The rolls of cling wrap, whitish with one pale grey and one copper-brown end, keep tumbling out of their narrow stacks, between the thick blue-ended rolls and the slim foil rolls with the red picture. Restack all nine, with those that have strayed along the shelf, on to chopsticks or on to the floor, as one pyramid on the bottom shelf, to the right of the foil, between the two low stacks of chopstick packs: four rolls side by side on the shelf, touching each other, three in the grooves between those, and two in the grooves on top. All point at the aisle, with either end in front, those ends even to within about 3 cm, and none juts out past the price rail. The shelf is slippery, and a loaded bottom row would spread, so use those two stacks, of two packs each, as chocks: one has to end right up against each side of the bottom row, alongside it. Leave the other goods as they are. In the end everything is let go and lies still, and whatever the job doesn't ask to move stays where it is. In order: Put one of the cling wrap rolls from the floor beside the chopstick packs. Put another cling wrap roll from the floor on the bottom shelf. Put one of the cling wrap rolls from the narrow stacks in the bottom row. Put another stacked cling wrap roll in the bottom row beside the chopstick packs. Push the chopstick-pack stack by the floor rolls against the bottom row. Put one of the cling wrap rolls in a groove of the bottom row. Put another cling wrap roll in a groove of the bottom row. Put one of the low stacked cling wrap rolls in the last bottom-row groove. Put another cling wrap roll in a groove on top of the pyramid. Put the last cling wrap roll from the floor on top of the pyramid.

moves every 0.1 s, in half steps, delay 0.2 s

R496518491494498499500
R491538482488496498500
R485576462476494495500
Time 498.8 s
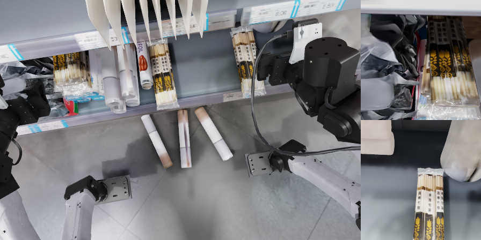C579 R560626319485558580598499519094 L409623292485553584598499518094

R482606445466494495500
R479626431460494494495
R476634424458494494495
R473636421457494491492
R472638423457494491494
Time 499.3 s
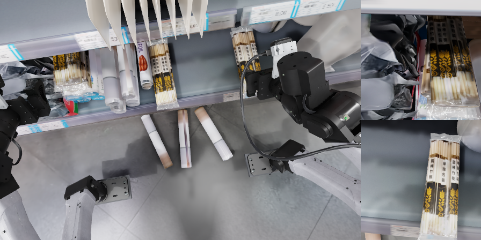C579 R555643311483571568596498526091 L409623292485553584598499518094

R470638427457494489492
R468642424455494489494
R464642426455494489496
R458638426459494492500
R453634427462494495500
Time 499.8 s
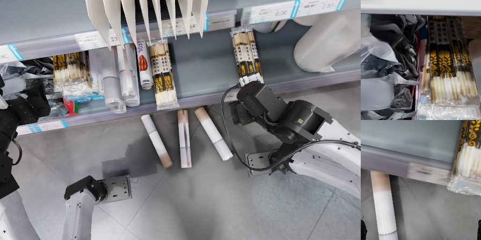C579 R549672296487589543593496536079 L409623292485553584598499518094

R449632427464494495500
R454630426465494493500
R458630422465496491500
R469612431469496492500
R478596438473498491500
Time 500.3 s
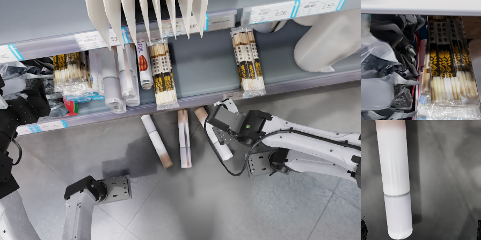C579 R544701280499599517589493546079 L409623292485553584598499518094

R489568455481500492500
R499550463484500489500
R503528476491502494500
R505514485493502495500
R502504490
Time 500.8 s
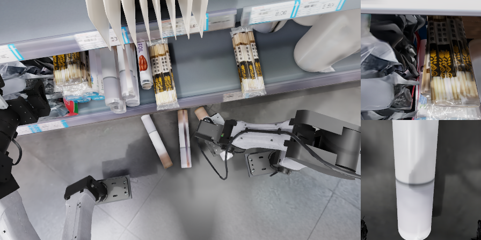C579 R541717270508600503586492550079 L409623292485553584598499518094

R506502491
R508502491497502495500
R507502493497502495500
R507502493
R507502495
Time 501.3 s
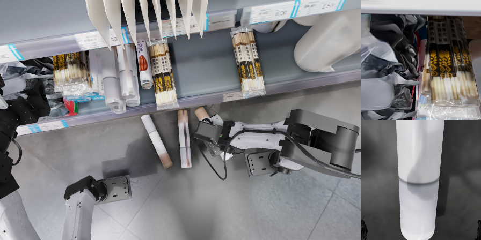C579 R541718270507600502586493550079 L409623292485553584598499518094

R505500497
R505498497
R504498499
R504498499
R504498499
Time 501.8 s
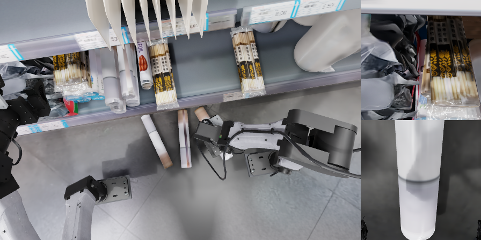C579 R541719269508600501586492550079 L409623292485553584598499518094

R504498499
hold
hold
hold
hold
hold
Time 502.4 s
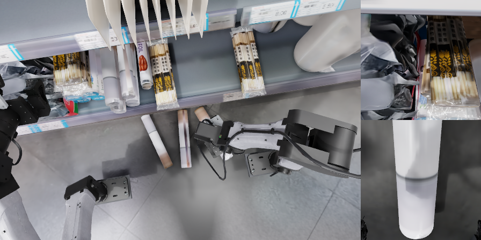C579 R542718269509600501586492550079 L409623292485553584598499518094

hold
R485518511510502510500
R473536521522502521500
R471552523531502527500
R476560526539502530500
R476558528539502530500
R474556529537502530500
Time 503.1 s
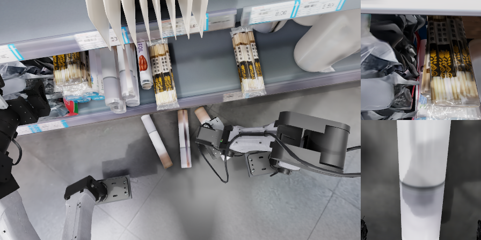C579 R542724268505600506586493550079 L409623292485553584598499518094

R474550527530502524500
R479544524523502519500
R481530523517502516500
R490522518514502511500
R493512517513502509500
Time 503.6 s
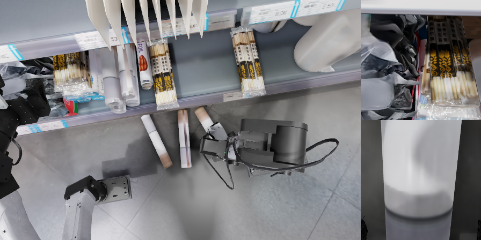C579 R543735269500598518586491551079 L409623292485553584598499518094

R495506515511500506500
R495500515511502506500
R497498516511502506500
R497498516509502506500
R497498516509500506500
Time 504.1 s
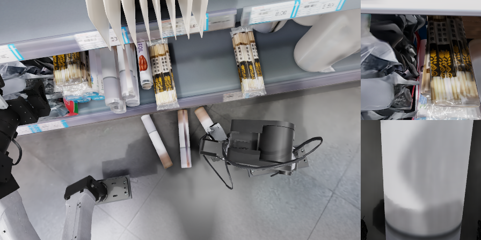C579 R542737269498598519586492550079 L409623292485553584598499518094

R499500514507500504500
R500500510505500503500
R501500506
hold
hold
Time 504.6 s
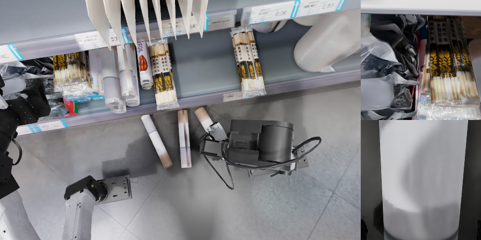C579 R542737270496597522586492550079 L409623292485553584598499518094

hold
hold
hold
R502500498500500498460
R502500498500500498460
R502500498500500500460
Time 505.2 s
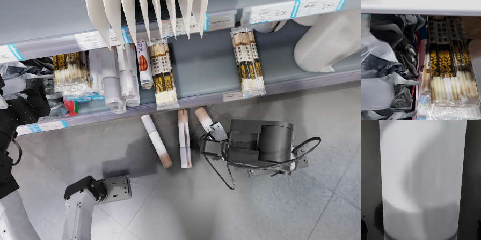C579 R542737271495597523586492550070 L409623292485553584598499518094

R500500500500500500460
R500500500500500500461
R500500500500500500461
R500500500500500500461
R507494497499500496490
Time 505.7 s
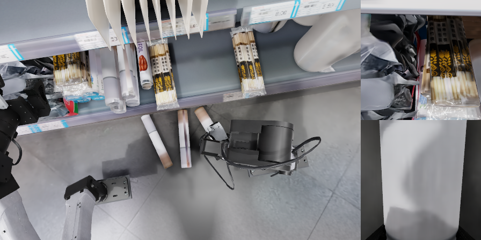C579 R542737271496597523586492550039 L409623292485553584598499518094

R513488496497500493490
R515478495496502491490
R520470492494504489490
R515464485491510486490
R514464480485516483490
R504464468478526479490
R496462456472534476490
R499452445474536476490
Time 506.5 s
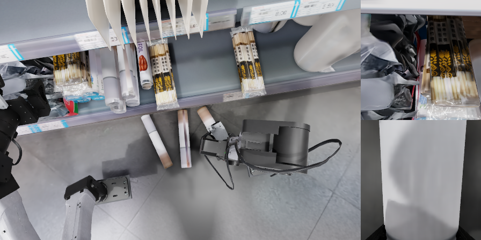C579 R544733270503598521587487548039 L409623292485553584598499518094

R508442438478534477490
R528412430487524481490
R541386427497516485490
R541364437507506493490
R541354449515500499490
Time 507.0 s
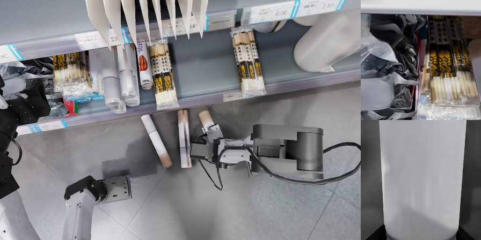C579 R540724262512599512592484537039 L409623292485553584598499518094

R535362476518496502490
R532372502520494502490
R524390535520496502490
R514402554520494502490
R502416582518494504490
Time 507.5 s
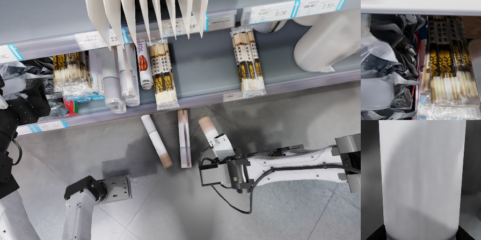C579 R541700253501598518590491543039 L409623292485553584598499518094

R491426604516494503490
R486438624513496505490
R482446631511494504490
R480454643509496506490
R474460652509496508490
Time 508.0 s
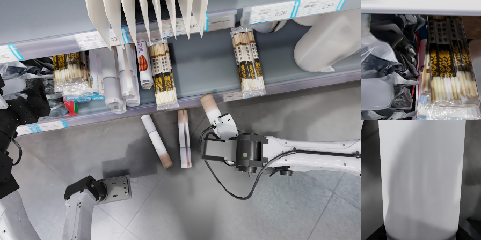C579 R540689270499597524592491537039 L409623292485553584598499518094

R474468660506498509490
R473474664506498511490
R479476665503500515490
R483478666503502517490
R488482655503502517490
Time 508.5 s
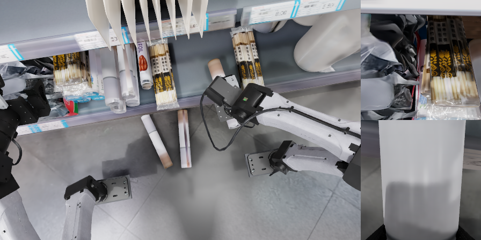C579 R543686300505597525596488527039 L409623292485553584598499518094

R490488643503502517490
R487494616505500517490
R484500599505500515490
R481502576507498516490
R477502567507498516490
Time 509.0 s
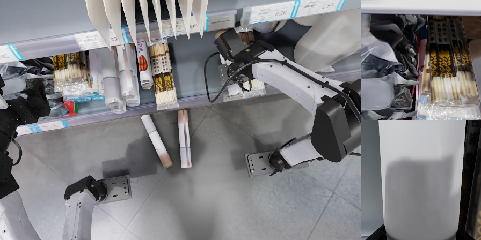C579 R547689326505597522598491518039 L409623292485553584598499518094

R477500555507498516490
R474498550509498514490
R473496542509498514490
R475496532507498514490
R478494526506498511490
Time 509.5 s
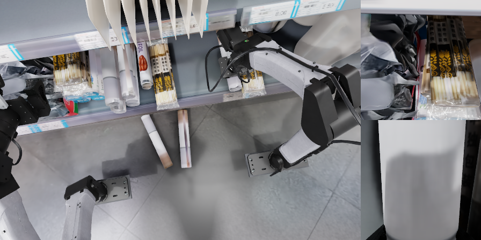C579 R547693333505598521598492517039 L409623292485553584598499518094

R479490522504498511490
R482490521504498511490
R482488521504498511490
R482488521504498511490
R482488521504498511490
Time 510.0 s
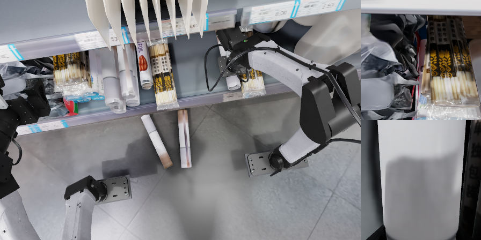C579 R547694334504597522598492516039 L409623292485553584598499518094

R482488517504498509490
R485490513505498507490
R490490510505498505490
R492494509
R497494505
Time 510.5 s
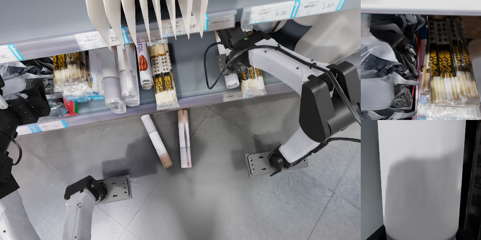C579 R545693336501597523598495517039 L409623292485553584598499518094

R499494504
R500496502
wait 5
R500500500
R500502500498500500490
R500506500498500500514
R500508498496500499513
R500510498496500499512
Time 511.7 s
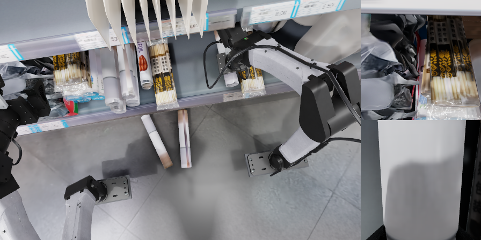C579 R544693337500597524598496517039 L409623292485553584598499518094

R503512495
R505500493498500500500
R506488491502500500500
R503470486504500501500
R500454480505502503500
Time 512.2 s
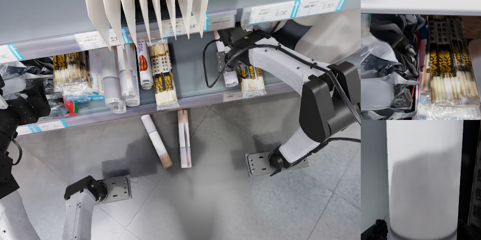C579 R544692338499597525598497517050 L409623292485553584598499518094

R489446451508510502500
R481448423506518499500
R461466380507522497510
R456486353505526493510
R459518337504526493513
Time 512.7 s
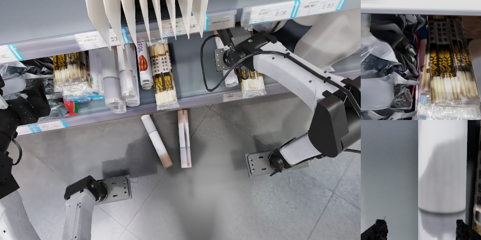C579 R537681335492593536599502517052 L409623292485553584598499518094

R463534340503528495508
R478562347501528494513
R486578354501530496509
R497594363501530496507
R497604371502528498500
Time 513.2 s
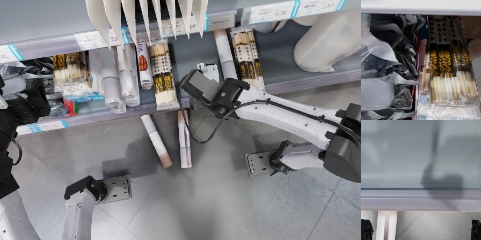C579 R520683303491592537599503516073 L409623292485553584598499518094

R494612376503528496500
R494616376505526495500
R490606378507524495500
R490600378511522496500
R491586394513520496500
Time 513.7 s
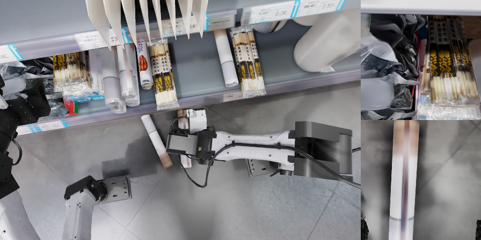C579 R513701273492593535599504512077 L409623292485553584598499518094

R486574407515516499500
R494556438515512497500
R508546461514508493500
R522530492514508491500
R529520510514508491500
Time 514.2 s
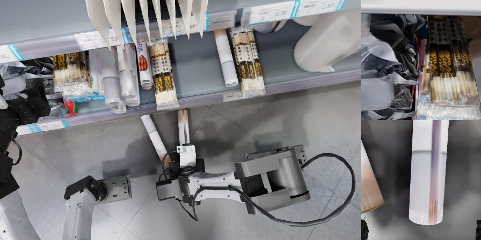C579 R505717249492593535599505511077 L409623292485553584598499518094

R533514519515508489500
R535512519515506489500
R535514519515504489500
R537514520515504487500
R537512520513502486500
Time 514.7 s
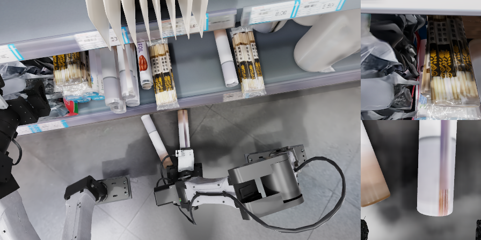C579 R504718247491593536599506509077 L409623292485553584598499518094

R534508515511502488500
R528502512506500489500
R525502509504500491500
R521504506502500492500
R514502503
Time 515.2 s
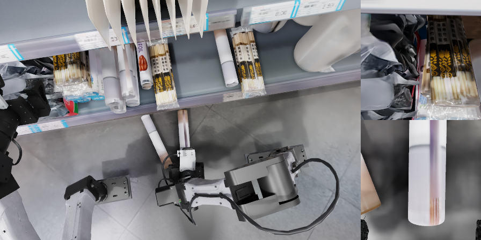C579 R506719249494591541600503507077 L409623292485553584598499518094

R506502501
hold
hold
hold
R491516516500496502500
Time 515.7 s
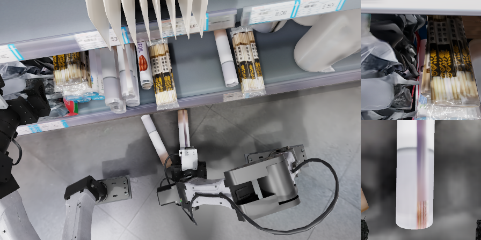C579 R509719249497591541600500507077 L409623292485553584598499518094

R484534531499494504500
R477548555499492504500
R466554571498492508500
R456554577498492512500
R453554574497492514500
R453550562499492514500
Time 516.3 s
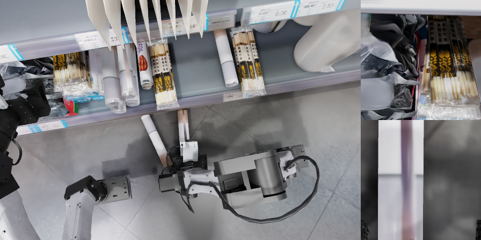C579 R511727258501591542600496506077 L409623292485553584598499518094

R453544550499492514500
R461534531500492512500
R469524522500494510500
R469512512500494512500
R468504508500496512500
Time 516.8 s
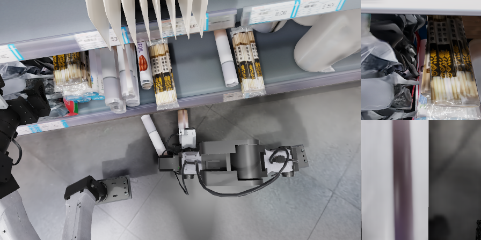C579 R510737269502591541600495506077 L409623292485553584598499518094

R468500506500496512500
R472500507500496510500
R472500507500496510500
R472500507500496510500
R476500506500498508500
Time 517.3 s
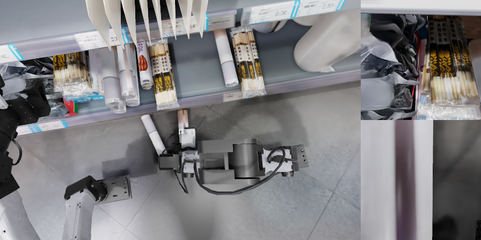C579 R509738269501591541600496507077 L409623292485553584598499518094

R481500502501498506500
R488500500
R490498500
R492498500
R494498501
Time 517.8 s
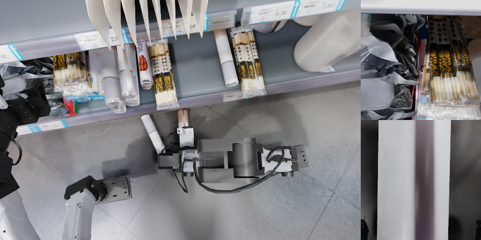C579 R507738270497591541600499508077 L409623292485553584598499518094

R496498501
hold
hold
hold
R500500500500500500460
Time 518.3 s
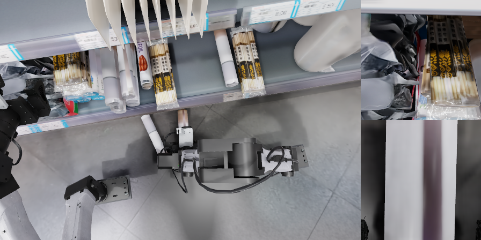C579 R506738270497591541600500508077 L409623292485553584598499518094

R500500500500500500460
R500500500500500500460
R500500500500500500460
R500500500500500500460
R500500498500500500460
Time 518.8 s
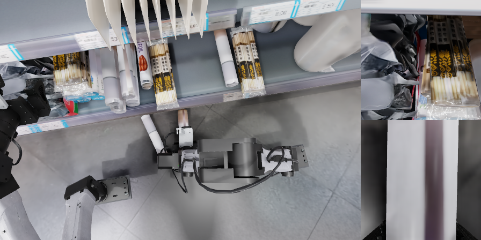C579 R506738270497591541600500508042 L409623292485553584598499518094

R507486497500502498490
R513474494499502496490
R522454484499504496490
R530436473499504494490
R542412451501506496490
R555402429503506496490
R571394418505502495490
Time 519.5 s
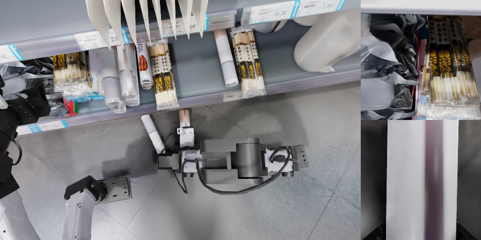C579 R507734269498591541600498508042 L409623292485553584598499518094

R583390421508502491490
R583384453512500490490
R577382483516500491490
R570374528518496491490
R566366558520494490490
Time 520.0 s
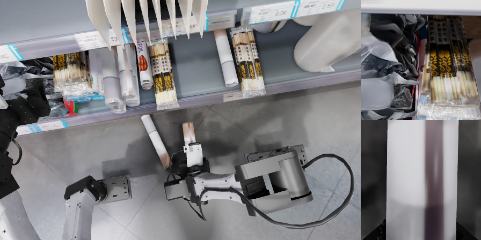C579 R513716252494591542599500514042 L409623292485553584598499518094

R557368593518490491490
R548374618516488491490
R540404636510488490490
R534428637506484489490
R530456638500482488490
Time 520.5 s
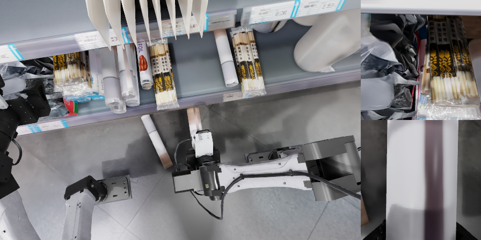C579 R517693265490588547599504515042 L409623292485553584598499518094

R522470635496480491490
R511482637490480498490
R499484640489478506490
R491480649489478512490
R483478658493478515490
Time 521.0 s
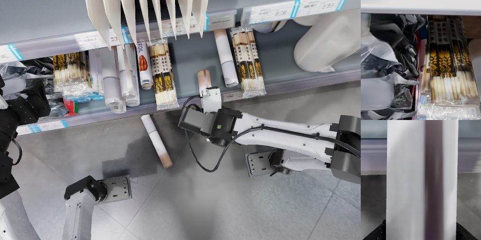C579 R527687296500589545599494513042 L409623292485553584598499518094

R480484651497480516490
R480486643499482516490
R476492620503482517490
R473494603505486517490
R471498576507488518490
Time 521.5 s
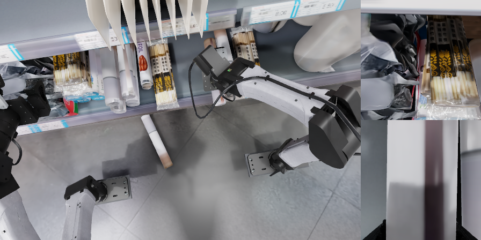C579 R532688326500592539599495513042 L409623292485553584598499518094

R467500563507490518490
R468500549507492518490
R467500540509494518490
R469496533509494516490
R471496525507496516490
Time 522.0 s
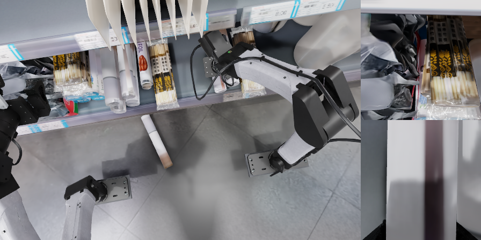C579 R533693337498593537599495516042 L409623292485553584598499518094

R474494519506496513490
R475492513504496513490
R477492512502496513490
R478490510502496513490
R478490510502496513490
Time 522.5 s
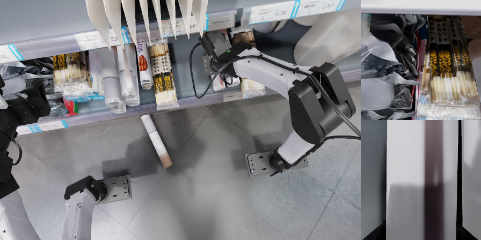C579 R532694340497592539599496516042 L409623292485553584598499518094

R478490508502496513490
R478490508502496513490
R480490508504496511490
R484490507503498507490
R491492506
R495492507
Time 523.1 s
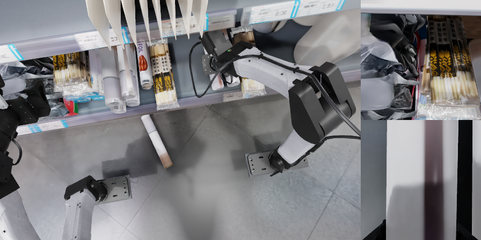C579 R530694340493592538598501517042 L409623292485553584598499518094

R497496504
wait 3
R502502500 L509500496500498500500
R502506500 L518502491500496502500
R502508500500500498514 L531508486497490504500
R502512498498500498509 L537514477497486504500
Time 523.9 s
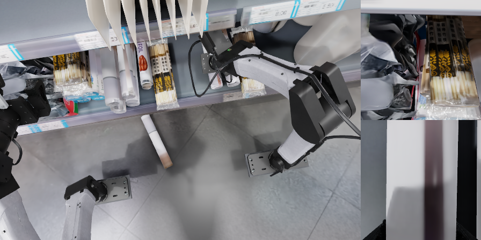C579 R529693341491592539598502518042 L410623292486553584599499517094

R505512497496500497508 L525520466497468504479
R505512495 L502526462499452506479
R505498493498500498500 L502534468499452506469
R505484493502500500500 L505540475501454506480
R512466490504500501500 L514544480505460505470
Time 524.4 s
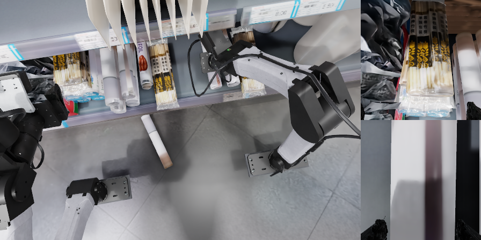C579 R528693342490591540598503518051 L421625290482553583598503520069

R518448489505502503500 L522548484511464504479
R544426486507496505494 L529558487516468503470
R571416482505492507494 L538564493522472504480
R616424482500492508475 L552578496530478502476
R641440477496490507477 L562588496536482501485
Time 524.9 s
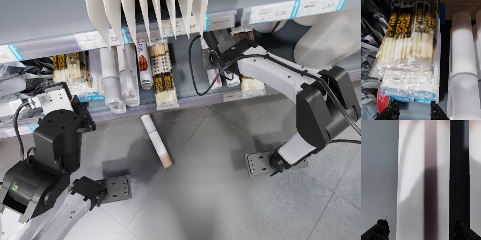C579 R530685344486588546598506518047 L433638288474553580596507527021

R651474479490490508471 L567598489538488502500
R645496480488488510482 L568598487539492500500
R629532479478486510486 L558584487539496498500
R615558478472486509500 L551572492537496497500
R581572473460484508500 L540556502535496497500
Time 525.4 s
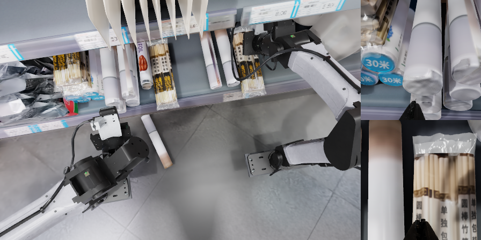C579 R560672350483584552598512514001 L451663284475543586597512522000

R554584474451482509500 L537548509533496496500
R523564478449480510500 L526536515529494496500
R504544478449480510500 L523530519525494497500
R493524482460484508500 L517522526523492498500
R487518483468488508500 L511520529518492504500
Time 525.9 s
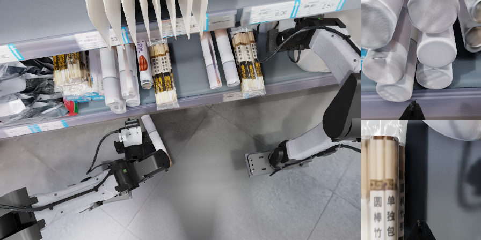C579 R578682354479591535598517514000 L459681284476534591597514521000

R488518467472492507500 L500518529515490507500
R489516461476494507500 L492514529513488509500
R490518457478496508500 L485512524508488512500
R489516461480498506500 L480510518506488513500
R491516464482498507500 L482500511506490511500
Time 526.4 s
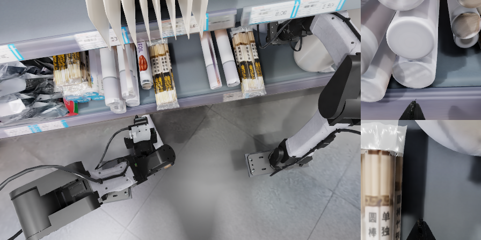C579 R578683358478594527597518517000 L463689289474529592596514523000

R491516464482498507500 L484494507506492509500
R492514468484498507500 L487490504507494507500
R495512475487498504500 L484490501504494509500
R497508483491500502500 L482494500504492511500
R500504490 L480496498504492511500
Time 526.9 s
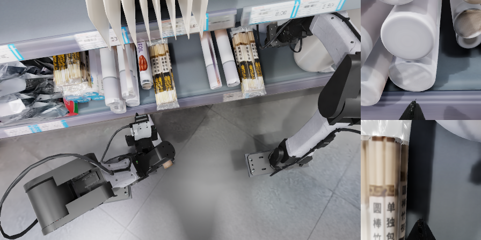C579 R576684355475594522596521517000 L463690291472528592596515524000

R501500496 L482496498502494511500
L488496498500496508500
L492498498
L494500499
hold
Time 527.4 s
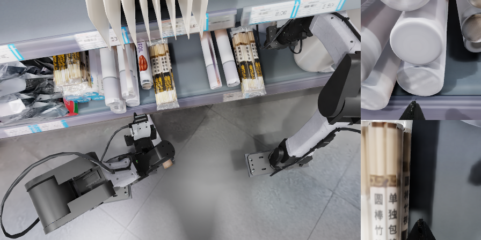C579 R576685353474595519596523517000 L461689291469526592595518527000

hold
hold
hold
hold
hold
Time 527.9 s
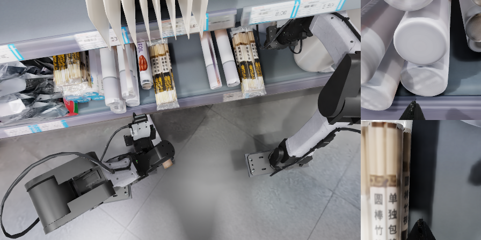C579 R576685353474595519596523517000 L460689291468525591594519528000

hold
L506500513503502495500
L511500527505506493500
L509506535504506493500
L511512539501508494500
L512506541502508492500
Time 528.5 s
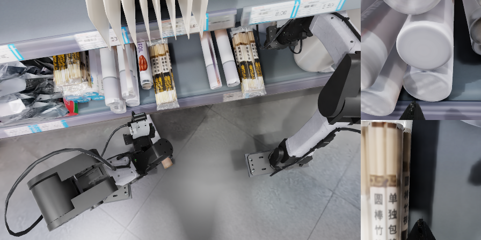C579 R576685353474595519596523517000 L459690293467524591594521529000

L512506541502508492500
L515502538502508492500
L518500534502510492500
L520498533502510490500
L522498533502508490500
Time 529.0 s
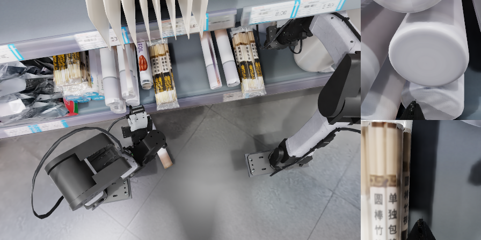C579 R576685353474595519596523517000 L456692299465525590593523530000

L520500531504508491500
L523500529504506489500
L524498525504506489500
L526494522507508487500
L527494520507508487500
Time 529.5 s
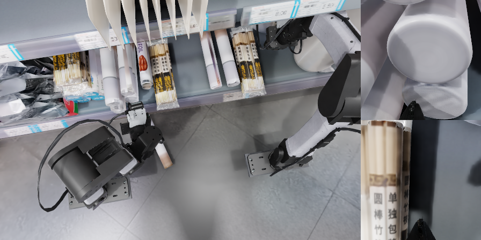C579 R576685353474595519596523517000 L454693301464526590592525530000

L527494518507508487500
L527494516504508489500
L527496516505508487500
L524496515504506489500
L516496509504504493500
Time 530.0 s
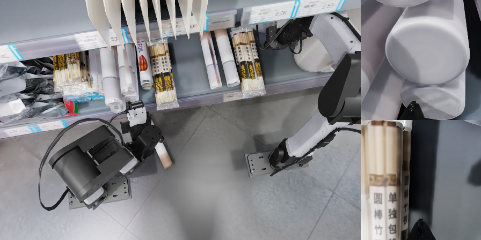C579 R576685353474595519596523517000 L455692302465526590593524529000

L509498506503502495500
L504498503
hold
hold
hold
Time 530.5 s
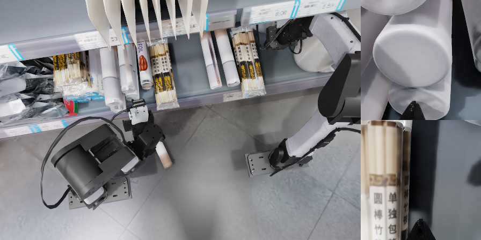C579 R576685353474595519596523517000 L458692304468526591594519527000

hold
L502498492
L503496486
L506494479498500500500
L505490475496500499500
L508482469494502499514
L507480467494502501508
L502492458484502507519
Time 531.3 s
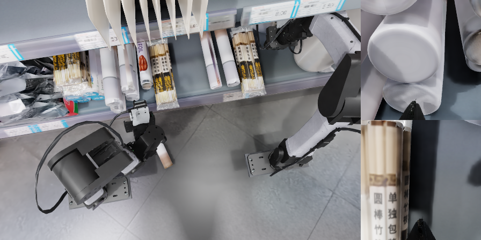C579 R576685353474595519596523517000 L460691303471527592595517525002

L496504448475502513511
L498498451473502511523
L501492455474504509515
L505488456472506507523
L507486456470508506515
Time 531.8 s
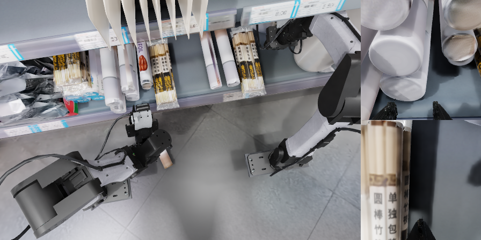C579 R576685353474595519596523517000 L464686297476534591597515520032

L507478456466510506517
L505474456464512505510
L499466453462512505506
L494464450458512504500
L477456451456508504500
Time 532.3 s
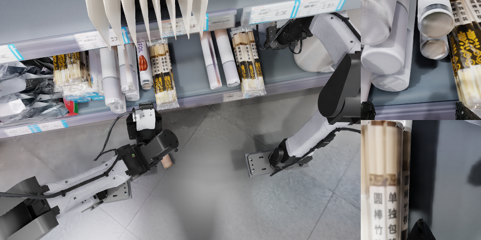C579 R576685353474595519596523517000 L470679293484547587599512512059

L463452452454504505500
L437450457455500503500
L418450461455496503500
L402456470455492499500
L400460478456494497500
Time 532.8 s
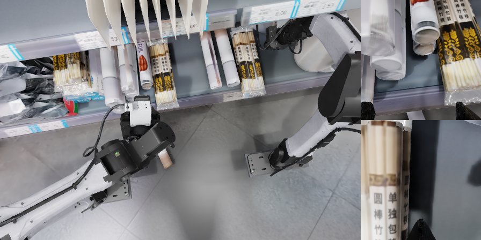C579 R576685353474595519596523517000 L470665290492565576600506506060

L410474492460496496500
L426484502464500495500
L448496504470502498500
L464502507476502499500
L482510496481506502500
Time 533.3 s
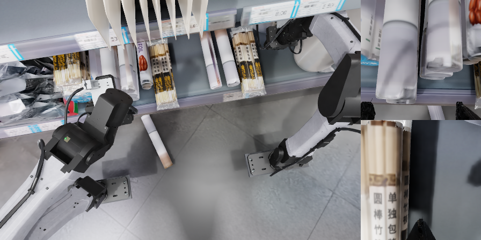C579 R576685353475595519596523517000 L452655294490578562598498519060

L491510486485506503500
L496506481489508504500
L495504483493506505500
L495502485493504505500
L493502484493502505500
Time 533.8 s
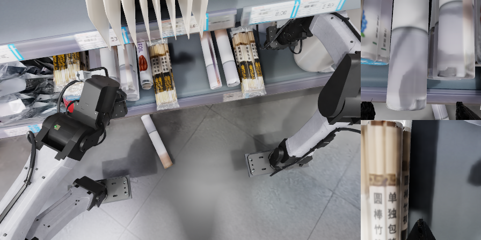C579 R576685353475595519596522517000 L450656296491582556598498518060

L494500487495502503500
L496500491
L497498493
L499498496
L498496498
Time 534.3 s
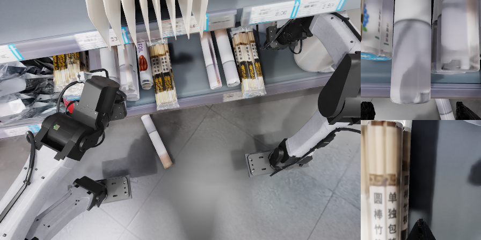C579 R576685353475595519596522517000 L449656294490584554599500517060

L500496500
L500496500
hold
hold
hold
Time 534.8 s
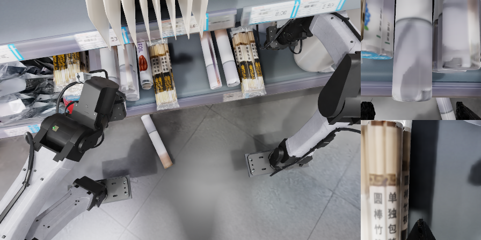C579 R576685353475595519596522517000 L449656294490584554599500517060

hold
L501516516502502498500
L500532533507502497500
L498556542507502497500
L496582542
L498584532498502500500
L499576524498502502500
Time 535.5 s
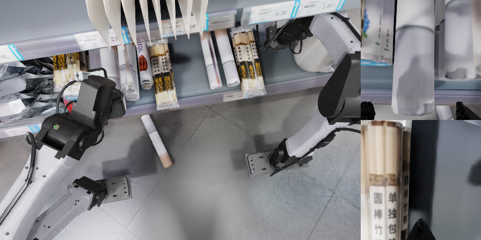C579 R576685353475595519596522517000 L448660297491582556599499517060

L503554517
L504540513500500500500
L502530511
L501528506
L500528502
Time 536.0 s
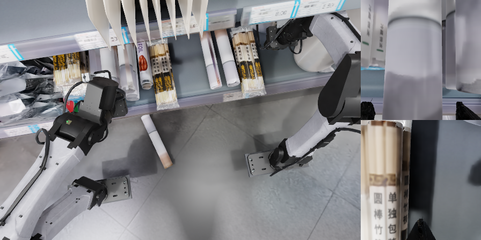C579 R576685353475595519596522517000 L447668299491583556599499517060

L498528502
L498528500
L498528500494500501500
L498524498
L500512500
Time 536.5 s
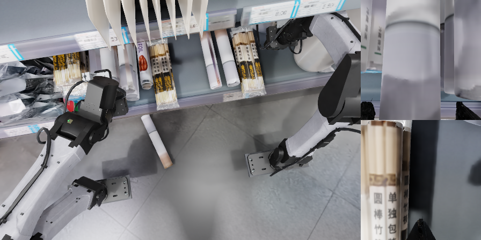C579 R576685353475595519596522517000 L447670300491583556599499517060

hold
hold
hold
hold
hold
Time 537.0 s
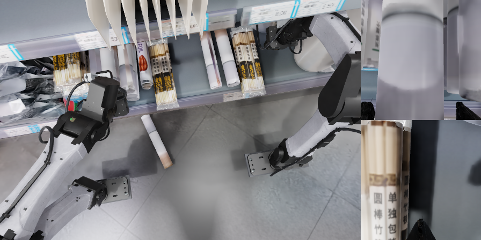C579 R576685353475595519596522517000 L447672300491583554599499517060

L496502499500500502493
L494500499500500502493
L494500499500500502460
L496500499500500500460
L498500498500500500461
L498500498500500500463
L498500498500500500463
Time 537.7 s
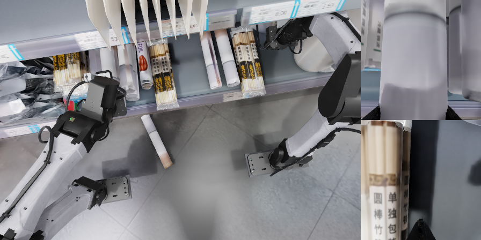C579 R576685353475595519596522517000 L447672300491584554599500516038

L498500498500500500463
L496490489498498502490
L493480482495498503490
L496458479499498504490
L498434477505498505490
L517402487517498505490
L536376503530500504490
L565370523538498502490
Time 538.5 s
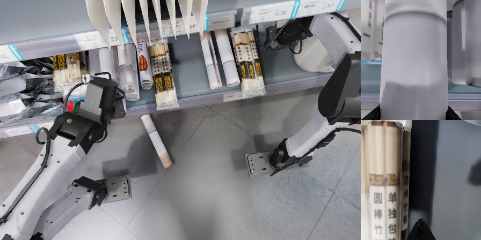C579 R576685353475595519596522517000 L446670297490585552599502515038

L579376532541496498490
L597416536531492496490
L604456539520490494490
L617502546505486493490
L628522552500484492490
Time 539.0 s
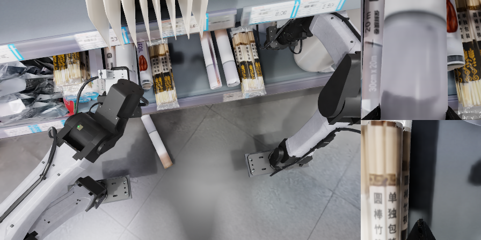C579 R576685353475595519596522517000 L464656299495577564600501507038

L637534560502482490490
L640540563504482491490
L639544560508482491490
L640544563510484492490
L633540557512484492490
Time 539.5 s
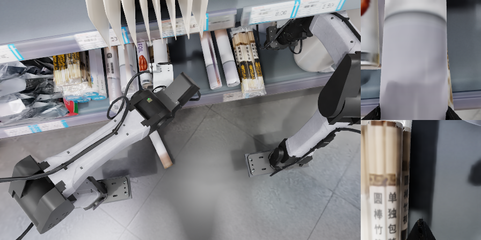C579 R576685353475595519596522517000 L489671306492584554600504509038

L626538554512486492490
L598532548512486492490
L575530542511488496490
L548522534511490498490
L537518532511492498490
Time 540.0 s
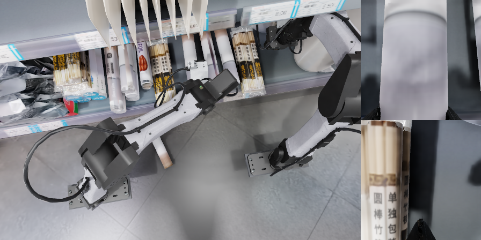C579 R576685353475595519596522517000 L513686314493585552599501512038

L526510525513494498490
L524504525513494496490
L518502520511494498490
L513506517510494500490
L511502515508494500490
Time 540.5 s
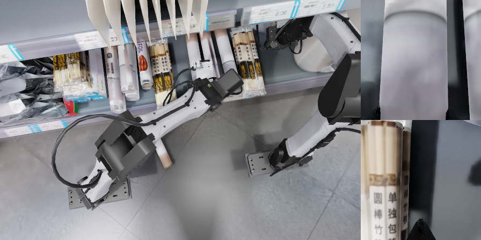C579 R576685353475595519596522517000 L517693318492585552599501514038

L508500512506494501490
L506498509506496501490
L507498507506496501490
L509498508506496501490
L507498507506496501490
L507496507506496501490
L504496503
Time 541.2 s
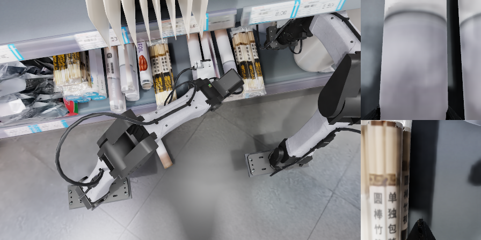C579 R576685353475595519596522517000 L518694319492584554599500514038

L502494502
L500494500
L500492500
L500492500
L500494500
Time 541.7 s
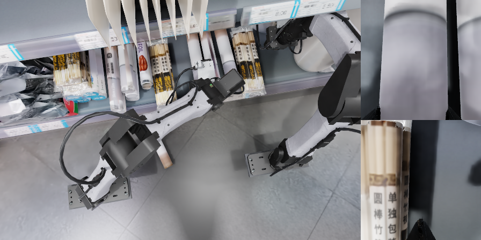C579 R576685353475595519596522517000 L519694320491583554599500516038

L500496500
hold
hold
hold
hold
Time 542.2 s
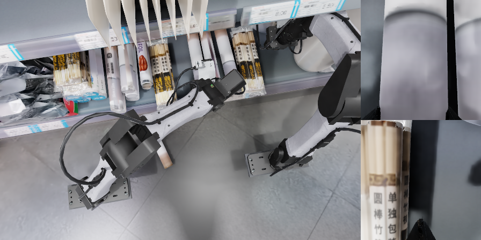C579 R576685353475595519596522517000 L519693320491583555599500516038

L500502500
L500504500
L500506500498500502514
L500510500498500502513
L500510500498500502512
L497516495
L497506493496500499500
L497494493496500497500
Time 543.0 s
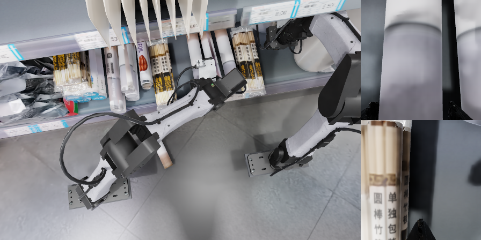C579 R576685353475595519596522517000 L519692321490582557599500516050

L496478491499502496500
L494462489499502494500
L474442478
L453424468498504498500
L418410453
L391410446495504503500
L367418439493506507506
L355424440490506508506
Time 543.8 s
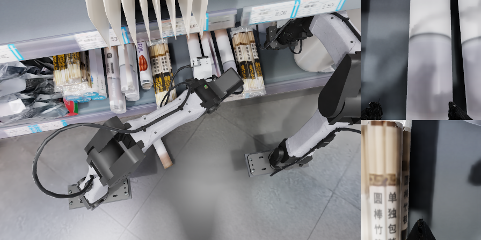C579 R576685353475595519596522517000 L514682317492581559599498516050

L349430439488506508500
L354432436486510507500
L361442442487512506500
L366452447485514503500
L376476465485514503500
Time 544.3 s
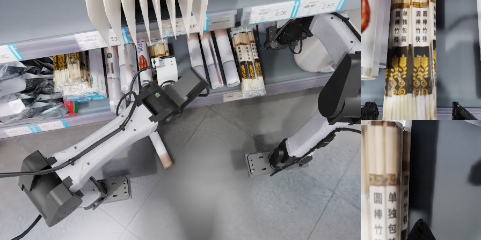C579 R576685353475595519596522517000 L487662308490580559599500517055

L388494478485514501500
L413516485484512499500
L435526487484508497500
L470526486489510496500
L493522484491512494500
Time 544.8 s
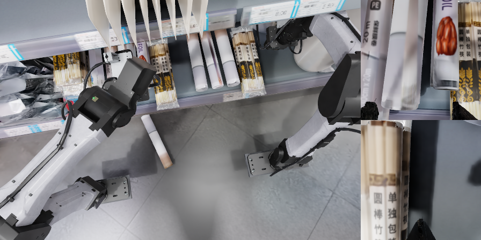C579 R576685353475595519596522517000 L463654307487581558598502519055

L505516483493512493500
L507510485496510491500
L505510487496510491500
L505510487496508491500
L506508491498506491500
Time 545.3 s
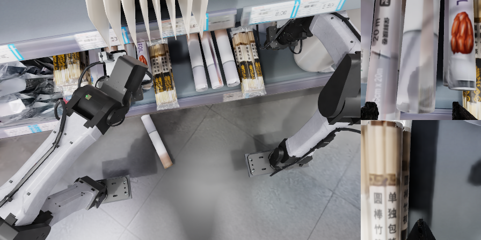C579 R576685353475595519596522517000 L460656306487582555598504518055

L507504495499504494500
L506504499
hold
hold
hold
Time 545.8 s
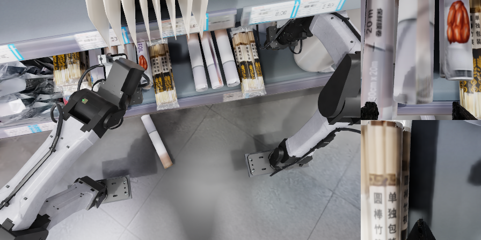C579 R576685353475595519596522517000 L460657305491584554599501515055

hold
hold
L497516514502500500500
L497532526504502499500
L494556531
L497568534
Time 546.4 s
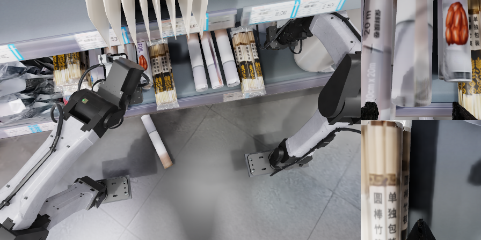C579 R576685353475595519596522517000 L460658306492583555599500515055

L502568529500502500500
L506564524
L507546518
L506532513498502500500
L506518511
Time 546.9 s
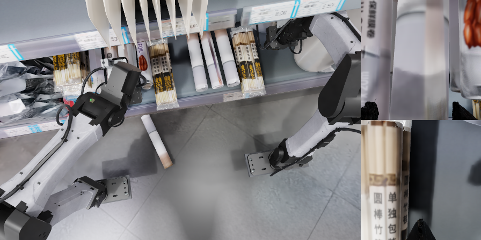C579 R576685353475595519596522517000 L458670308491583555599500515055

L506516509
L505516505
L503516505
L504518503
L504518503
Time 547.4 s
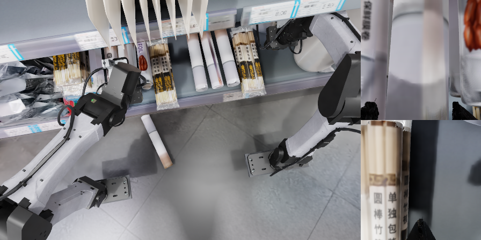C579 R576685353475595519596522517000 L458671310492582556599499515055

L504514503
L502506502
hold
hold
hold
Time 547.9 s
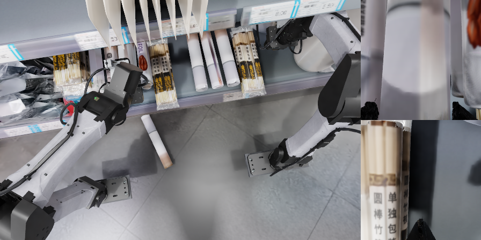C579 R576685353475595519596522517000 L458673310492584554599500514055

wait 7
L502498502500500500460
L502498502500500500460
L502496500502500500461
L502496500502500500463
L500498500500498500463
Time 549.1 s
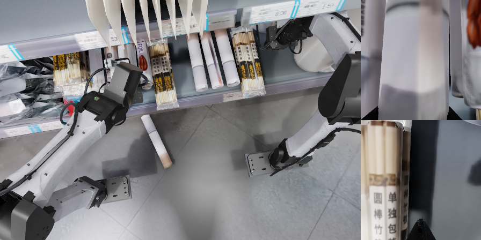C579 R576685353475595519596522517000 L458673310492584554599500514038

L500496500500498500463
L498486491500498502490
L493478482497496504490
L499458475499494504490
L502440470503492505490
L531424469514494503490
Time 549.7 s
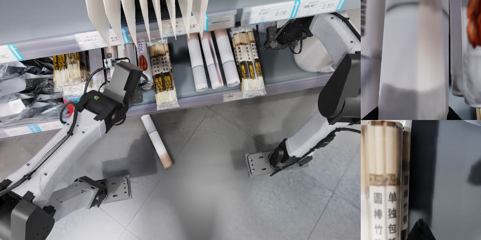C579 R576685353475595519596522517000 L458672309491584553599501514038

L553412472522492500490
L585424482527496497490
L606440492527498495490
L622482512519500496490
L633520531513502498490
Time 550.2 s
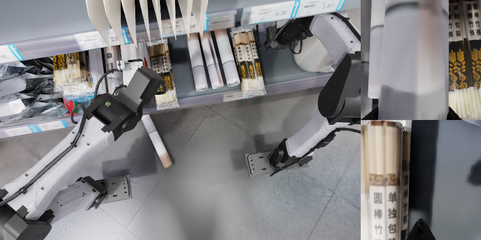C579 R576685353475595519596522517000 L472662305495581558600500510038

L627554548504500499490
L623564557503498496490
L599562556504488493490
L580562549504482491490
L548560534504478491490
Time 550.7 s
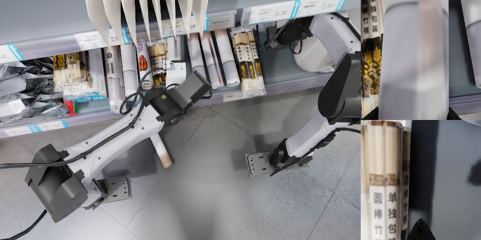C579 R576685353475595519596522517000 L498673310496583556600502503038

L527560528504478493490
L510550522505482495490
L506540522507486495490
L502526521509488496490
L498522518509492498490
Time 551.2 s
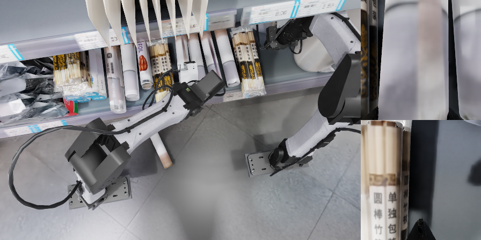C579 R576685353475595519596522517000 L505688314493585553599501511038

L493522513506492501490
L488522510504494503490
L484518507504494503490
L484512507504494503490
L485510503504494503490
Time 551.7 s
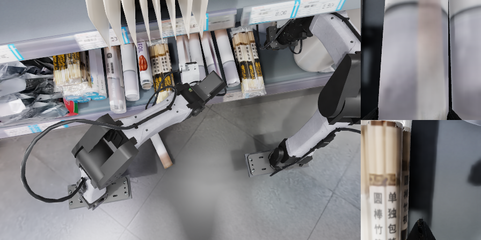C579 R576685353475595519596522517000 L507692316494584553599499513038

L484512501503494505490
L484512501503494505490
L484512501503494505490
L484512501503494505490
L484508501503496505490
L487504502501496504490
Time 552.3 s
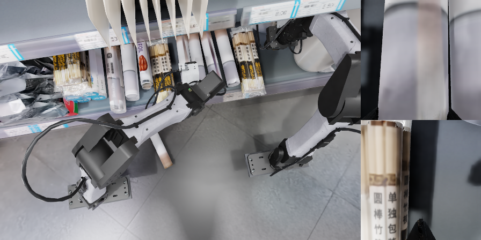C579 R576685353475595519596522517000 L507693316494584554599498514038

L493500503
L497496504
hold
L500496500
L502496500
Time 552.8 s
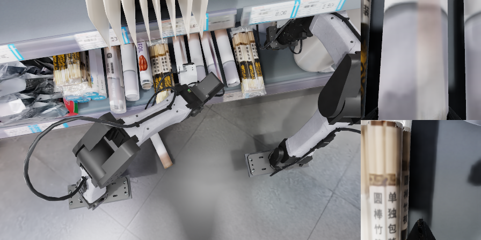C579 R576685353475595519596522517000 L505694317491583555599500516038

L502496500
L502496500
L502496500
L502496500
L502496500
L502496500
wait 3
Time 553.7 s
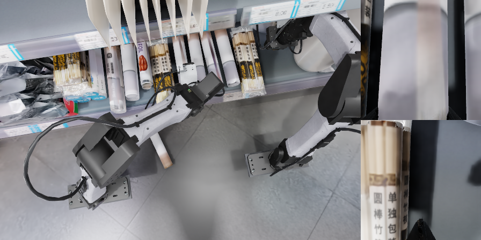C579 R576685353475595519596522517000 L505694317491583554599501516038

L502502500
L502504500
L502506500500500500514
L502510500500500502513
L502510500500500502512
L500512498
L499500494498502498500
L501484494501502494500
L498466487501502494500
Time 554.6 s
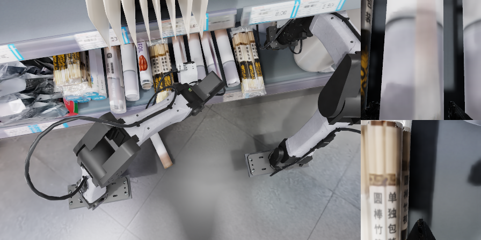C579 R576685353475595519596522517000 L505693317490583556599501516050

L496446481504502493500
L471422451501502496500
L446406424496502501500
L408406398493504505507
L389416382490506508507
L368436386488510510508
L359448400488512510505
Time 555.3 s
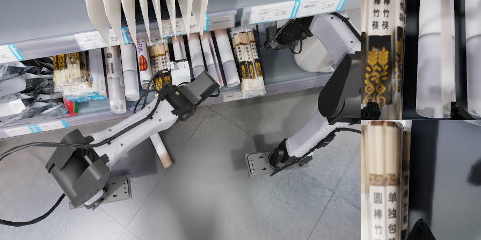C579 R576685353475595519596522517000 L497677311492581558598497517054

L344470424488514508500
L336488443486514507500
L348510453487512506500
L372522458489514504500
L408534461487514502500
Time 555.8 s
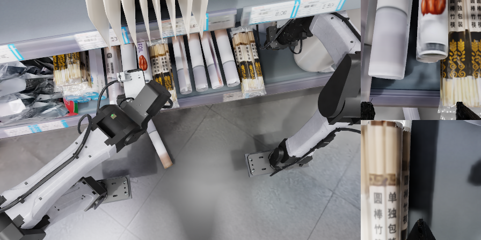C579 R576685353475595519596522517000 L467663299489581558598499519060

L433536466490510498500
L476528477493512496500
L504524482495514495500
L519518487497516493500
L519518487497514493500
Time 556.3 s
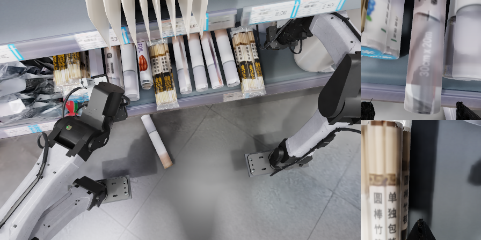C579 R576685353475595519596522517000 L446665295484582555597503523060

L518518489497512493500
L518516489498512491500
L514512491499510494500
L511504496501506494500
L508500500
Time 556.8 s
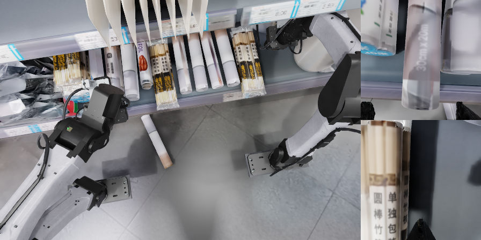C579 R576685353475595519596522517000 L447667293487583554598502519060

hold
hold
hold
hold
hold
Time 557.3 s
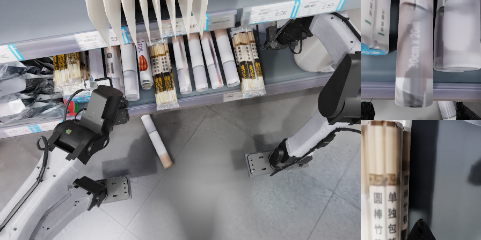C579 R576685353475595519596522517000 L448667293490583555598500517060

hold
R500516508504500501500
R500530518506500499500
R496546520
R493556523
R484564517502502500500
R477570512498504502500
R462556505
R449540500496502499500
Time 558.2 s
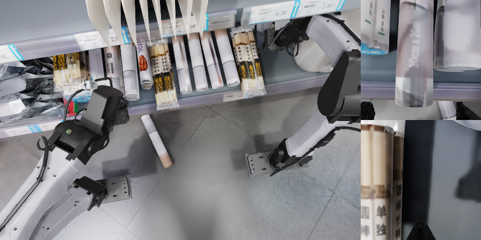C579 R576690354475594521596522517000 L448667293490583555598500517060

R443528499
R445524499
R448526496
R447524491
R445524489
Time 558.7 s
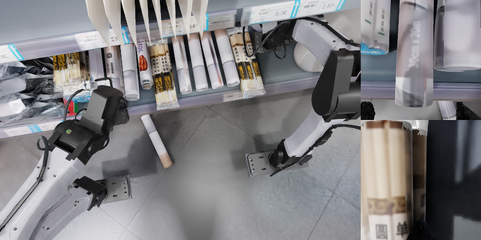C579 R567693354474595520596522517000 L448667293490583555598500517060

R441522488
R443516491
R444514493
R452512497
R456512497
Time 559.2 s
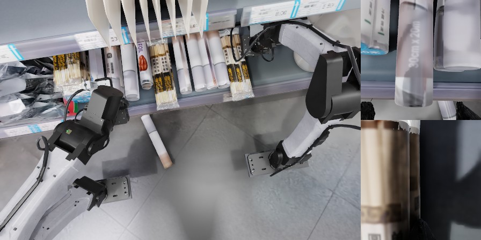C579 R558695351476595519596521516000 L448667293491583555599500517060

R464512499502500502500
R464512499
R469510500
R475512501
R479510502
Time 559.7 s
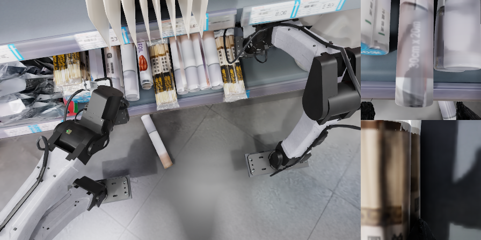C579 R553695350477596519597520515000 L448667293490583555598500517060

R479510502
R479510502
R479510502
R481510502
R485510501
R492510500
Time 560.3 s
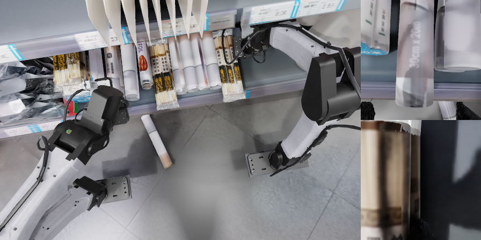C579 R552695351477595520597520516000 L448667293490583555598500517060

R494510499
R496510497
R496508497
R499506496
R499504496
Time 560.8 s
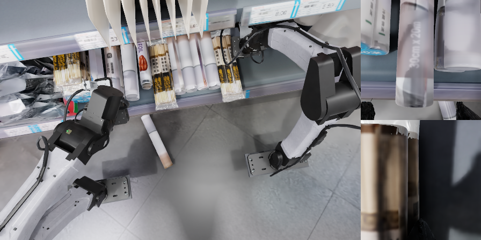C579 R551695351476595521597521516000 L448667293490583555598500517060

R499502496
R499502496
R499500496
R499502496
R499502496
R499500496
R499500496
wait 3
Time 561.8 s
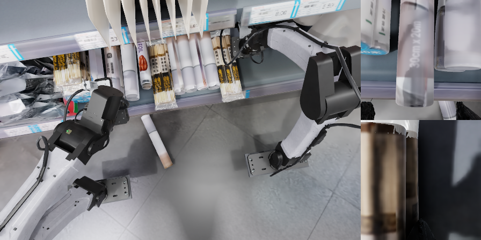C579 R550696351476595520596521516000 L448667293490583555598500517060

R510492492
R521482488500500500500
R534468474506502499500
R546452464513502498500
R560424453525504495516
R572408455536508491516
R580404445544510486540
R582406437546510483532
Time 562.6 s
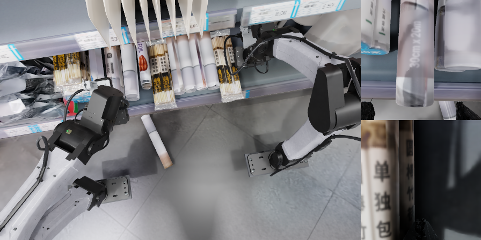C579 R554694339474595518596524516009 L448667293490583555598500517060

R583414423541508478540
R584418415534508474526
R584420405529508469514
R587426391521508467500
R580438398520508469500
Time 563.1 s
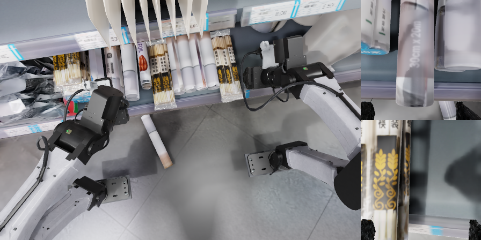C579 R562679321475590537596519519069 L448667293490583555598500517060

R573450409520508471500
R562468435517508475500
R551476457516508479500
R543486480512508480500
R538490491510508482500
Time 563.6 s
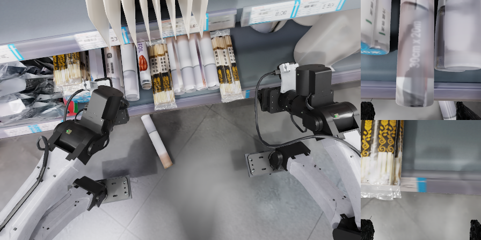C579 R570667304480584550597511521069 L448667293490583555598500517060

R535490499509508484500
R534490503509508484500
R534488505509510484500
R533488507509510484500
R529488506509508485500
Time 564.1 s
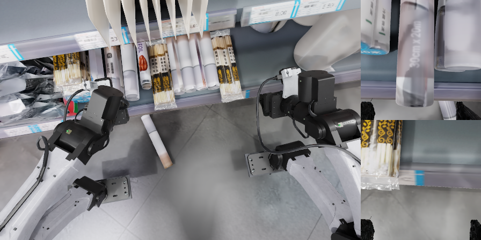C579 R571667301481584550597509521069 L448667293490583555598500517060

R524490505508506489500
R515490505505504493500
R509494504
R505496503
R502496502
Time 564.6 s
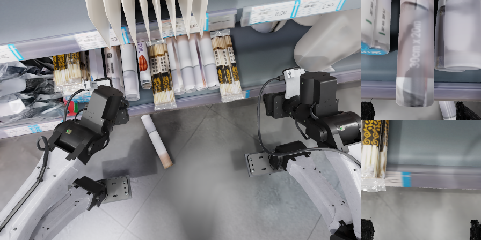C579 R574666302487583554598502520069 L448667293490583555598500517060

R500494502
R498496502
R498496502
R498496502
R498496502
R498496502
R498496502
R498496502
R498496502 L502516513502502498500
R498496502 L503532525505504497500
R498496502 L499554535505504497500
L499560545507504497500
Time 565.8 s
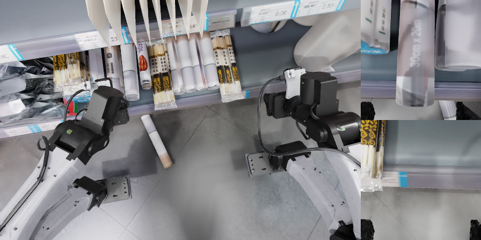C579 R574666302488583554598501519069 L448669293490583554598501517060

L500552541507504495500
L505540536507504495500
L508520530509504494500
L509508526507504493500
L508500522507504493500
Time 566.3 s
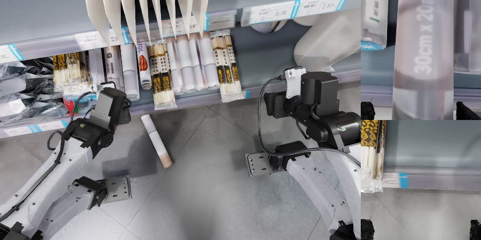C579 R574665302488583554598501519069 L446682295487585551598503519060

L507496518507504495500
L507496514505506495500
L506498511503506496500
L506496511503504496500
L506496511503504496500
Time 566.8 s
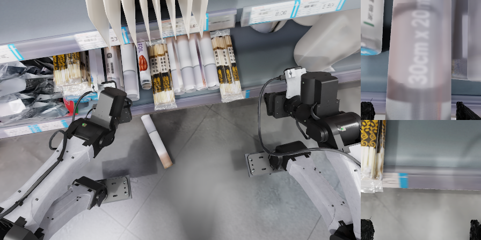C579 R574665302488583554598501519069 L446683297488584553598502519060

L506496511503504496500
L504498509
L503498507
L502498502
hold
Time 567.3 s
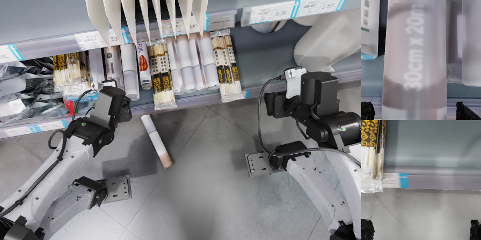C579 R574665302488583554598501519069 L447683298490584554599501517060

hold
hold
L500498500500500500460
L500498500500500500460
L500498500500500500460
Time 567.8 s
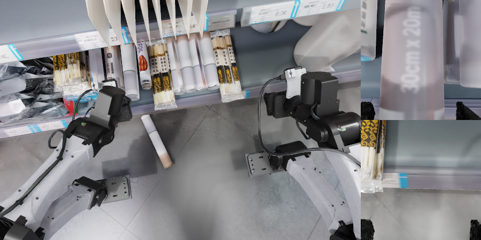C579 R574665302488583554598501519069 L447683298491584554599500516051

L500498500500498500463
L500498500500498500463
L500498500500498500463
L495492493498498502490
L493484484
L496462481499498504490
L498440479501498504490
L516408491511496504490
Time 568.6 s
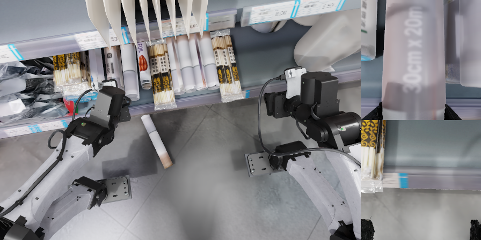C579 R574665302488583554598501519069 L447683297491584554599501516038

L535382509524496503490
L568370528535498501490
L584372537537496497490
L604402541527494495490
L613436545515490495490
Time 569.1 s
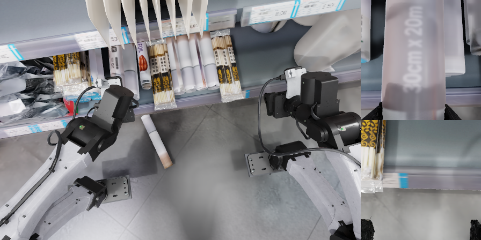C579 R574665302488583554598501519069 L456668297493581559599500511038

L625478549503486496490
L635500549495486495490
L638516552495486495490
L641524550497486493490
L633528549501488494490
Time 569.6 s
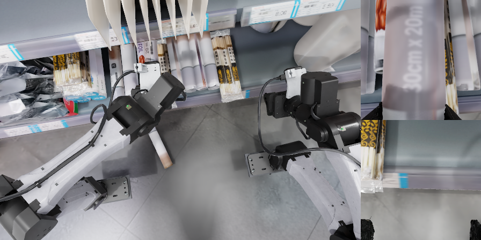C579 R574665302488583554598501519069 L484664306496580559600498509038

L627530548503490496490
L599524544505492497490
L575520542507494497490
L539512530508494500490
L522504525508494502490
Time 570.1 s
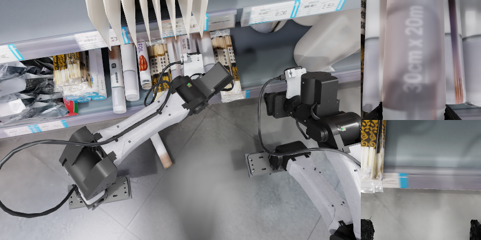C579 R574665302488583554598501519069 L510674315498583556599495511038

L513494519508494502490
L511486516508496500490
L506482511508496500490
L502484509508496500490
L502484509508496500490
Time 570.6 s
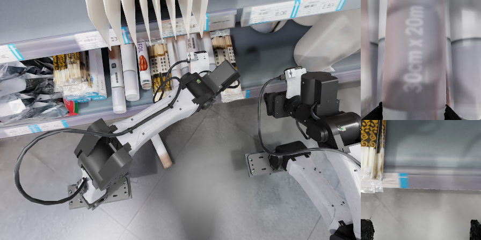C579 R574665302488583554598501519069 L514677318497583555599496512038

L502484511508496500490
L502484509508496500490
L502486509508496500490
L503490507506496501490
L504494503
L504498501
L499506496
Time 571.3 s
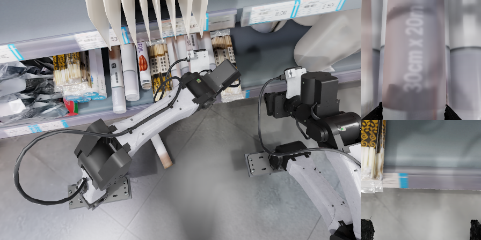C579 R574665302488583554598501519069 L514675319496582558599495514038

L497510495
L496510497
L496508497
L496506497
L496502497
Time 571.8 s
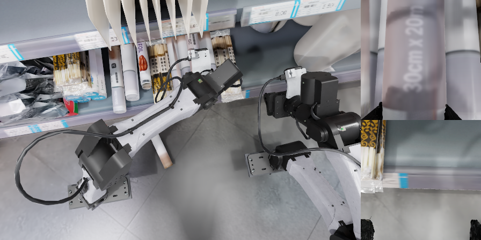C579 R574665302488583554598501519069 L515675320496581559599495514038

hold
hold
hold
hold
hold
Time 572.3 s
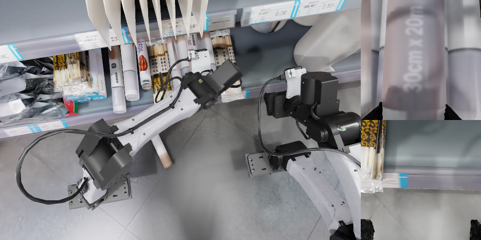C579 R574665302488583554598501519069 L514676319495581558599496514038

L500512500498502502490
L500522500
L500534500495502505490
L500542498495502507490
L500542500495500507490
L500534500495500505490
L500524500
L502516500
L502516500498502502529
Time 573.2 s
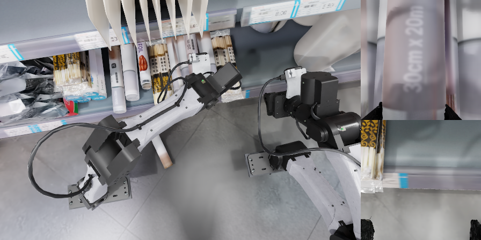C579 R574665302488583554598501519069 L514682319492583555599500514038

L502518500498502502529
L502518500498502502525
L502518500
L502504500500502498500
L502490500501502496500
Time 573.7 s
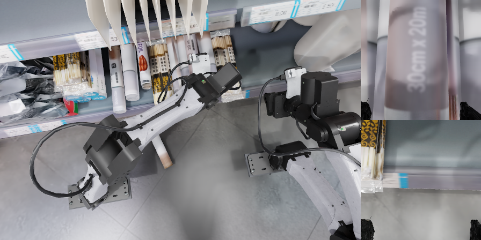C579 R574665302488583554598501519069 L514682319491583555599501514065

L499474496501502494500
L495458493503502495500
L473440480501502496500
L451422468500504498500
L411408454
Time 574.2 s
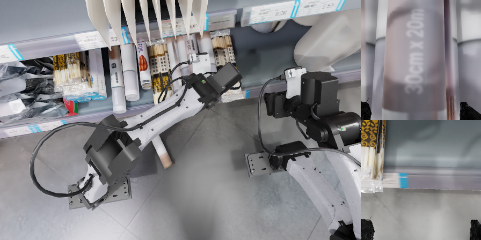C579 R574665302488583554598501519069 L514682319492583556599500514065

L381412444498506502500
L356432443495506503492
L345450449493506503492
L342478454491508502494
L349498458491510502500
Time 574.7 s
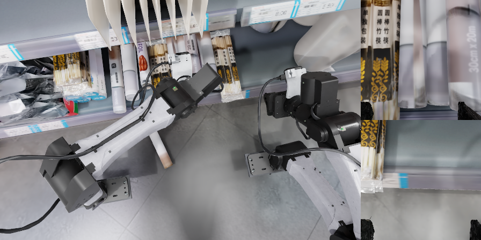C579 R574665302488583554598501519069 L497666312493581559599498514060

L368514468494510501500
L390520478496510497500
L422520484497508495500
L442518486497506493500
L476510489500506492500
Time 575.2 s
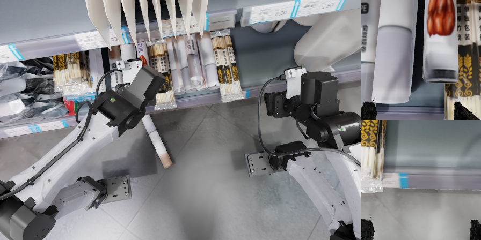C579 R574665302488583554598501519069 L465666306487583555598504517057

L496504491500508492500
L507500493500508490500
L507500493500508490500
L507500493500508490500
L505500493500506492500
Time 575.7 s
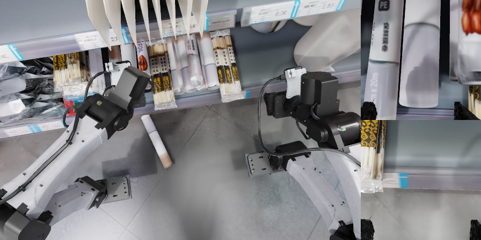C579 R574665302488583554598501519069 L459668305487583554598505517057

L504498493499504494500
L503500496
L501502496
hold
hold
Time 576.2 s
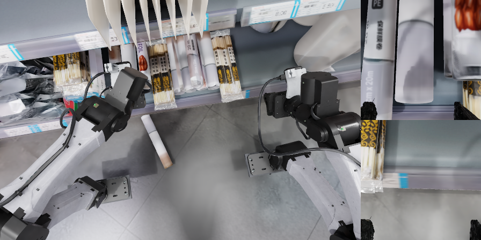C579 R574665302488583554598501519069 L460668305491583554599501515057

hold
hold
L494510511505500495500
L487522522508498491500
L487546532507500493500
L500560541506502499500
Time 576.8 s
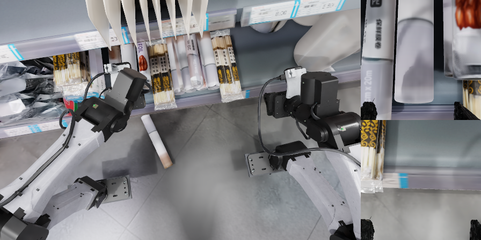C579 R574665302488583554598501519069 L459669305492583554599500515057

L511564537502504502500
L513570529497504504500
L507554518
L504538511498502502500
L504524509
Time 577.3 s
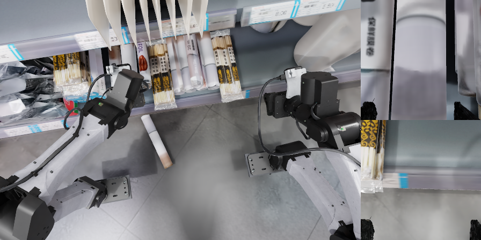C579 R574665302488583554598501519069 L458680309492583555599500515057

L502518509
L501518504
L500520502
L502520500
L500520500
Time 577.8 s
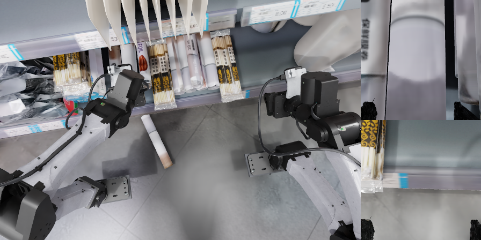C579 R574665302488583554598501519069 L458681310493582556599499515057

L500516500
L500508500
hold
hold
hold
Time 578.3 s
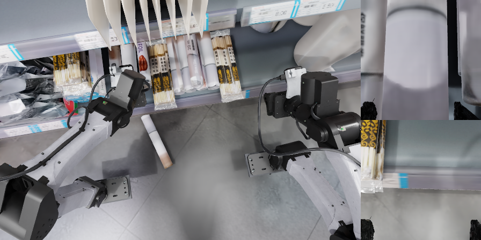C579 R574665302488583554598501519069 L458684310492583554599500514057

L500500500500500500460
L500500500500500500460
L500500500500500500461
L500500500500500500463
L500500500500500500463
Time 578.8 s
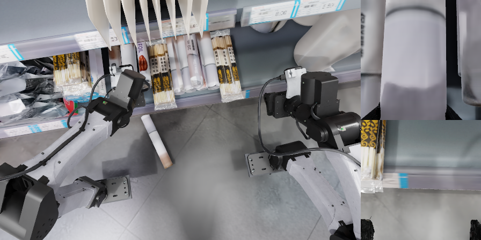C579 R574665302488583554598501519069 L458684310492583554599500514038

L500500500500500500463
L496492491498498502490
L491482482495498503490
L485464473495496505490
L481444464495492505490
L480410459499488504490
L483386462507482504490
L505372476516482501490
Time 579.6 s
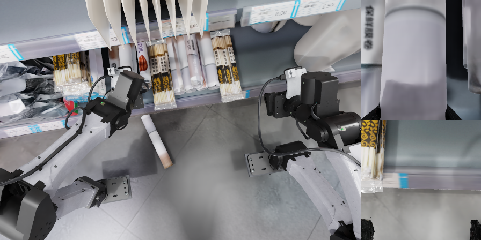C579 R574665302488583554598501519069 L457682307490585551599502515038

L525372487525482499490
L558392495523484498490
L582410500521486498490
L616430509517492497490
L638452515515494497490
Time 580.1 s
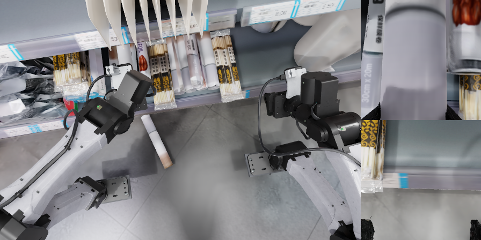C579 R574665302488583554598501519069 L464666303490583555598500518038

L646474515511496498490
L648484515511496498490
L646494515509494496490
L646504513507494495490
L634516512507492497490
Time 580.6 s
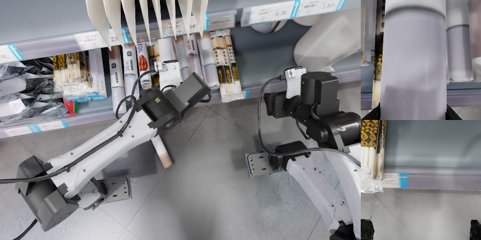C579 R574665302488583554598501519069 L496664305495582557599498512038

L624526512507492497490
L593526514506492499490
L568522518506492499490
L533510517508492502490
L515500515508492502490
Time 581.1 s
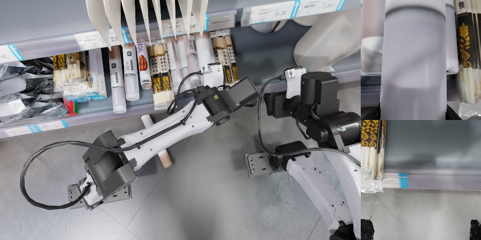C579 R574665302488583554598501519069 L524674307499583555599495510038

L504486509508494502490
L504476509510494500490
L502472509510494500490
L502472509510494500490
L502472509510494500490
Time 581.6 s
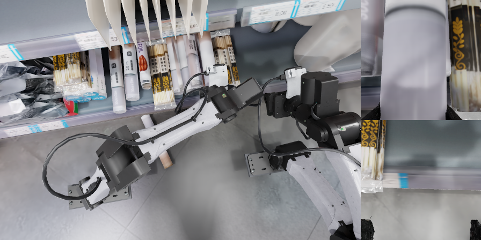C579 R574665302488583554598501519069 L527679309497584554599496511038

L501474506510494500490
L499478506508496502490
L496488501505498503490
L498492500
hold
hold
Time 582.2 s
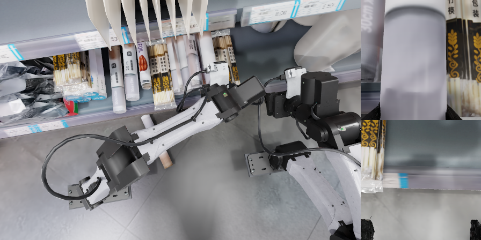C579 R574665302488583554598501519069 L527676310497582557599495513039

hold
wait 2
L502510500498498502490
L502520500
L500534498497498505490
L498544498494498509490
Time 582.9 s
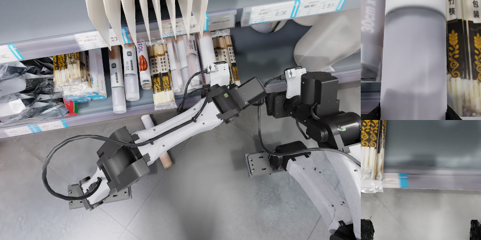C579 R574665302488583554598501519069 L527675310496582558599496513038

L498542498494500509490
L498536498495500507490
L498522498
L498518498
L498518498497500504529
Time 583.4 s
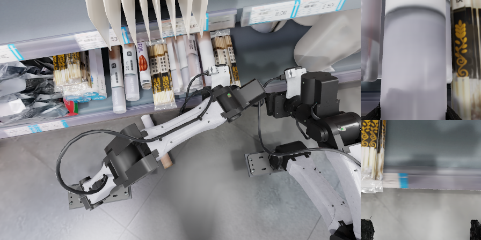C579 R574665302488583554598501519069 L528681310492583556599500514038

L496522497497500504529
L497520495497500504526
L499522494
L504522472502498502500
L507520453510496500500
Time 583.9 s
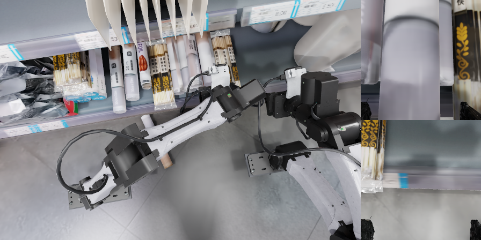C579 R574665302488583554598501519069 L527681310492582557599500514066

L508526428509500504500
L502528417507504505500
L498508447506502499460
L492490478503498495460
L490480498502496492462
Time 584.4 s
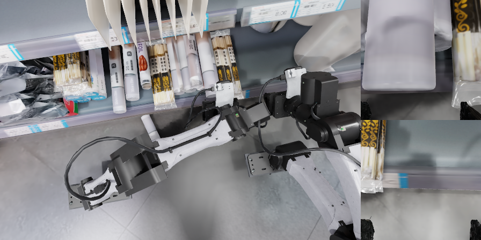C579 R574665302488583554598501519069 L530687300489578561599505512057

L487478504502496492482
L487482504499498494491
L487484502499498494500
L489486502
L492496500
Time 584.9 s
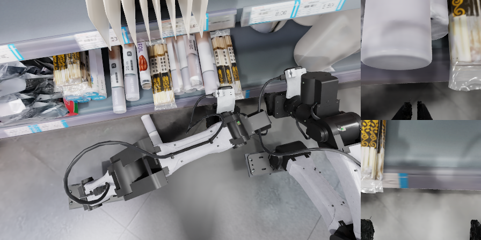C579 R574665302488583554598501519069 L530686298490577563599504512008

L495506513
L497512526496502501500
L497510536
L500510543496506501500
L504512542495508503500
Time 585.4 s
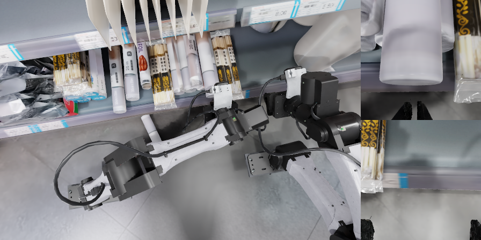C579 R574665302488583554598501519069 L528683301490577563599501514008

L510512543496508501500
L513512539496508501500
L515514538498506502500
L516520530496506501500
L516526524495506503500
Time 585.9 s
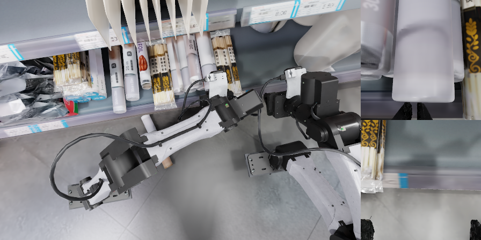C579 R574665302488583554598501519069 L525682309490577563599500515008

L517530516495506503500
L516532509495506505500
L519532506495506505500
L517532505495506505500
L518532504495506505500
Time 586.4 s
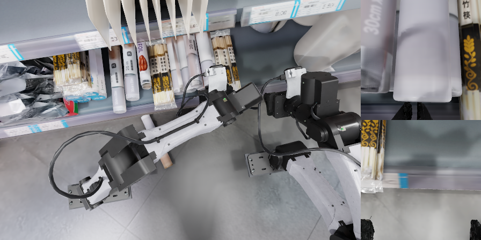C579 R574665302488583554598501519069 L525681312491577564599499516008

L516532503495506505500
L512530502495506503500
L508518500496504501500
L506506499
hold
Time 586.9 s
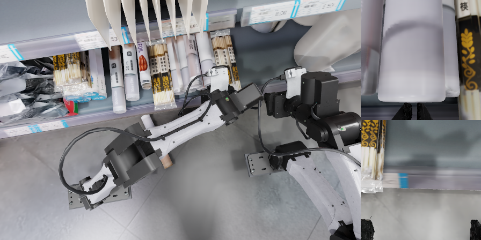C579 R574665302488583554598501519069 L527684312490577563599502513008

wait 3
L498498487
L497494473
L486488456498502500500
L471480443
L447466428496506497509
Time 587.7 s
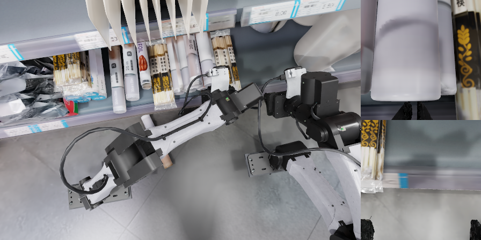C579 R574665302488583554598501519069 L527685312491578562599502513008

L437438426496508489509
L407426437497508485526
L386428447499508485521
L359452462498506491531
L341468481497502495521
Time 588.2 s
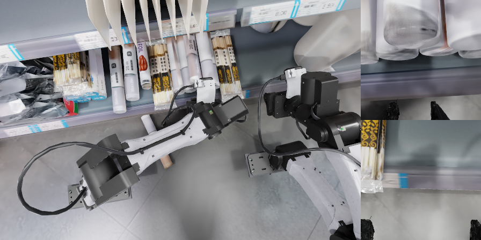C579 R574665302488583554598501519069 L514682300492581558600503509031

L334484491498500498515
L335492490498502500505
L343494481
L346494475498508498500
L362496477501506496500
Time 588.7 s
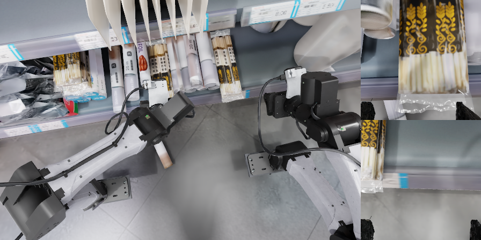C579 R574665302488583554598501519069 L479678297491583555599503513060

L376502477501506496500
L408512482500502498500
L430518482500500498500
L468514486
L490508488503506496500
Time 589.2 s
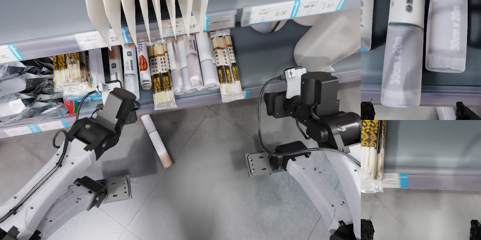C579 R574665302488583554598501519069 L451677295489584554598502518060

L504500493505506497500
L504500493505504497500
L502500490505504497500
L502500490505502497500
L502500492
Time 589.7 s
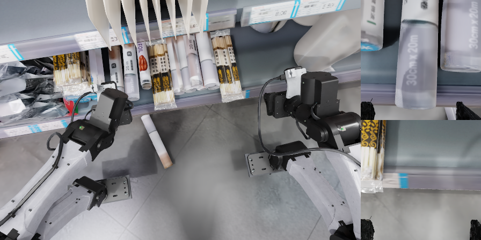C579 R574665302488583554598501519069 L448679294489584553598502517060

L503500496
hold
hold
hold
hold
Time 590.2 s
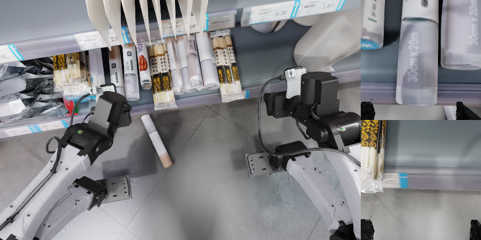C579 R574665302488583554598501519069 L447679293490583555599501517060

L503514515503502496500
L504528529507502495500
L503552537505502497500
L498570540
L496568530
L496558522500502500500
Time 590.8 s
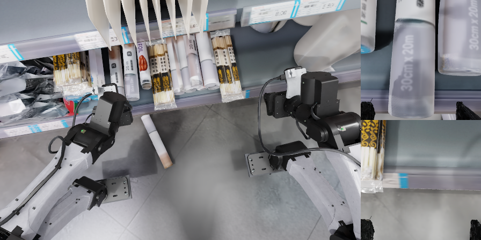C579 R574665302488583554598501519069 L448684296492583556599499516060

L498536518
L501524516500500502500
L500514510
L499512506
L497508504
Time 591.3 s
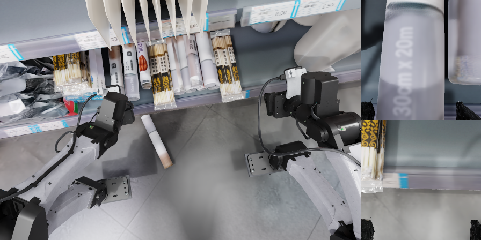C579 R574665302488583554598501519069 L447693298492583555599499516060

L497508504
L498510502
L498510502
L496506501
L497500504
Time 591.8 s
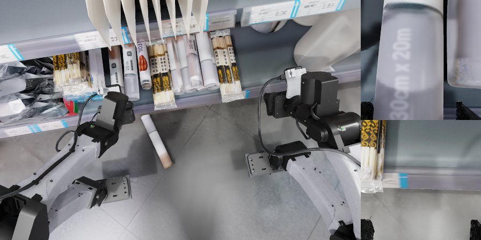C579 R574665302488583554598501519069 L447694298492583555599499516060

L497498504
L497498504
L497496504
L497496504
L497496504
L497496504
L499496504
L499496504
L499496504
L499496504
L501496504
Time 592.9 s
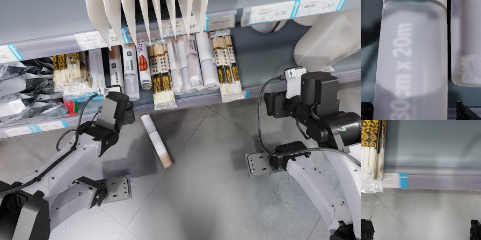C579 R574665302488583554598501519069 L447695298491584554599501516060

L501496504
hold
hold
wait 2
L500502498500500500460
L500502498500500500460
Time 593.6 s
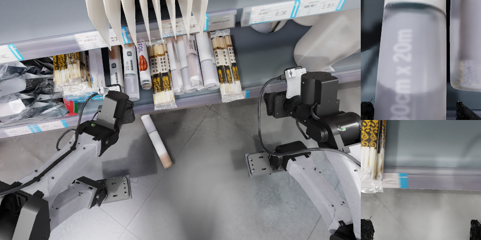C579 R574665302488583554598501519069 L447694299491583554599500516060

L500500500500500500460
L500500498500500500464
L500502498500500500464
L500502498500500500464
L498496491498500500490
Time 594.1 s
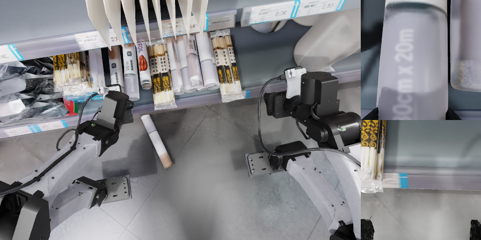C579 R574665302488583554598501519069 L447694299491583554599500516038

L495490485496500501490
L496474479
L497458475497498504490
L506430479503498505490
L515408489511498504490
L538378502522500502490
L552362506528498502490
L569362510529498500490
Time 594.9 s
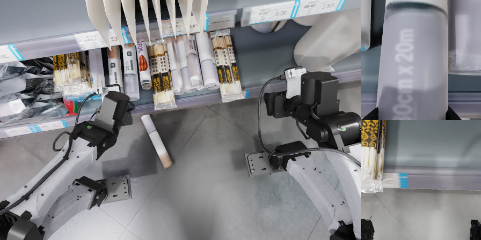C579 R574665302488583554598501519069 L448685296489583555599503515038

L577368511529496498490
L576398507517492495490
L572430506507490493490
L575474503495486493490
L578500499489484492490
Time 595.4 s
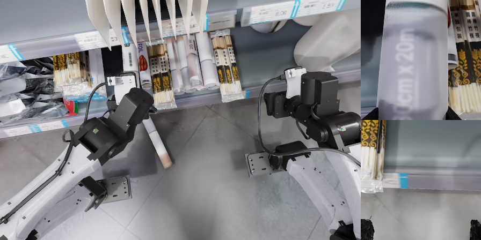C579 R574665302488583554598501519069 L467661300495573568600498509038

L600526501486486489490
L613540504486488489490
L617550507490492490490
L613552508492496490490
L588544509495498493490
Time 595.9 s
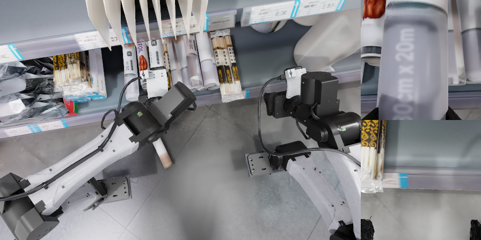C579 R574665302488583554598501519069 L488664302496578562599496512038

L573534514498498491490
L548520516502498492490
L530512514502498492490
L519502508502498492490
L515496505504498493490
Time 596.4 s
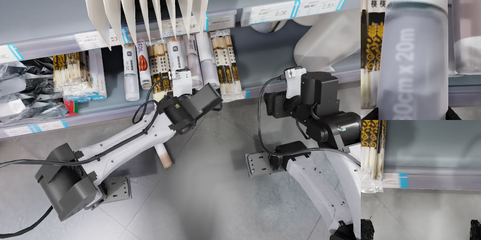C579 R574665302488583554598501519069 L501675304495582558599497512038

L514494503504498493490
L513494505503498495490
L512494502
L510494502
L510494502
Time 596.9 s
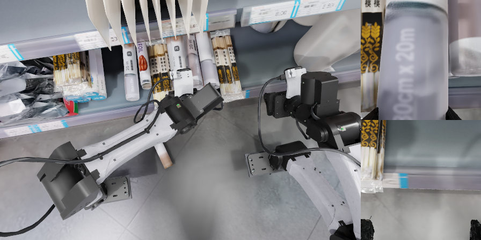C579 R574665302488583554598501519069 L502675305496581558599496512038

L508496500
L506496499
hold
hold
hold
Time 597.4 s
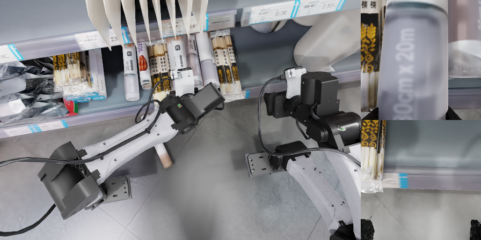C579 R574665302488583554598501519069 L503675305497581559599494513038

hold
L500512500498498502490
L502526500495498505490
L502534500495498507490
L498538500494500509490
L496530497495500507490
L496522497497500505490
L496518497497500505490
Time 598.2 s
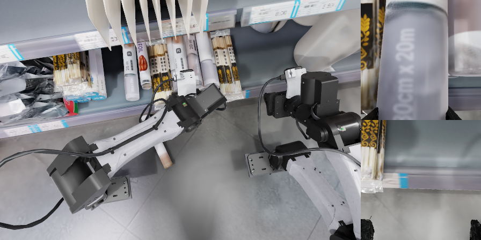C579 R574665302488583554598501519070 L504680305494582556599497514038

L496516497
L496514497497500505529
L496512499497500504529
L496512497497500504525
L491514494497500505500
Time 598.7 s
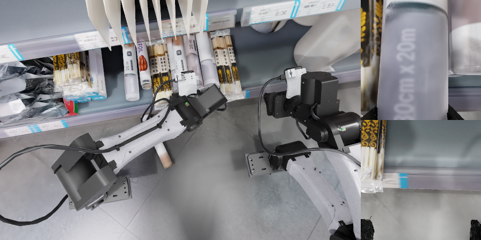C579 R574665302488583554598501519070 L504682305493583556599499514053

L491512474505496507500
L493510454513494507500
L493516431513498509500
L485522420508502512500
L476508446504500509460
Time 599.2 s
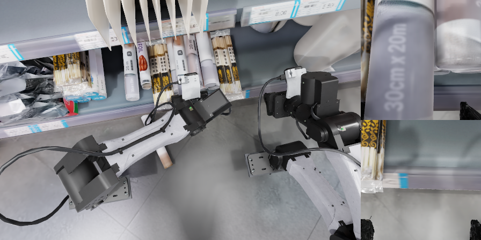C579 R574665302488583554598501519070 L508682303493580560599498514065

L473494474503496505460
L469488492504496503462
L467492493501496504482
L467494493499496504492
L465498493499496506500
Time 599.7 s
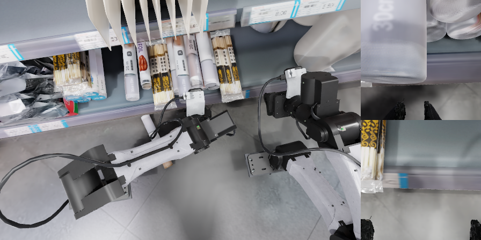C579 R574665302488583554598501519070 L510684295493578562599500512012

L471498492
L478500496
L485504511497502504500
L487504526497504505500
L488504540
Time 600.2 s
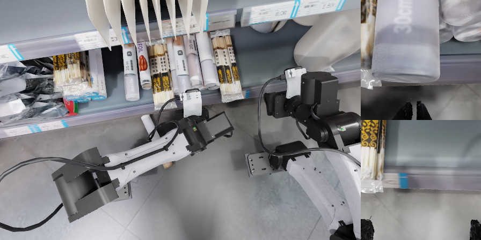C579 R574665302488583554598501519070 L507683294493577563599499513007

L497502544497506504500
L507502546498508500500
L515502548498508498500
L519504547499508496500
L524504544499506496500
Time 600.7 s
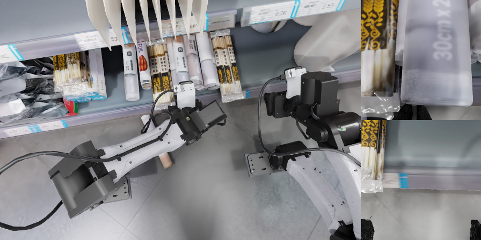C579 R574665302488583554598501519070 L501683301488577562599503515007

L527508536497506495500
L528512532497506495500
L528514524496506497500
L527516518496508497500
L530516514496508497500
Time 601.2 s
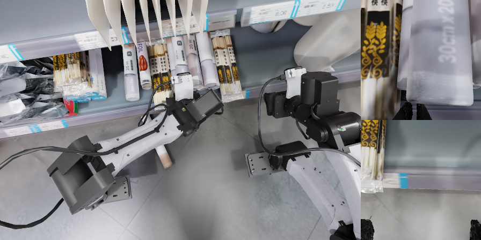C579 R574665302488583554598501519070 L500682306488577563599502516007

L528514512496508497500
L528516512497506495500
L528516512495506495500
L524512511497506495500
L517506507
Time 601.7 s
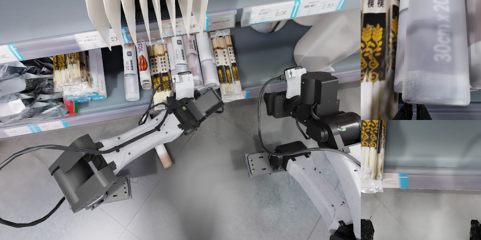C579 R574665302488583554598501519070 L501683307489577563599503515007

L507500504
L504498503
L502500502
hold
hold
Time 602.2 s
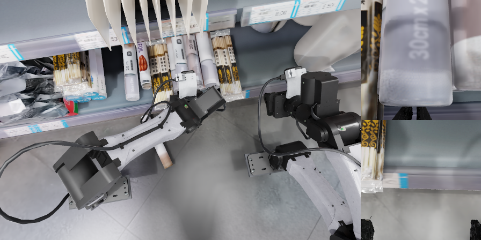C579 R574665302488583554598501519070 L504684308492578562599501512007

hold
L496496487
L497490475
L485474460
L469458451498498502500
L436438442493502503511
L406426440489504504511
L384442448489506504527
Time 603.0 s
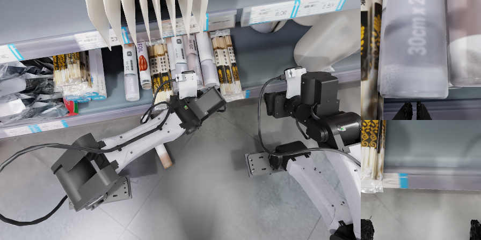C579 R574665302488583554598501519070 L503681307493578562599500512009

L377464461489508504522
L361508470487508506530
L356534473487512506519
L367544490489512504509
L387540506492512500500
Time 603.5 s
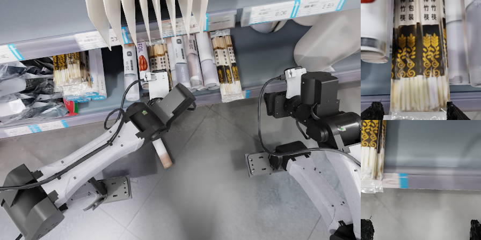C579 R574665302488583554598501519070 L481672302494580560599499512052

L423528517496508497500
L442522515496506497500
L475510505498506498500
L495504495501508496500
L505506487500508498500
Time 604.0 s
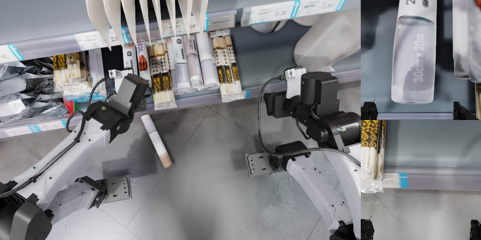C579 R574665302488583554598501519070 L459678306490583554599502515056

L505506485500506498500
L503506484
L502508482
L501504486
L502498492
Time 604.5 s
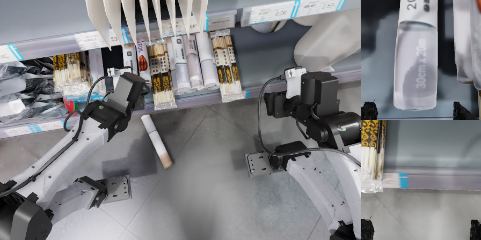C579 R574665302488583554598501519070 L458679306491583555599502513056

L502494498
hold
hold
hold
hold
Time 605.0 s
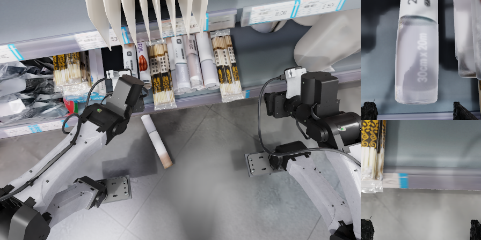C579 R574665302488583554598501519070 L458679305493583555599501512056

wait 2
L501518496500502498500
L502536490501504496500
L501546496
L503544507
L506528542507500495500
L506526562509498498500
L499538557502498500500
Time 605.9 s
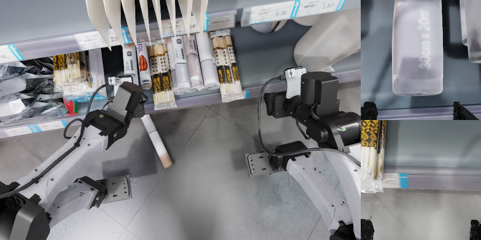C579 R574665302488583554598501519070 L458685303495583555599499510056

L495540546502496500500
L499528535502498500500
L499522526500498500500
L498514518
L495510513
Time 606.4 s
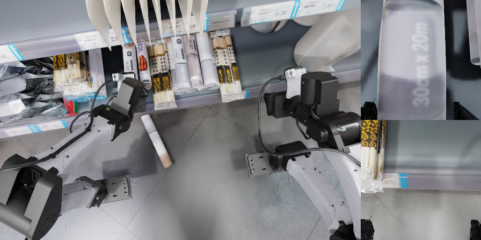C579 R574665302488583554598501519070 L458693308494583555599500511056

L496508511
L496506511
L496508511
L496508511
L498506510
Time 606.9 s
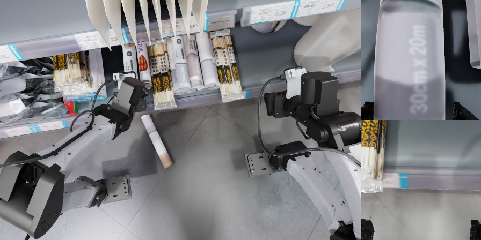C579 R574665302488583554598501519070 L458693309494583555599500511056

L502498511
L504492511
L502492509
L501496504
hold
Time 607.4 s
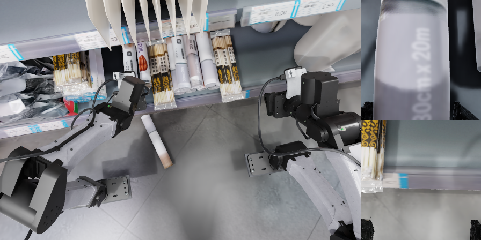C579 R574665302488583554598501519070 L458694310494584554599500511056

hold
L500502498500500500460
L500502498500500500460
L498502498500500500462
L498502498500500500464
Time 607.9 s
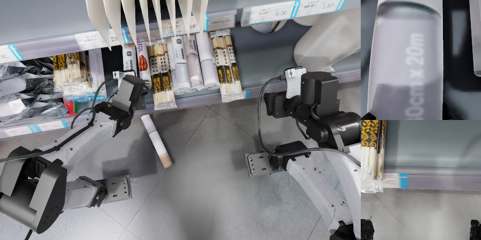C579 R574665302488583554598501519070 L458694311494584555599500511039

L498502498500500500464
L498502498500500500464
L494494489498498502490
L490486480495498503490
L482468468493496505490
L476450458493494507490
L467418451495490505490
L464392454501486504490
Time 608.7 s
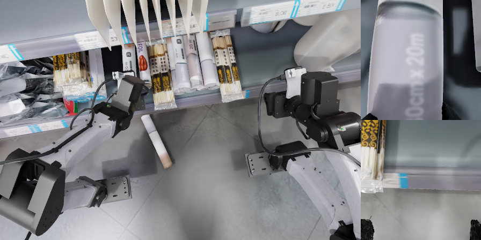C579 R574665302488583554598501519070 L457693309493585553599501511038

L473366462512480502490
L480356465516476503490
L501374474518476504490
L523394478518480504490
L560420487516484503490
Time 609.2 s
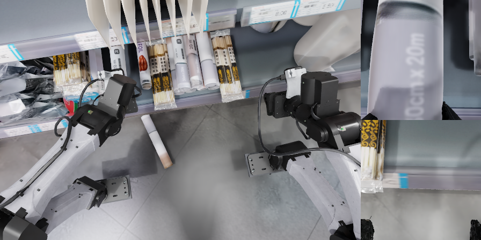C579 R574665302488583554598501519070 L454673303490583555599500517038

L588432497516488501490
L622452514514492501490
L637470521510494500490
L639484530506494501490
L638488534504496501490
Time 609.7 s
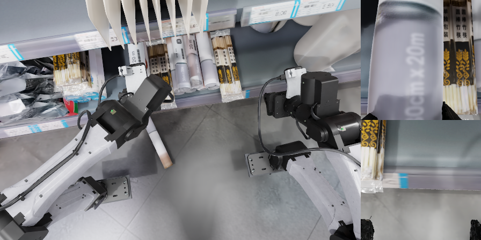C579 R574665302488583554598501519070 L476661303493580560599497515038

L627492540502496502490
L618496542500496502490
L598500542499496504490
L584504539497496504490
L559506530497496504490
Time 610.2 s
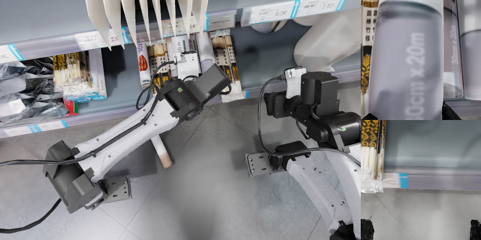C579 R574665302488583554598501519070 L507662312497581559599495512038

L546506525498496502490
L524508513
L510508510
L500504502
L496498499
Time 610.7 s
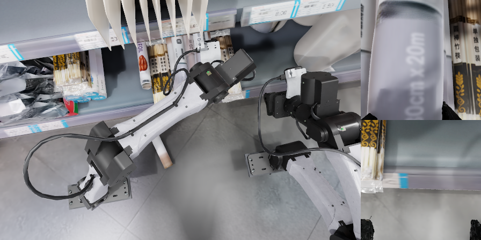C579 R574665302488583554598501519070 L520665320499581558599493512038

L495494497
L494492499
L494492499
L495492497
L494494499
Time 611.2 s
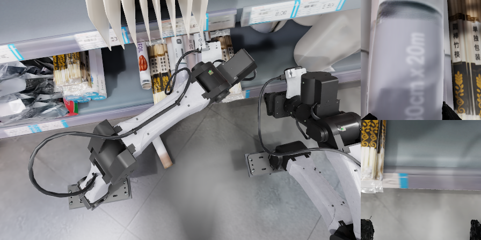C579 R574665302488583554598501519070 L521666320498582557599494511038

L494498499
L494498501
L496498501
L498498502
hold
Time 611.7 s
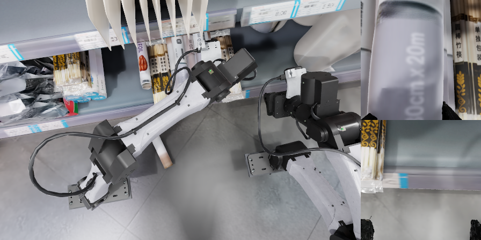C579 R574665302488583554598501519070 L520666320497582557599495513038

hold
hold
hold
hold
hold
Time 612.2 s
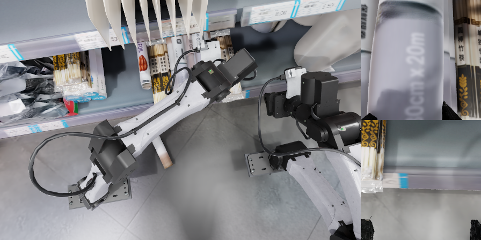C579 R574665302488583554598501519070 L520665321496581558599495514038

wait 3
L500512500500500502490
L500522500497498504490
L500532500497498505490
L500538500495498507490
L500532500497500505490
L498524500497500504490
L498514500
L498516500498500502490
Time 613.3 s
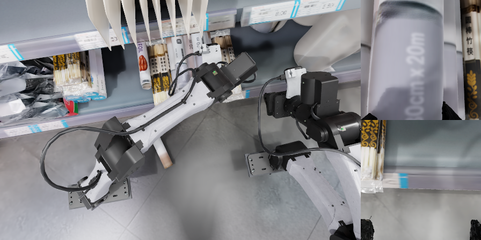C579 R574665302488583554598501519070 L520671320493583556599500514038

L498518500497500504529
L498520500497500504529
L498518498497500504525
L500516498
L501502496498500498500
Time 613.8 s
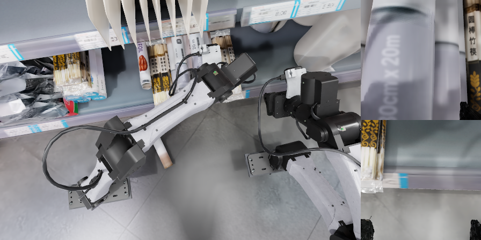C579 R574665302488583554598501519070 L520672321491583556599501514065

L501488496499500494500
L502472490502500492500
L505458487502500492500
L508460461498498489500
L509464436494496487500
L504488399489494485500
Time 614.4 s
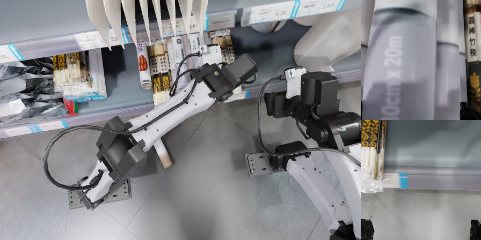C579 R574665302488583554598501519070 L521672321491582557599500515065

L501510372485492485500
L486542356478490486508
L478566357474488485508
L455584369473482482508
L444590381475478481500
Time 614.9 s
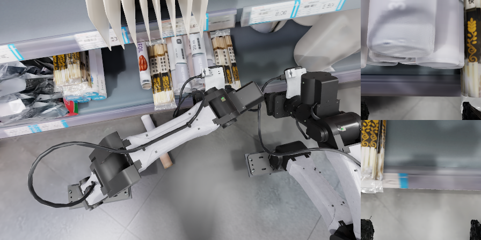C579 R574665302488583554598501519070 L522674301493584553599498517071

L434590389475476481500
L431590395476474479500
L432592391474474478500
L433596385472474478500
L439594378472474478500
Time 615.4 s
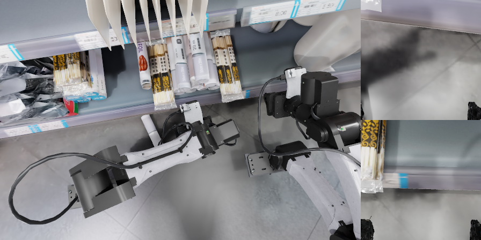C579 R574665302488583554598501519070 L508694280488590542596499529076

L442594372471476480500
L444582381473480482500
L446574391474482485500
L450554415480486490500
L451540431481490494500
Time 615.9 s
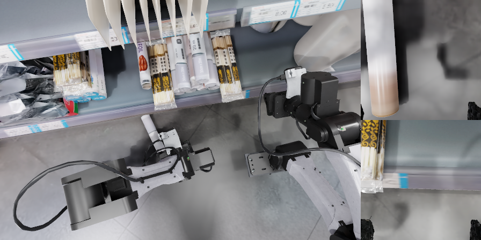C579 R574665302488583554598501519070 L493714259488595530592500539076

L464522454484492497500
L472510466486494497500
L479504473486496499500
L477502473485498501500
L473502474487498502500
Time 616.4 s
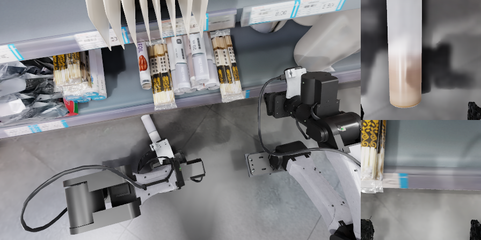C579 R574665302488583554598501519070 L489719252490596526590498543076

L473502474487498504500
L476502477489498502500
L487500485491500502500
L488500489495500503500
L491500494
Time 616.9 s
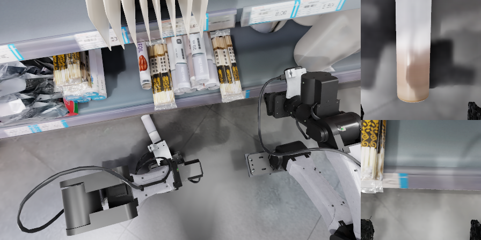C579 R574665302488583554598501519070 L488720249490597522590499544076

L490500498
L490500498
L492500500
L494500501
hold
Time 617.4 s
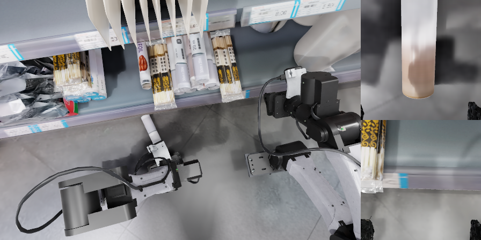C579 R574665302488583554598501519070 L487720248489597521590500544076

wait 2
L509522506501500496500
L517546507502500492500
L518574510502500490500
L518596512502500492500
L516592511501500494500
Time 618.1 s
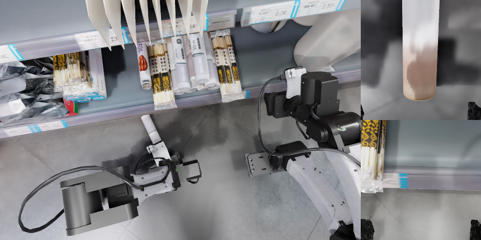C579 R574665302488583554598501519070 L486722248490597521590500544076

L520578512503502495500
L516556511503502495500
L508542510501502496500
L510528510
L508522510
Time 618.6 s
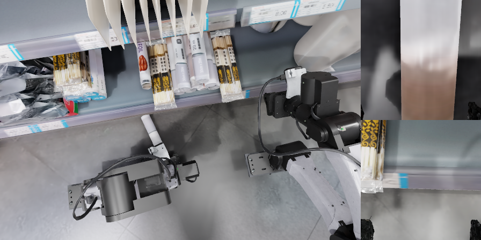C579 R574665302488583554598501519070 L485736248488597520590502545076

L506518509
L504516509
L502516509
L502516509
L503514507
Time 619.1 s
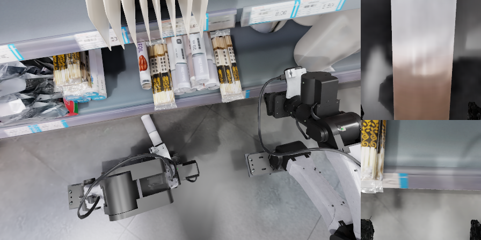C579 R574665302488583554598501519070 L486737248489597520590501544076

L507508505
L509502504
L507500504
L505500503
L505500503
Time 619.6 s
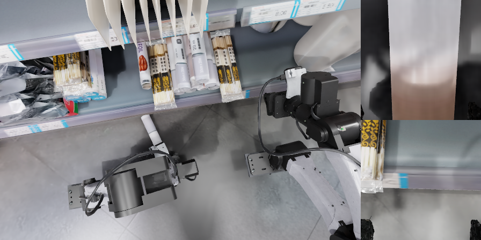C579 R574665302488583554598501519070 L486739249489597520590501544076

hold
hold
hold
L496500499
hold
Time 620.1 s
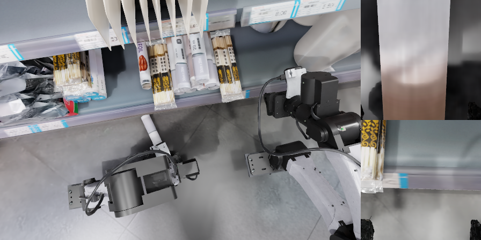C579 R574665302488583554598501519070 L487739249490597520590500544076

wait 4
L496500499502498502460
L496500499502498502460
L496500499502498502460
L496500499502500502463
L498498500502500502466
L498498500500498502468
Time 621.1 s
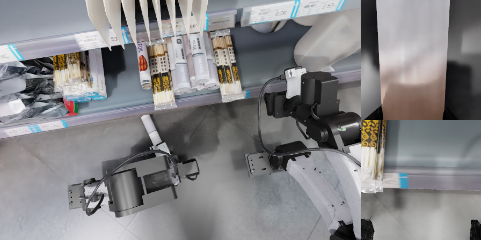C579 R574665302488583554598501519070 L487739249490597520590500544034

L496500501500498502468
L496500501500498502468
L491488496499500504490
L485474493499500506490
L489458484499500506490
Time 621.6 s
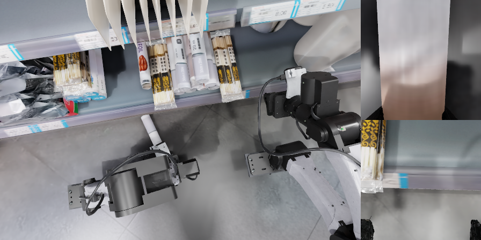C579 R574665302488583554598501519070 L486739249489597520590501544034

L498440477499502504490
L517422456500508502490
L522414441500512502490
L534402419501518504490
L541394408503522505490
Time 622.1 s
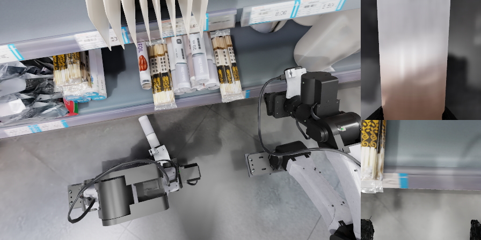C579 R574665302488583554598501519070 L485732245485597520591506542034

L544380411507524505490
L540370422511524506490
L530358453517522507490
L523350478523520509490
L514350511525518507490
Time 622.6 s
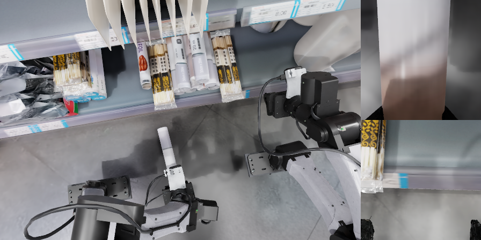C579 R574665302488583554598501519070 L498713227490596525597504523034

L510350533525516505490
L502360564520514504490
L499366586516514501490
L495382619510510500490
L494392642506510499490
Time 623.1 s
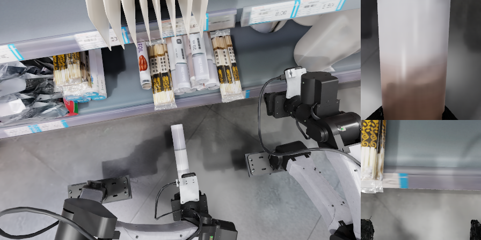C579 R574665302488583554598501519070 L506690227493593536599502515034

L494408654502510498490
L497418657499514496490
L502428655497516493490
L506432654496518491490
L515438650492522488490
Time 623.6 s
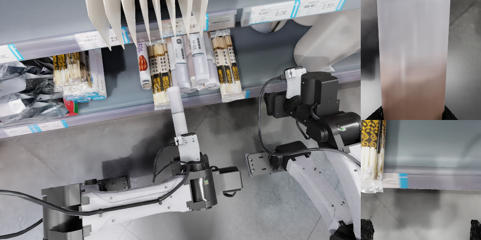C579 R574665302488583554598501519070 L505675256490593535598502520034

L523448649490524490490
L529466642489526492490
L530476635490526490490
L529482608494522489490
L529482589498520487490
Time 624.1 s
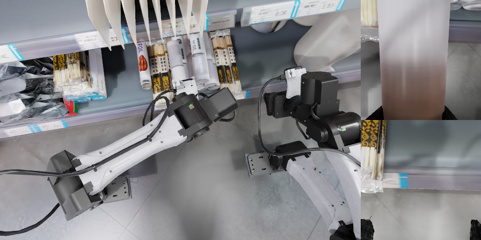C579 R574665302488583554598501519070 L505667289495595531598499519034

L527486560500516488490
L524490544502512488490
L522488525502508488490
L519486518504506489490
L521480516504506489490
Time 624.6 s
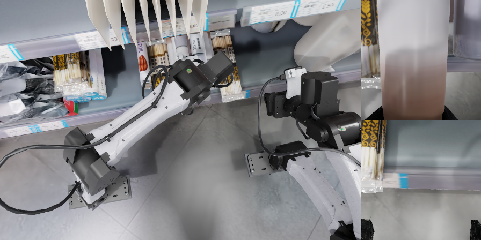C579 R574665302488583554598501519070 L506667303497596528599499514034

L521480516507506487490
L521480516507506487490
L521482516507506487490
L520482514506504489490
L518482514506504489490
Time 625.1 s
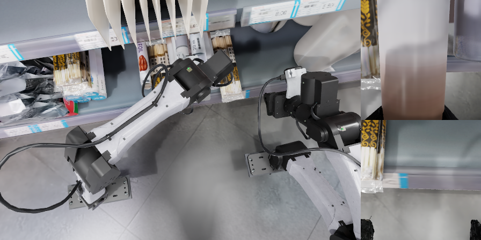C579 R574665302488583554598501519070 L507668303497596527599499513034

L516482513506502491490
L511488508504502493490
L505490505
L502494502
L500496500
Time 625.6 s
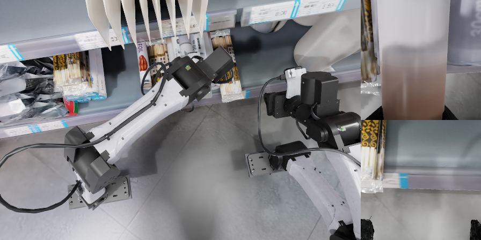C579 R574665302488583554598501519070 L509666305502596528599495511034

L498496498
L498496498
L498496498
L498496498
L498496498
L498496498
L498496498
L498496500
L496508497499498504490
L496518497497498505490
L496528497495498507490
L496540497494498509490
L496544497492498511490
L496550497491498513490
L496554497491498513490
L496558497489498514490
L496558497489498514530
L495558497489498514530
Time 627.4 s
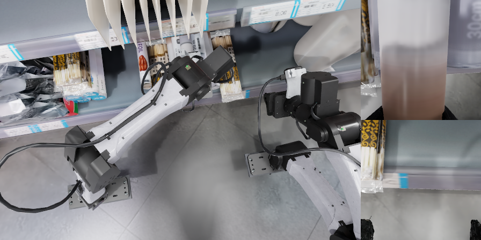C579 R574665302488583554598501519070 L509667305502596528599494511034

L495550497491498513526
L495548497492498511500
L502542502514494511500
L505536505536490511500
L501532484555488513500
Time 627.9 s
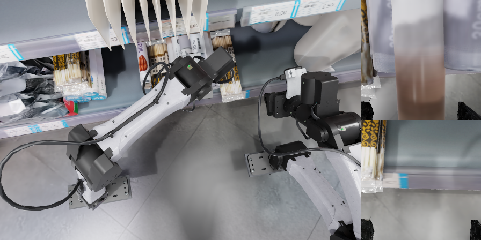C579 R574665302488583554598501519070 L509668306501596528599495511062

L506510460567490511500
L506500448560494508500
L502508449549498510500
L493514474531494508460
L487518493518492510460
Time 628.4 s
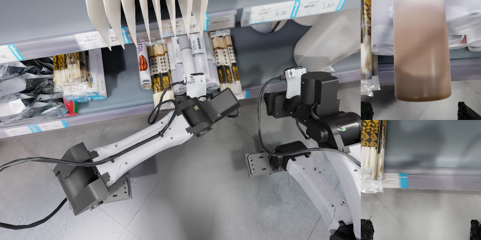C579 R574665302488583554598501519070 L510673297496584554600499509062

L487514504511492506465
L487514504507494507485
L485518501505494507493
L484520499502494509500
L484520497500496508500
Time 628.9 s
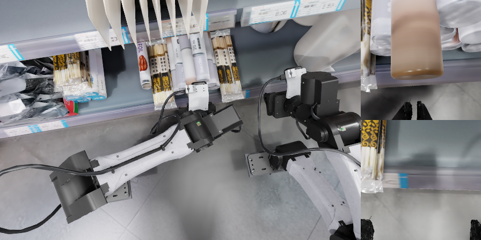C579 R574665302488583554598501519070 L511672295496579562600498509007

L488516498501498506500
L494516511499500506500
L499512526499502504500
L500508541
L500508551
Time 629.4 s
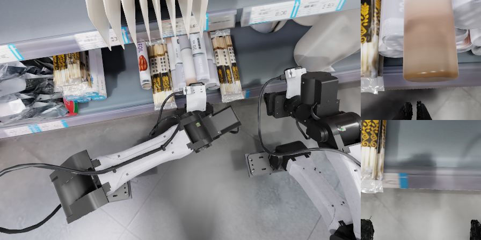C579 R574665302488583554598501519070 L509673295493577563599500512007

L501510555497506504500
L508508553495506503500
L515504550496506499500
L518500544496506497500
L518502534496508497500
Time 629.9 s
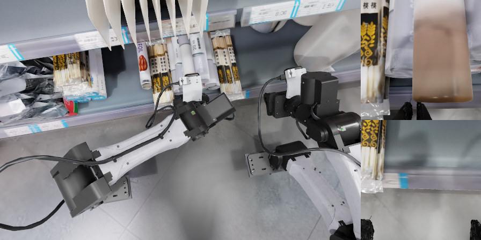C579 R574665302488583554598501519070 L506674303489577563599502514007

L519504528496508497500
L520504520496506497500
L521504516495506497500
L522504514495506497500
L520504512495506497500
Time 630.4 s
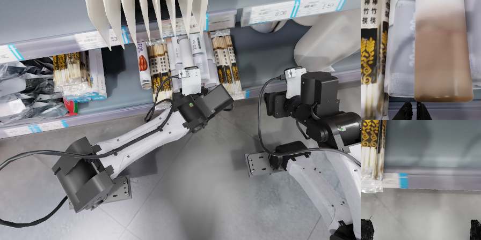C579 R574665302488583554598501519070 L505674308489576564599502514007

L518504512495506497500
L518506510495506497500
L513506507496506497500
L509504504
L508502502
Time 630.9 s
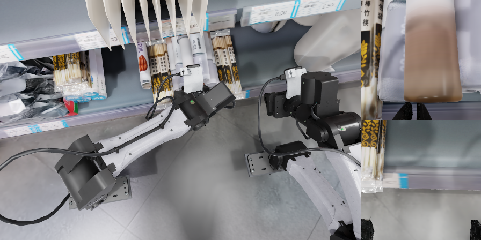C579 R574665302488583554598501519070 L507674309491577563599502513007

L504500501
hold
hold
hold
L496496489
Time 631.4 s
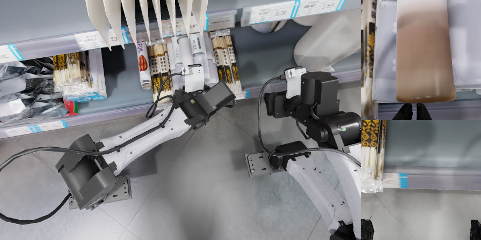C579 R574665302488583554598501519070 L508675309492578562599501511007

L493494476
L475488462
L453482450500496502500
L417470437500498502511
L395456432500498500511
L363454428498500502536
L347456431495500503530
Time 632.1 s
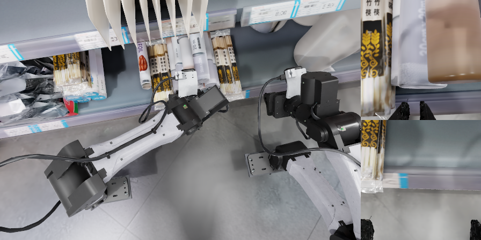C579 R574665302488583554598501519070 L501674304492579561599502511014

L331468428493500507539
L328476421490502510524
L336484412489504512513
L341488407489504512500
L358494413490504510500
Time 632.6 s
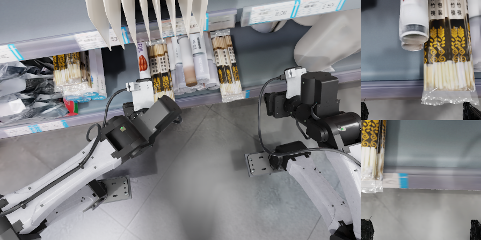C579 R574665302488583554598501519070 L473663293492578562599499514070

L374498418490504508500
L405506436493500507500
L427512449493500505500
L458520463491502506500
L477526471491504506500
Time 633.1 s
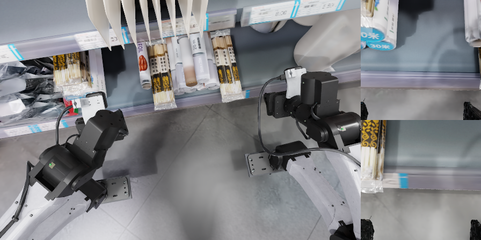C579 R574665302488583554598501519070 L448656282491576565598497517070

L493526476491506506500
L494526478491504504500
L494524478493502503500
L494522478493502503500
L493518482493502503500
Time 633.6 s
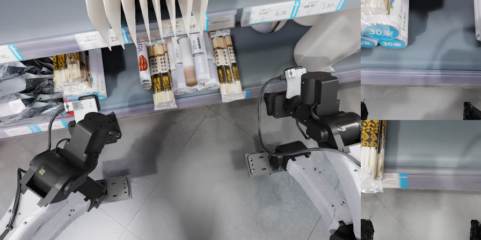C579 R574665302488583554598501519070 L445656281489576564598499518070

L498508489
L501504494
L500504498
hold
hold
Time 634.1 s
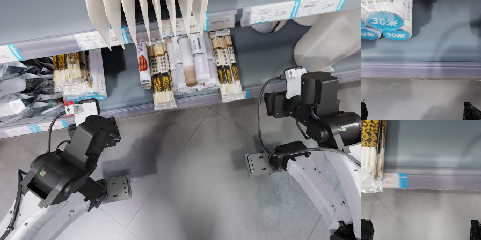C579 R574665302488583554598501519070 L443658278489578561599501517070

hold
hold
hold
hold
hold
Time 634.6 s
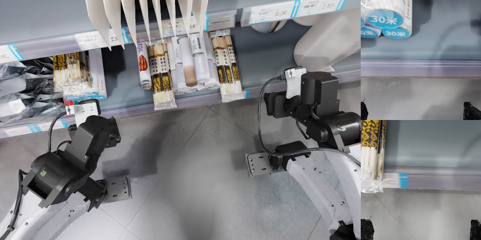C579 R574665302488583554598501519070 L444659278489578561599501517070

hold
hold
hold
hold
hold
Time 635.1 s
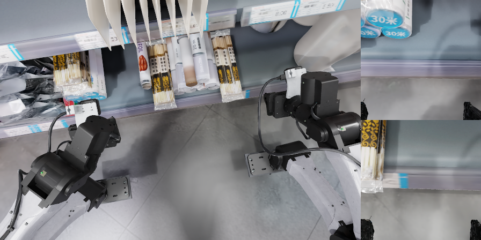C579 R574665302488583554598501519070 L444659278489578561599501517070

hold
hold
hold
hold
hold
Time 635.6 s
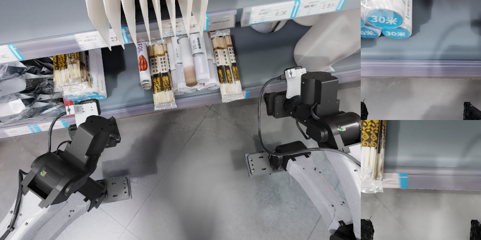C579 R574665302488583554598501519070 L444659278489578561599501517070

done
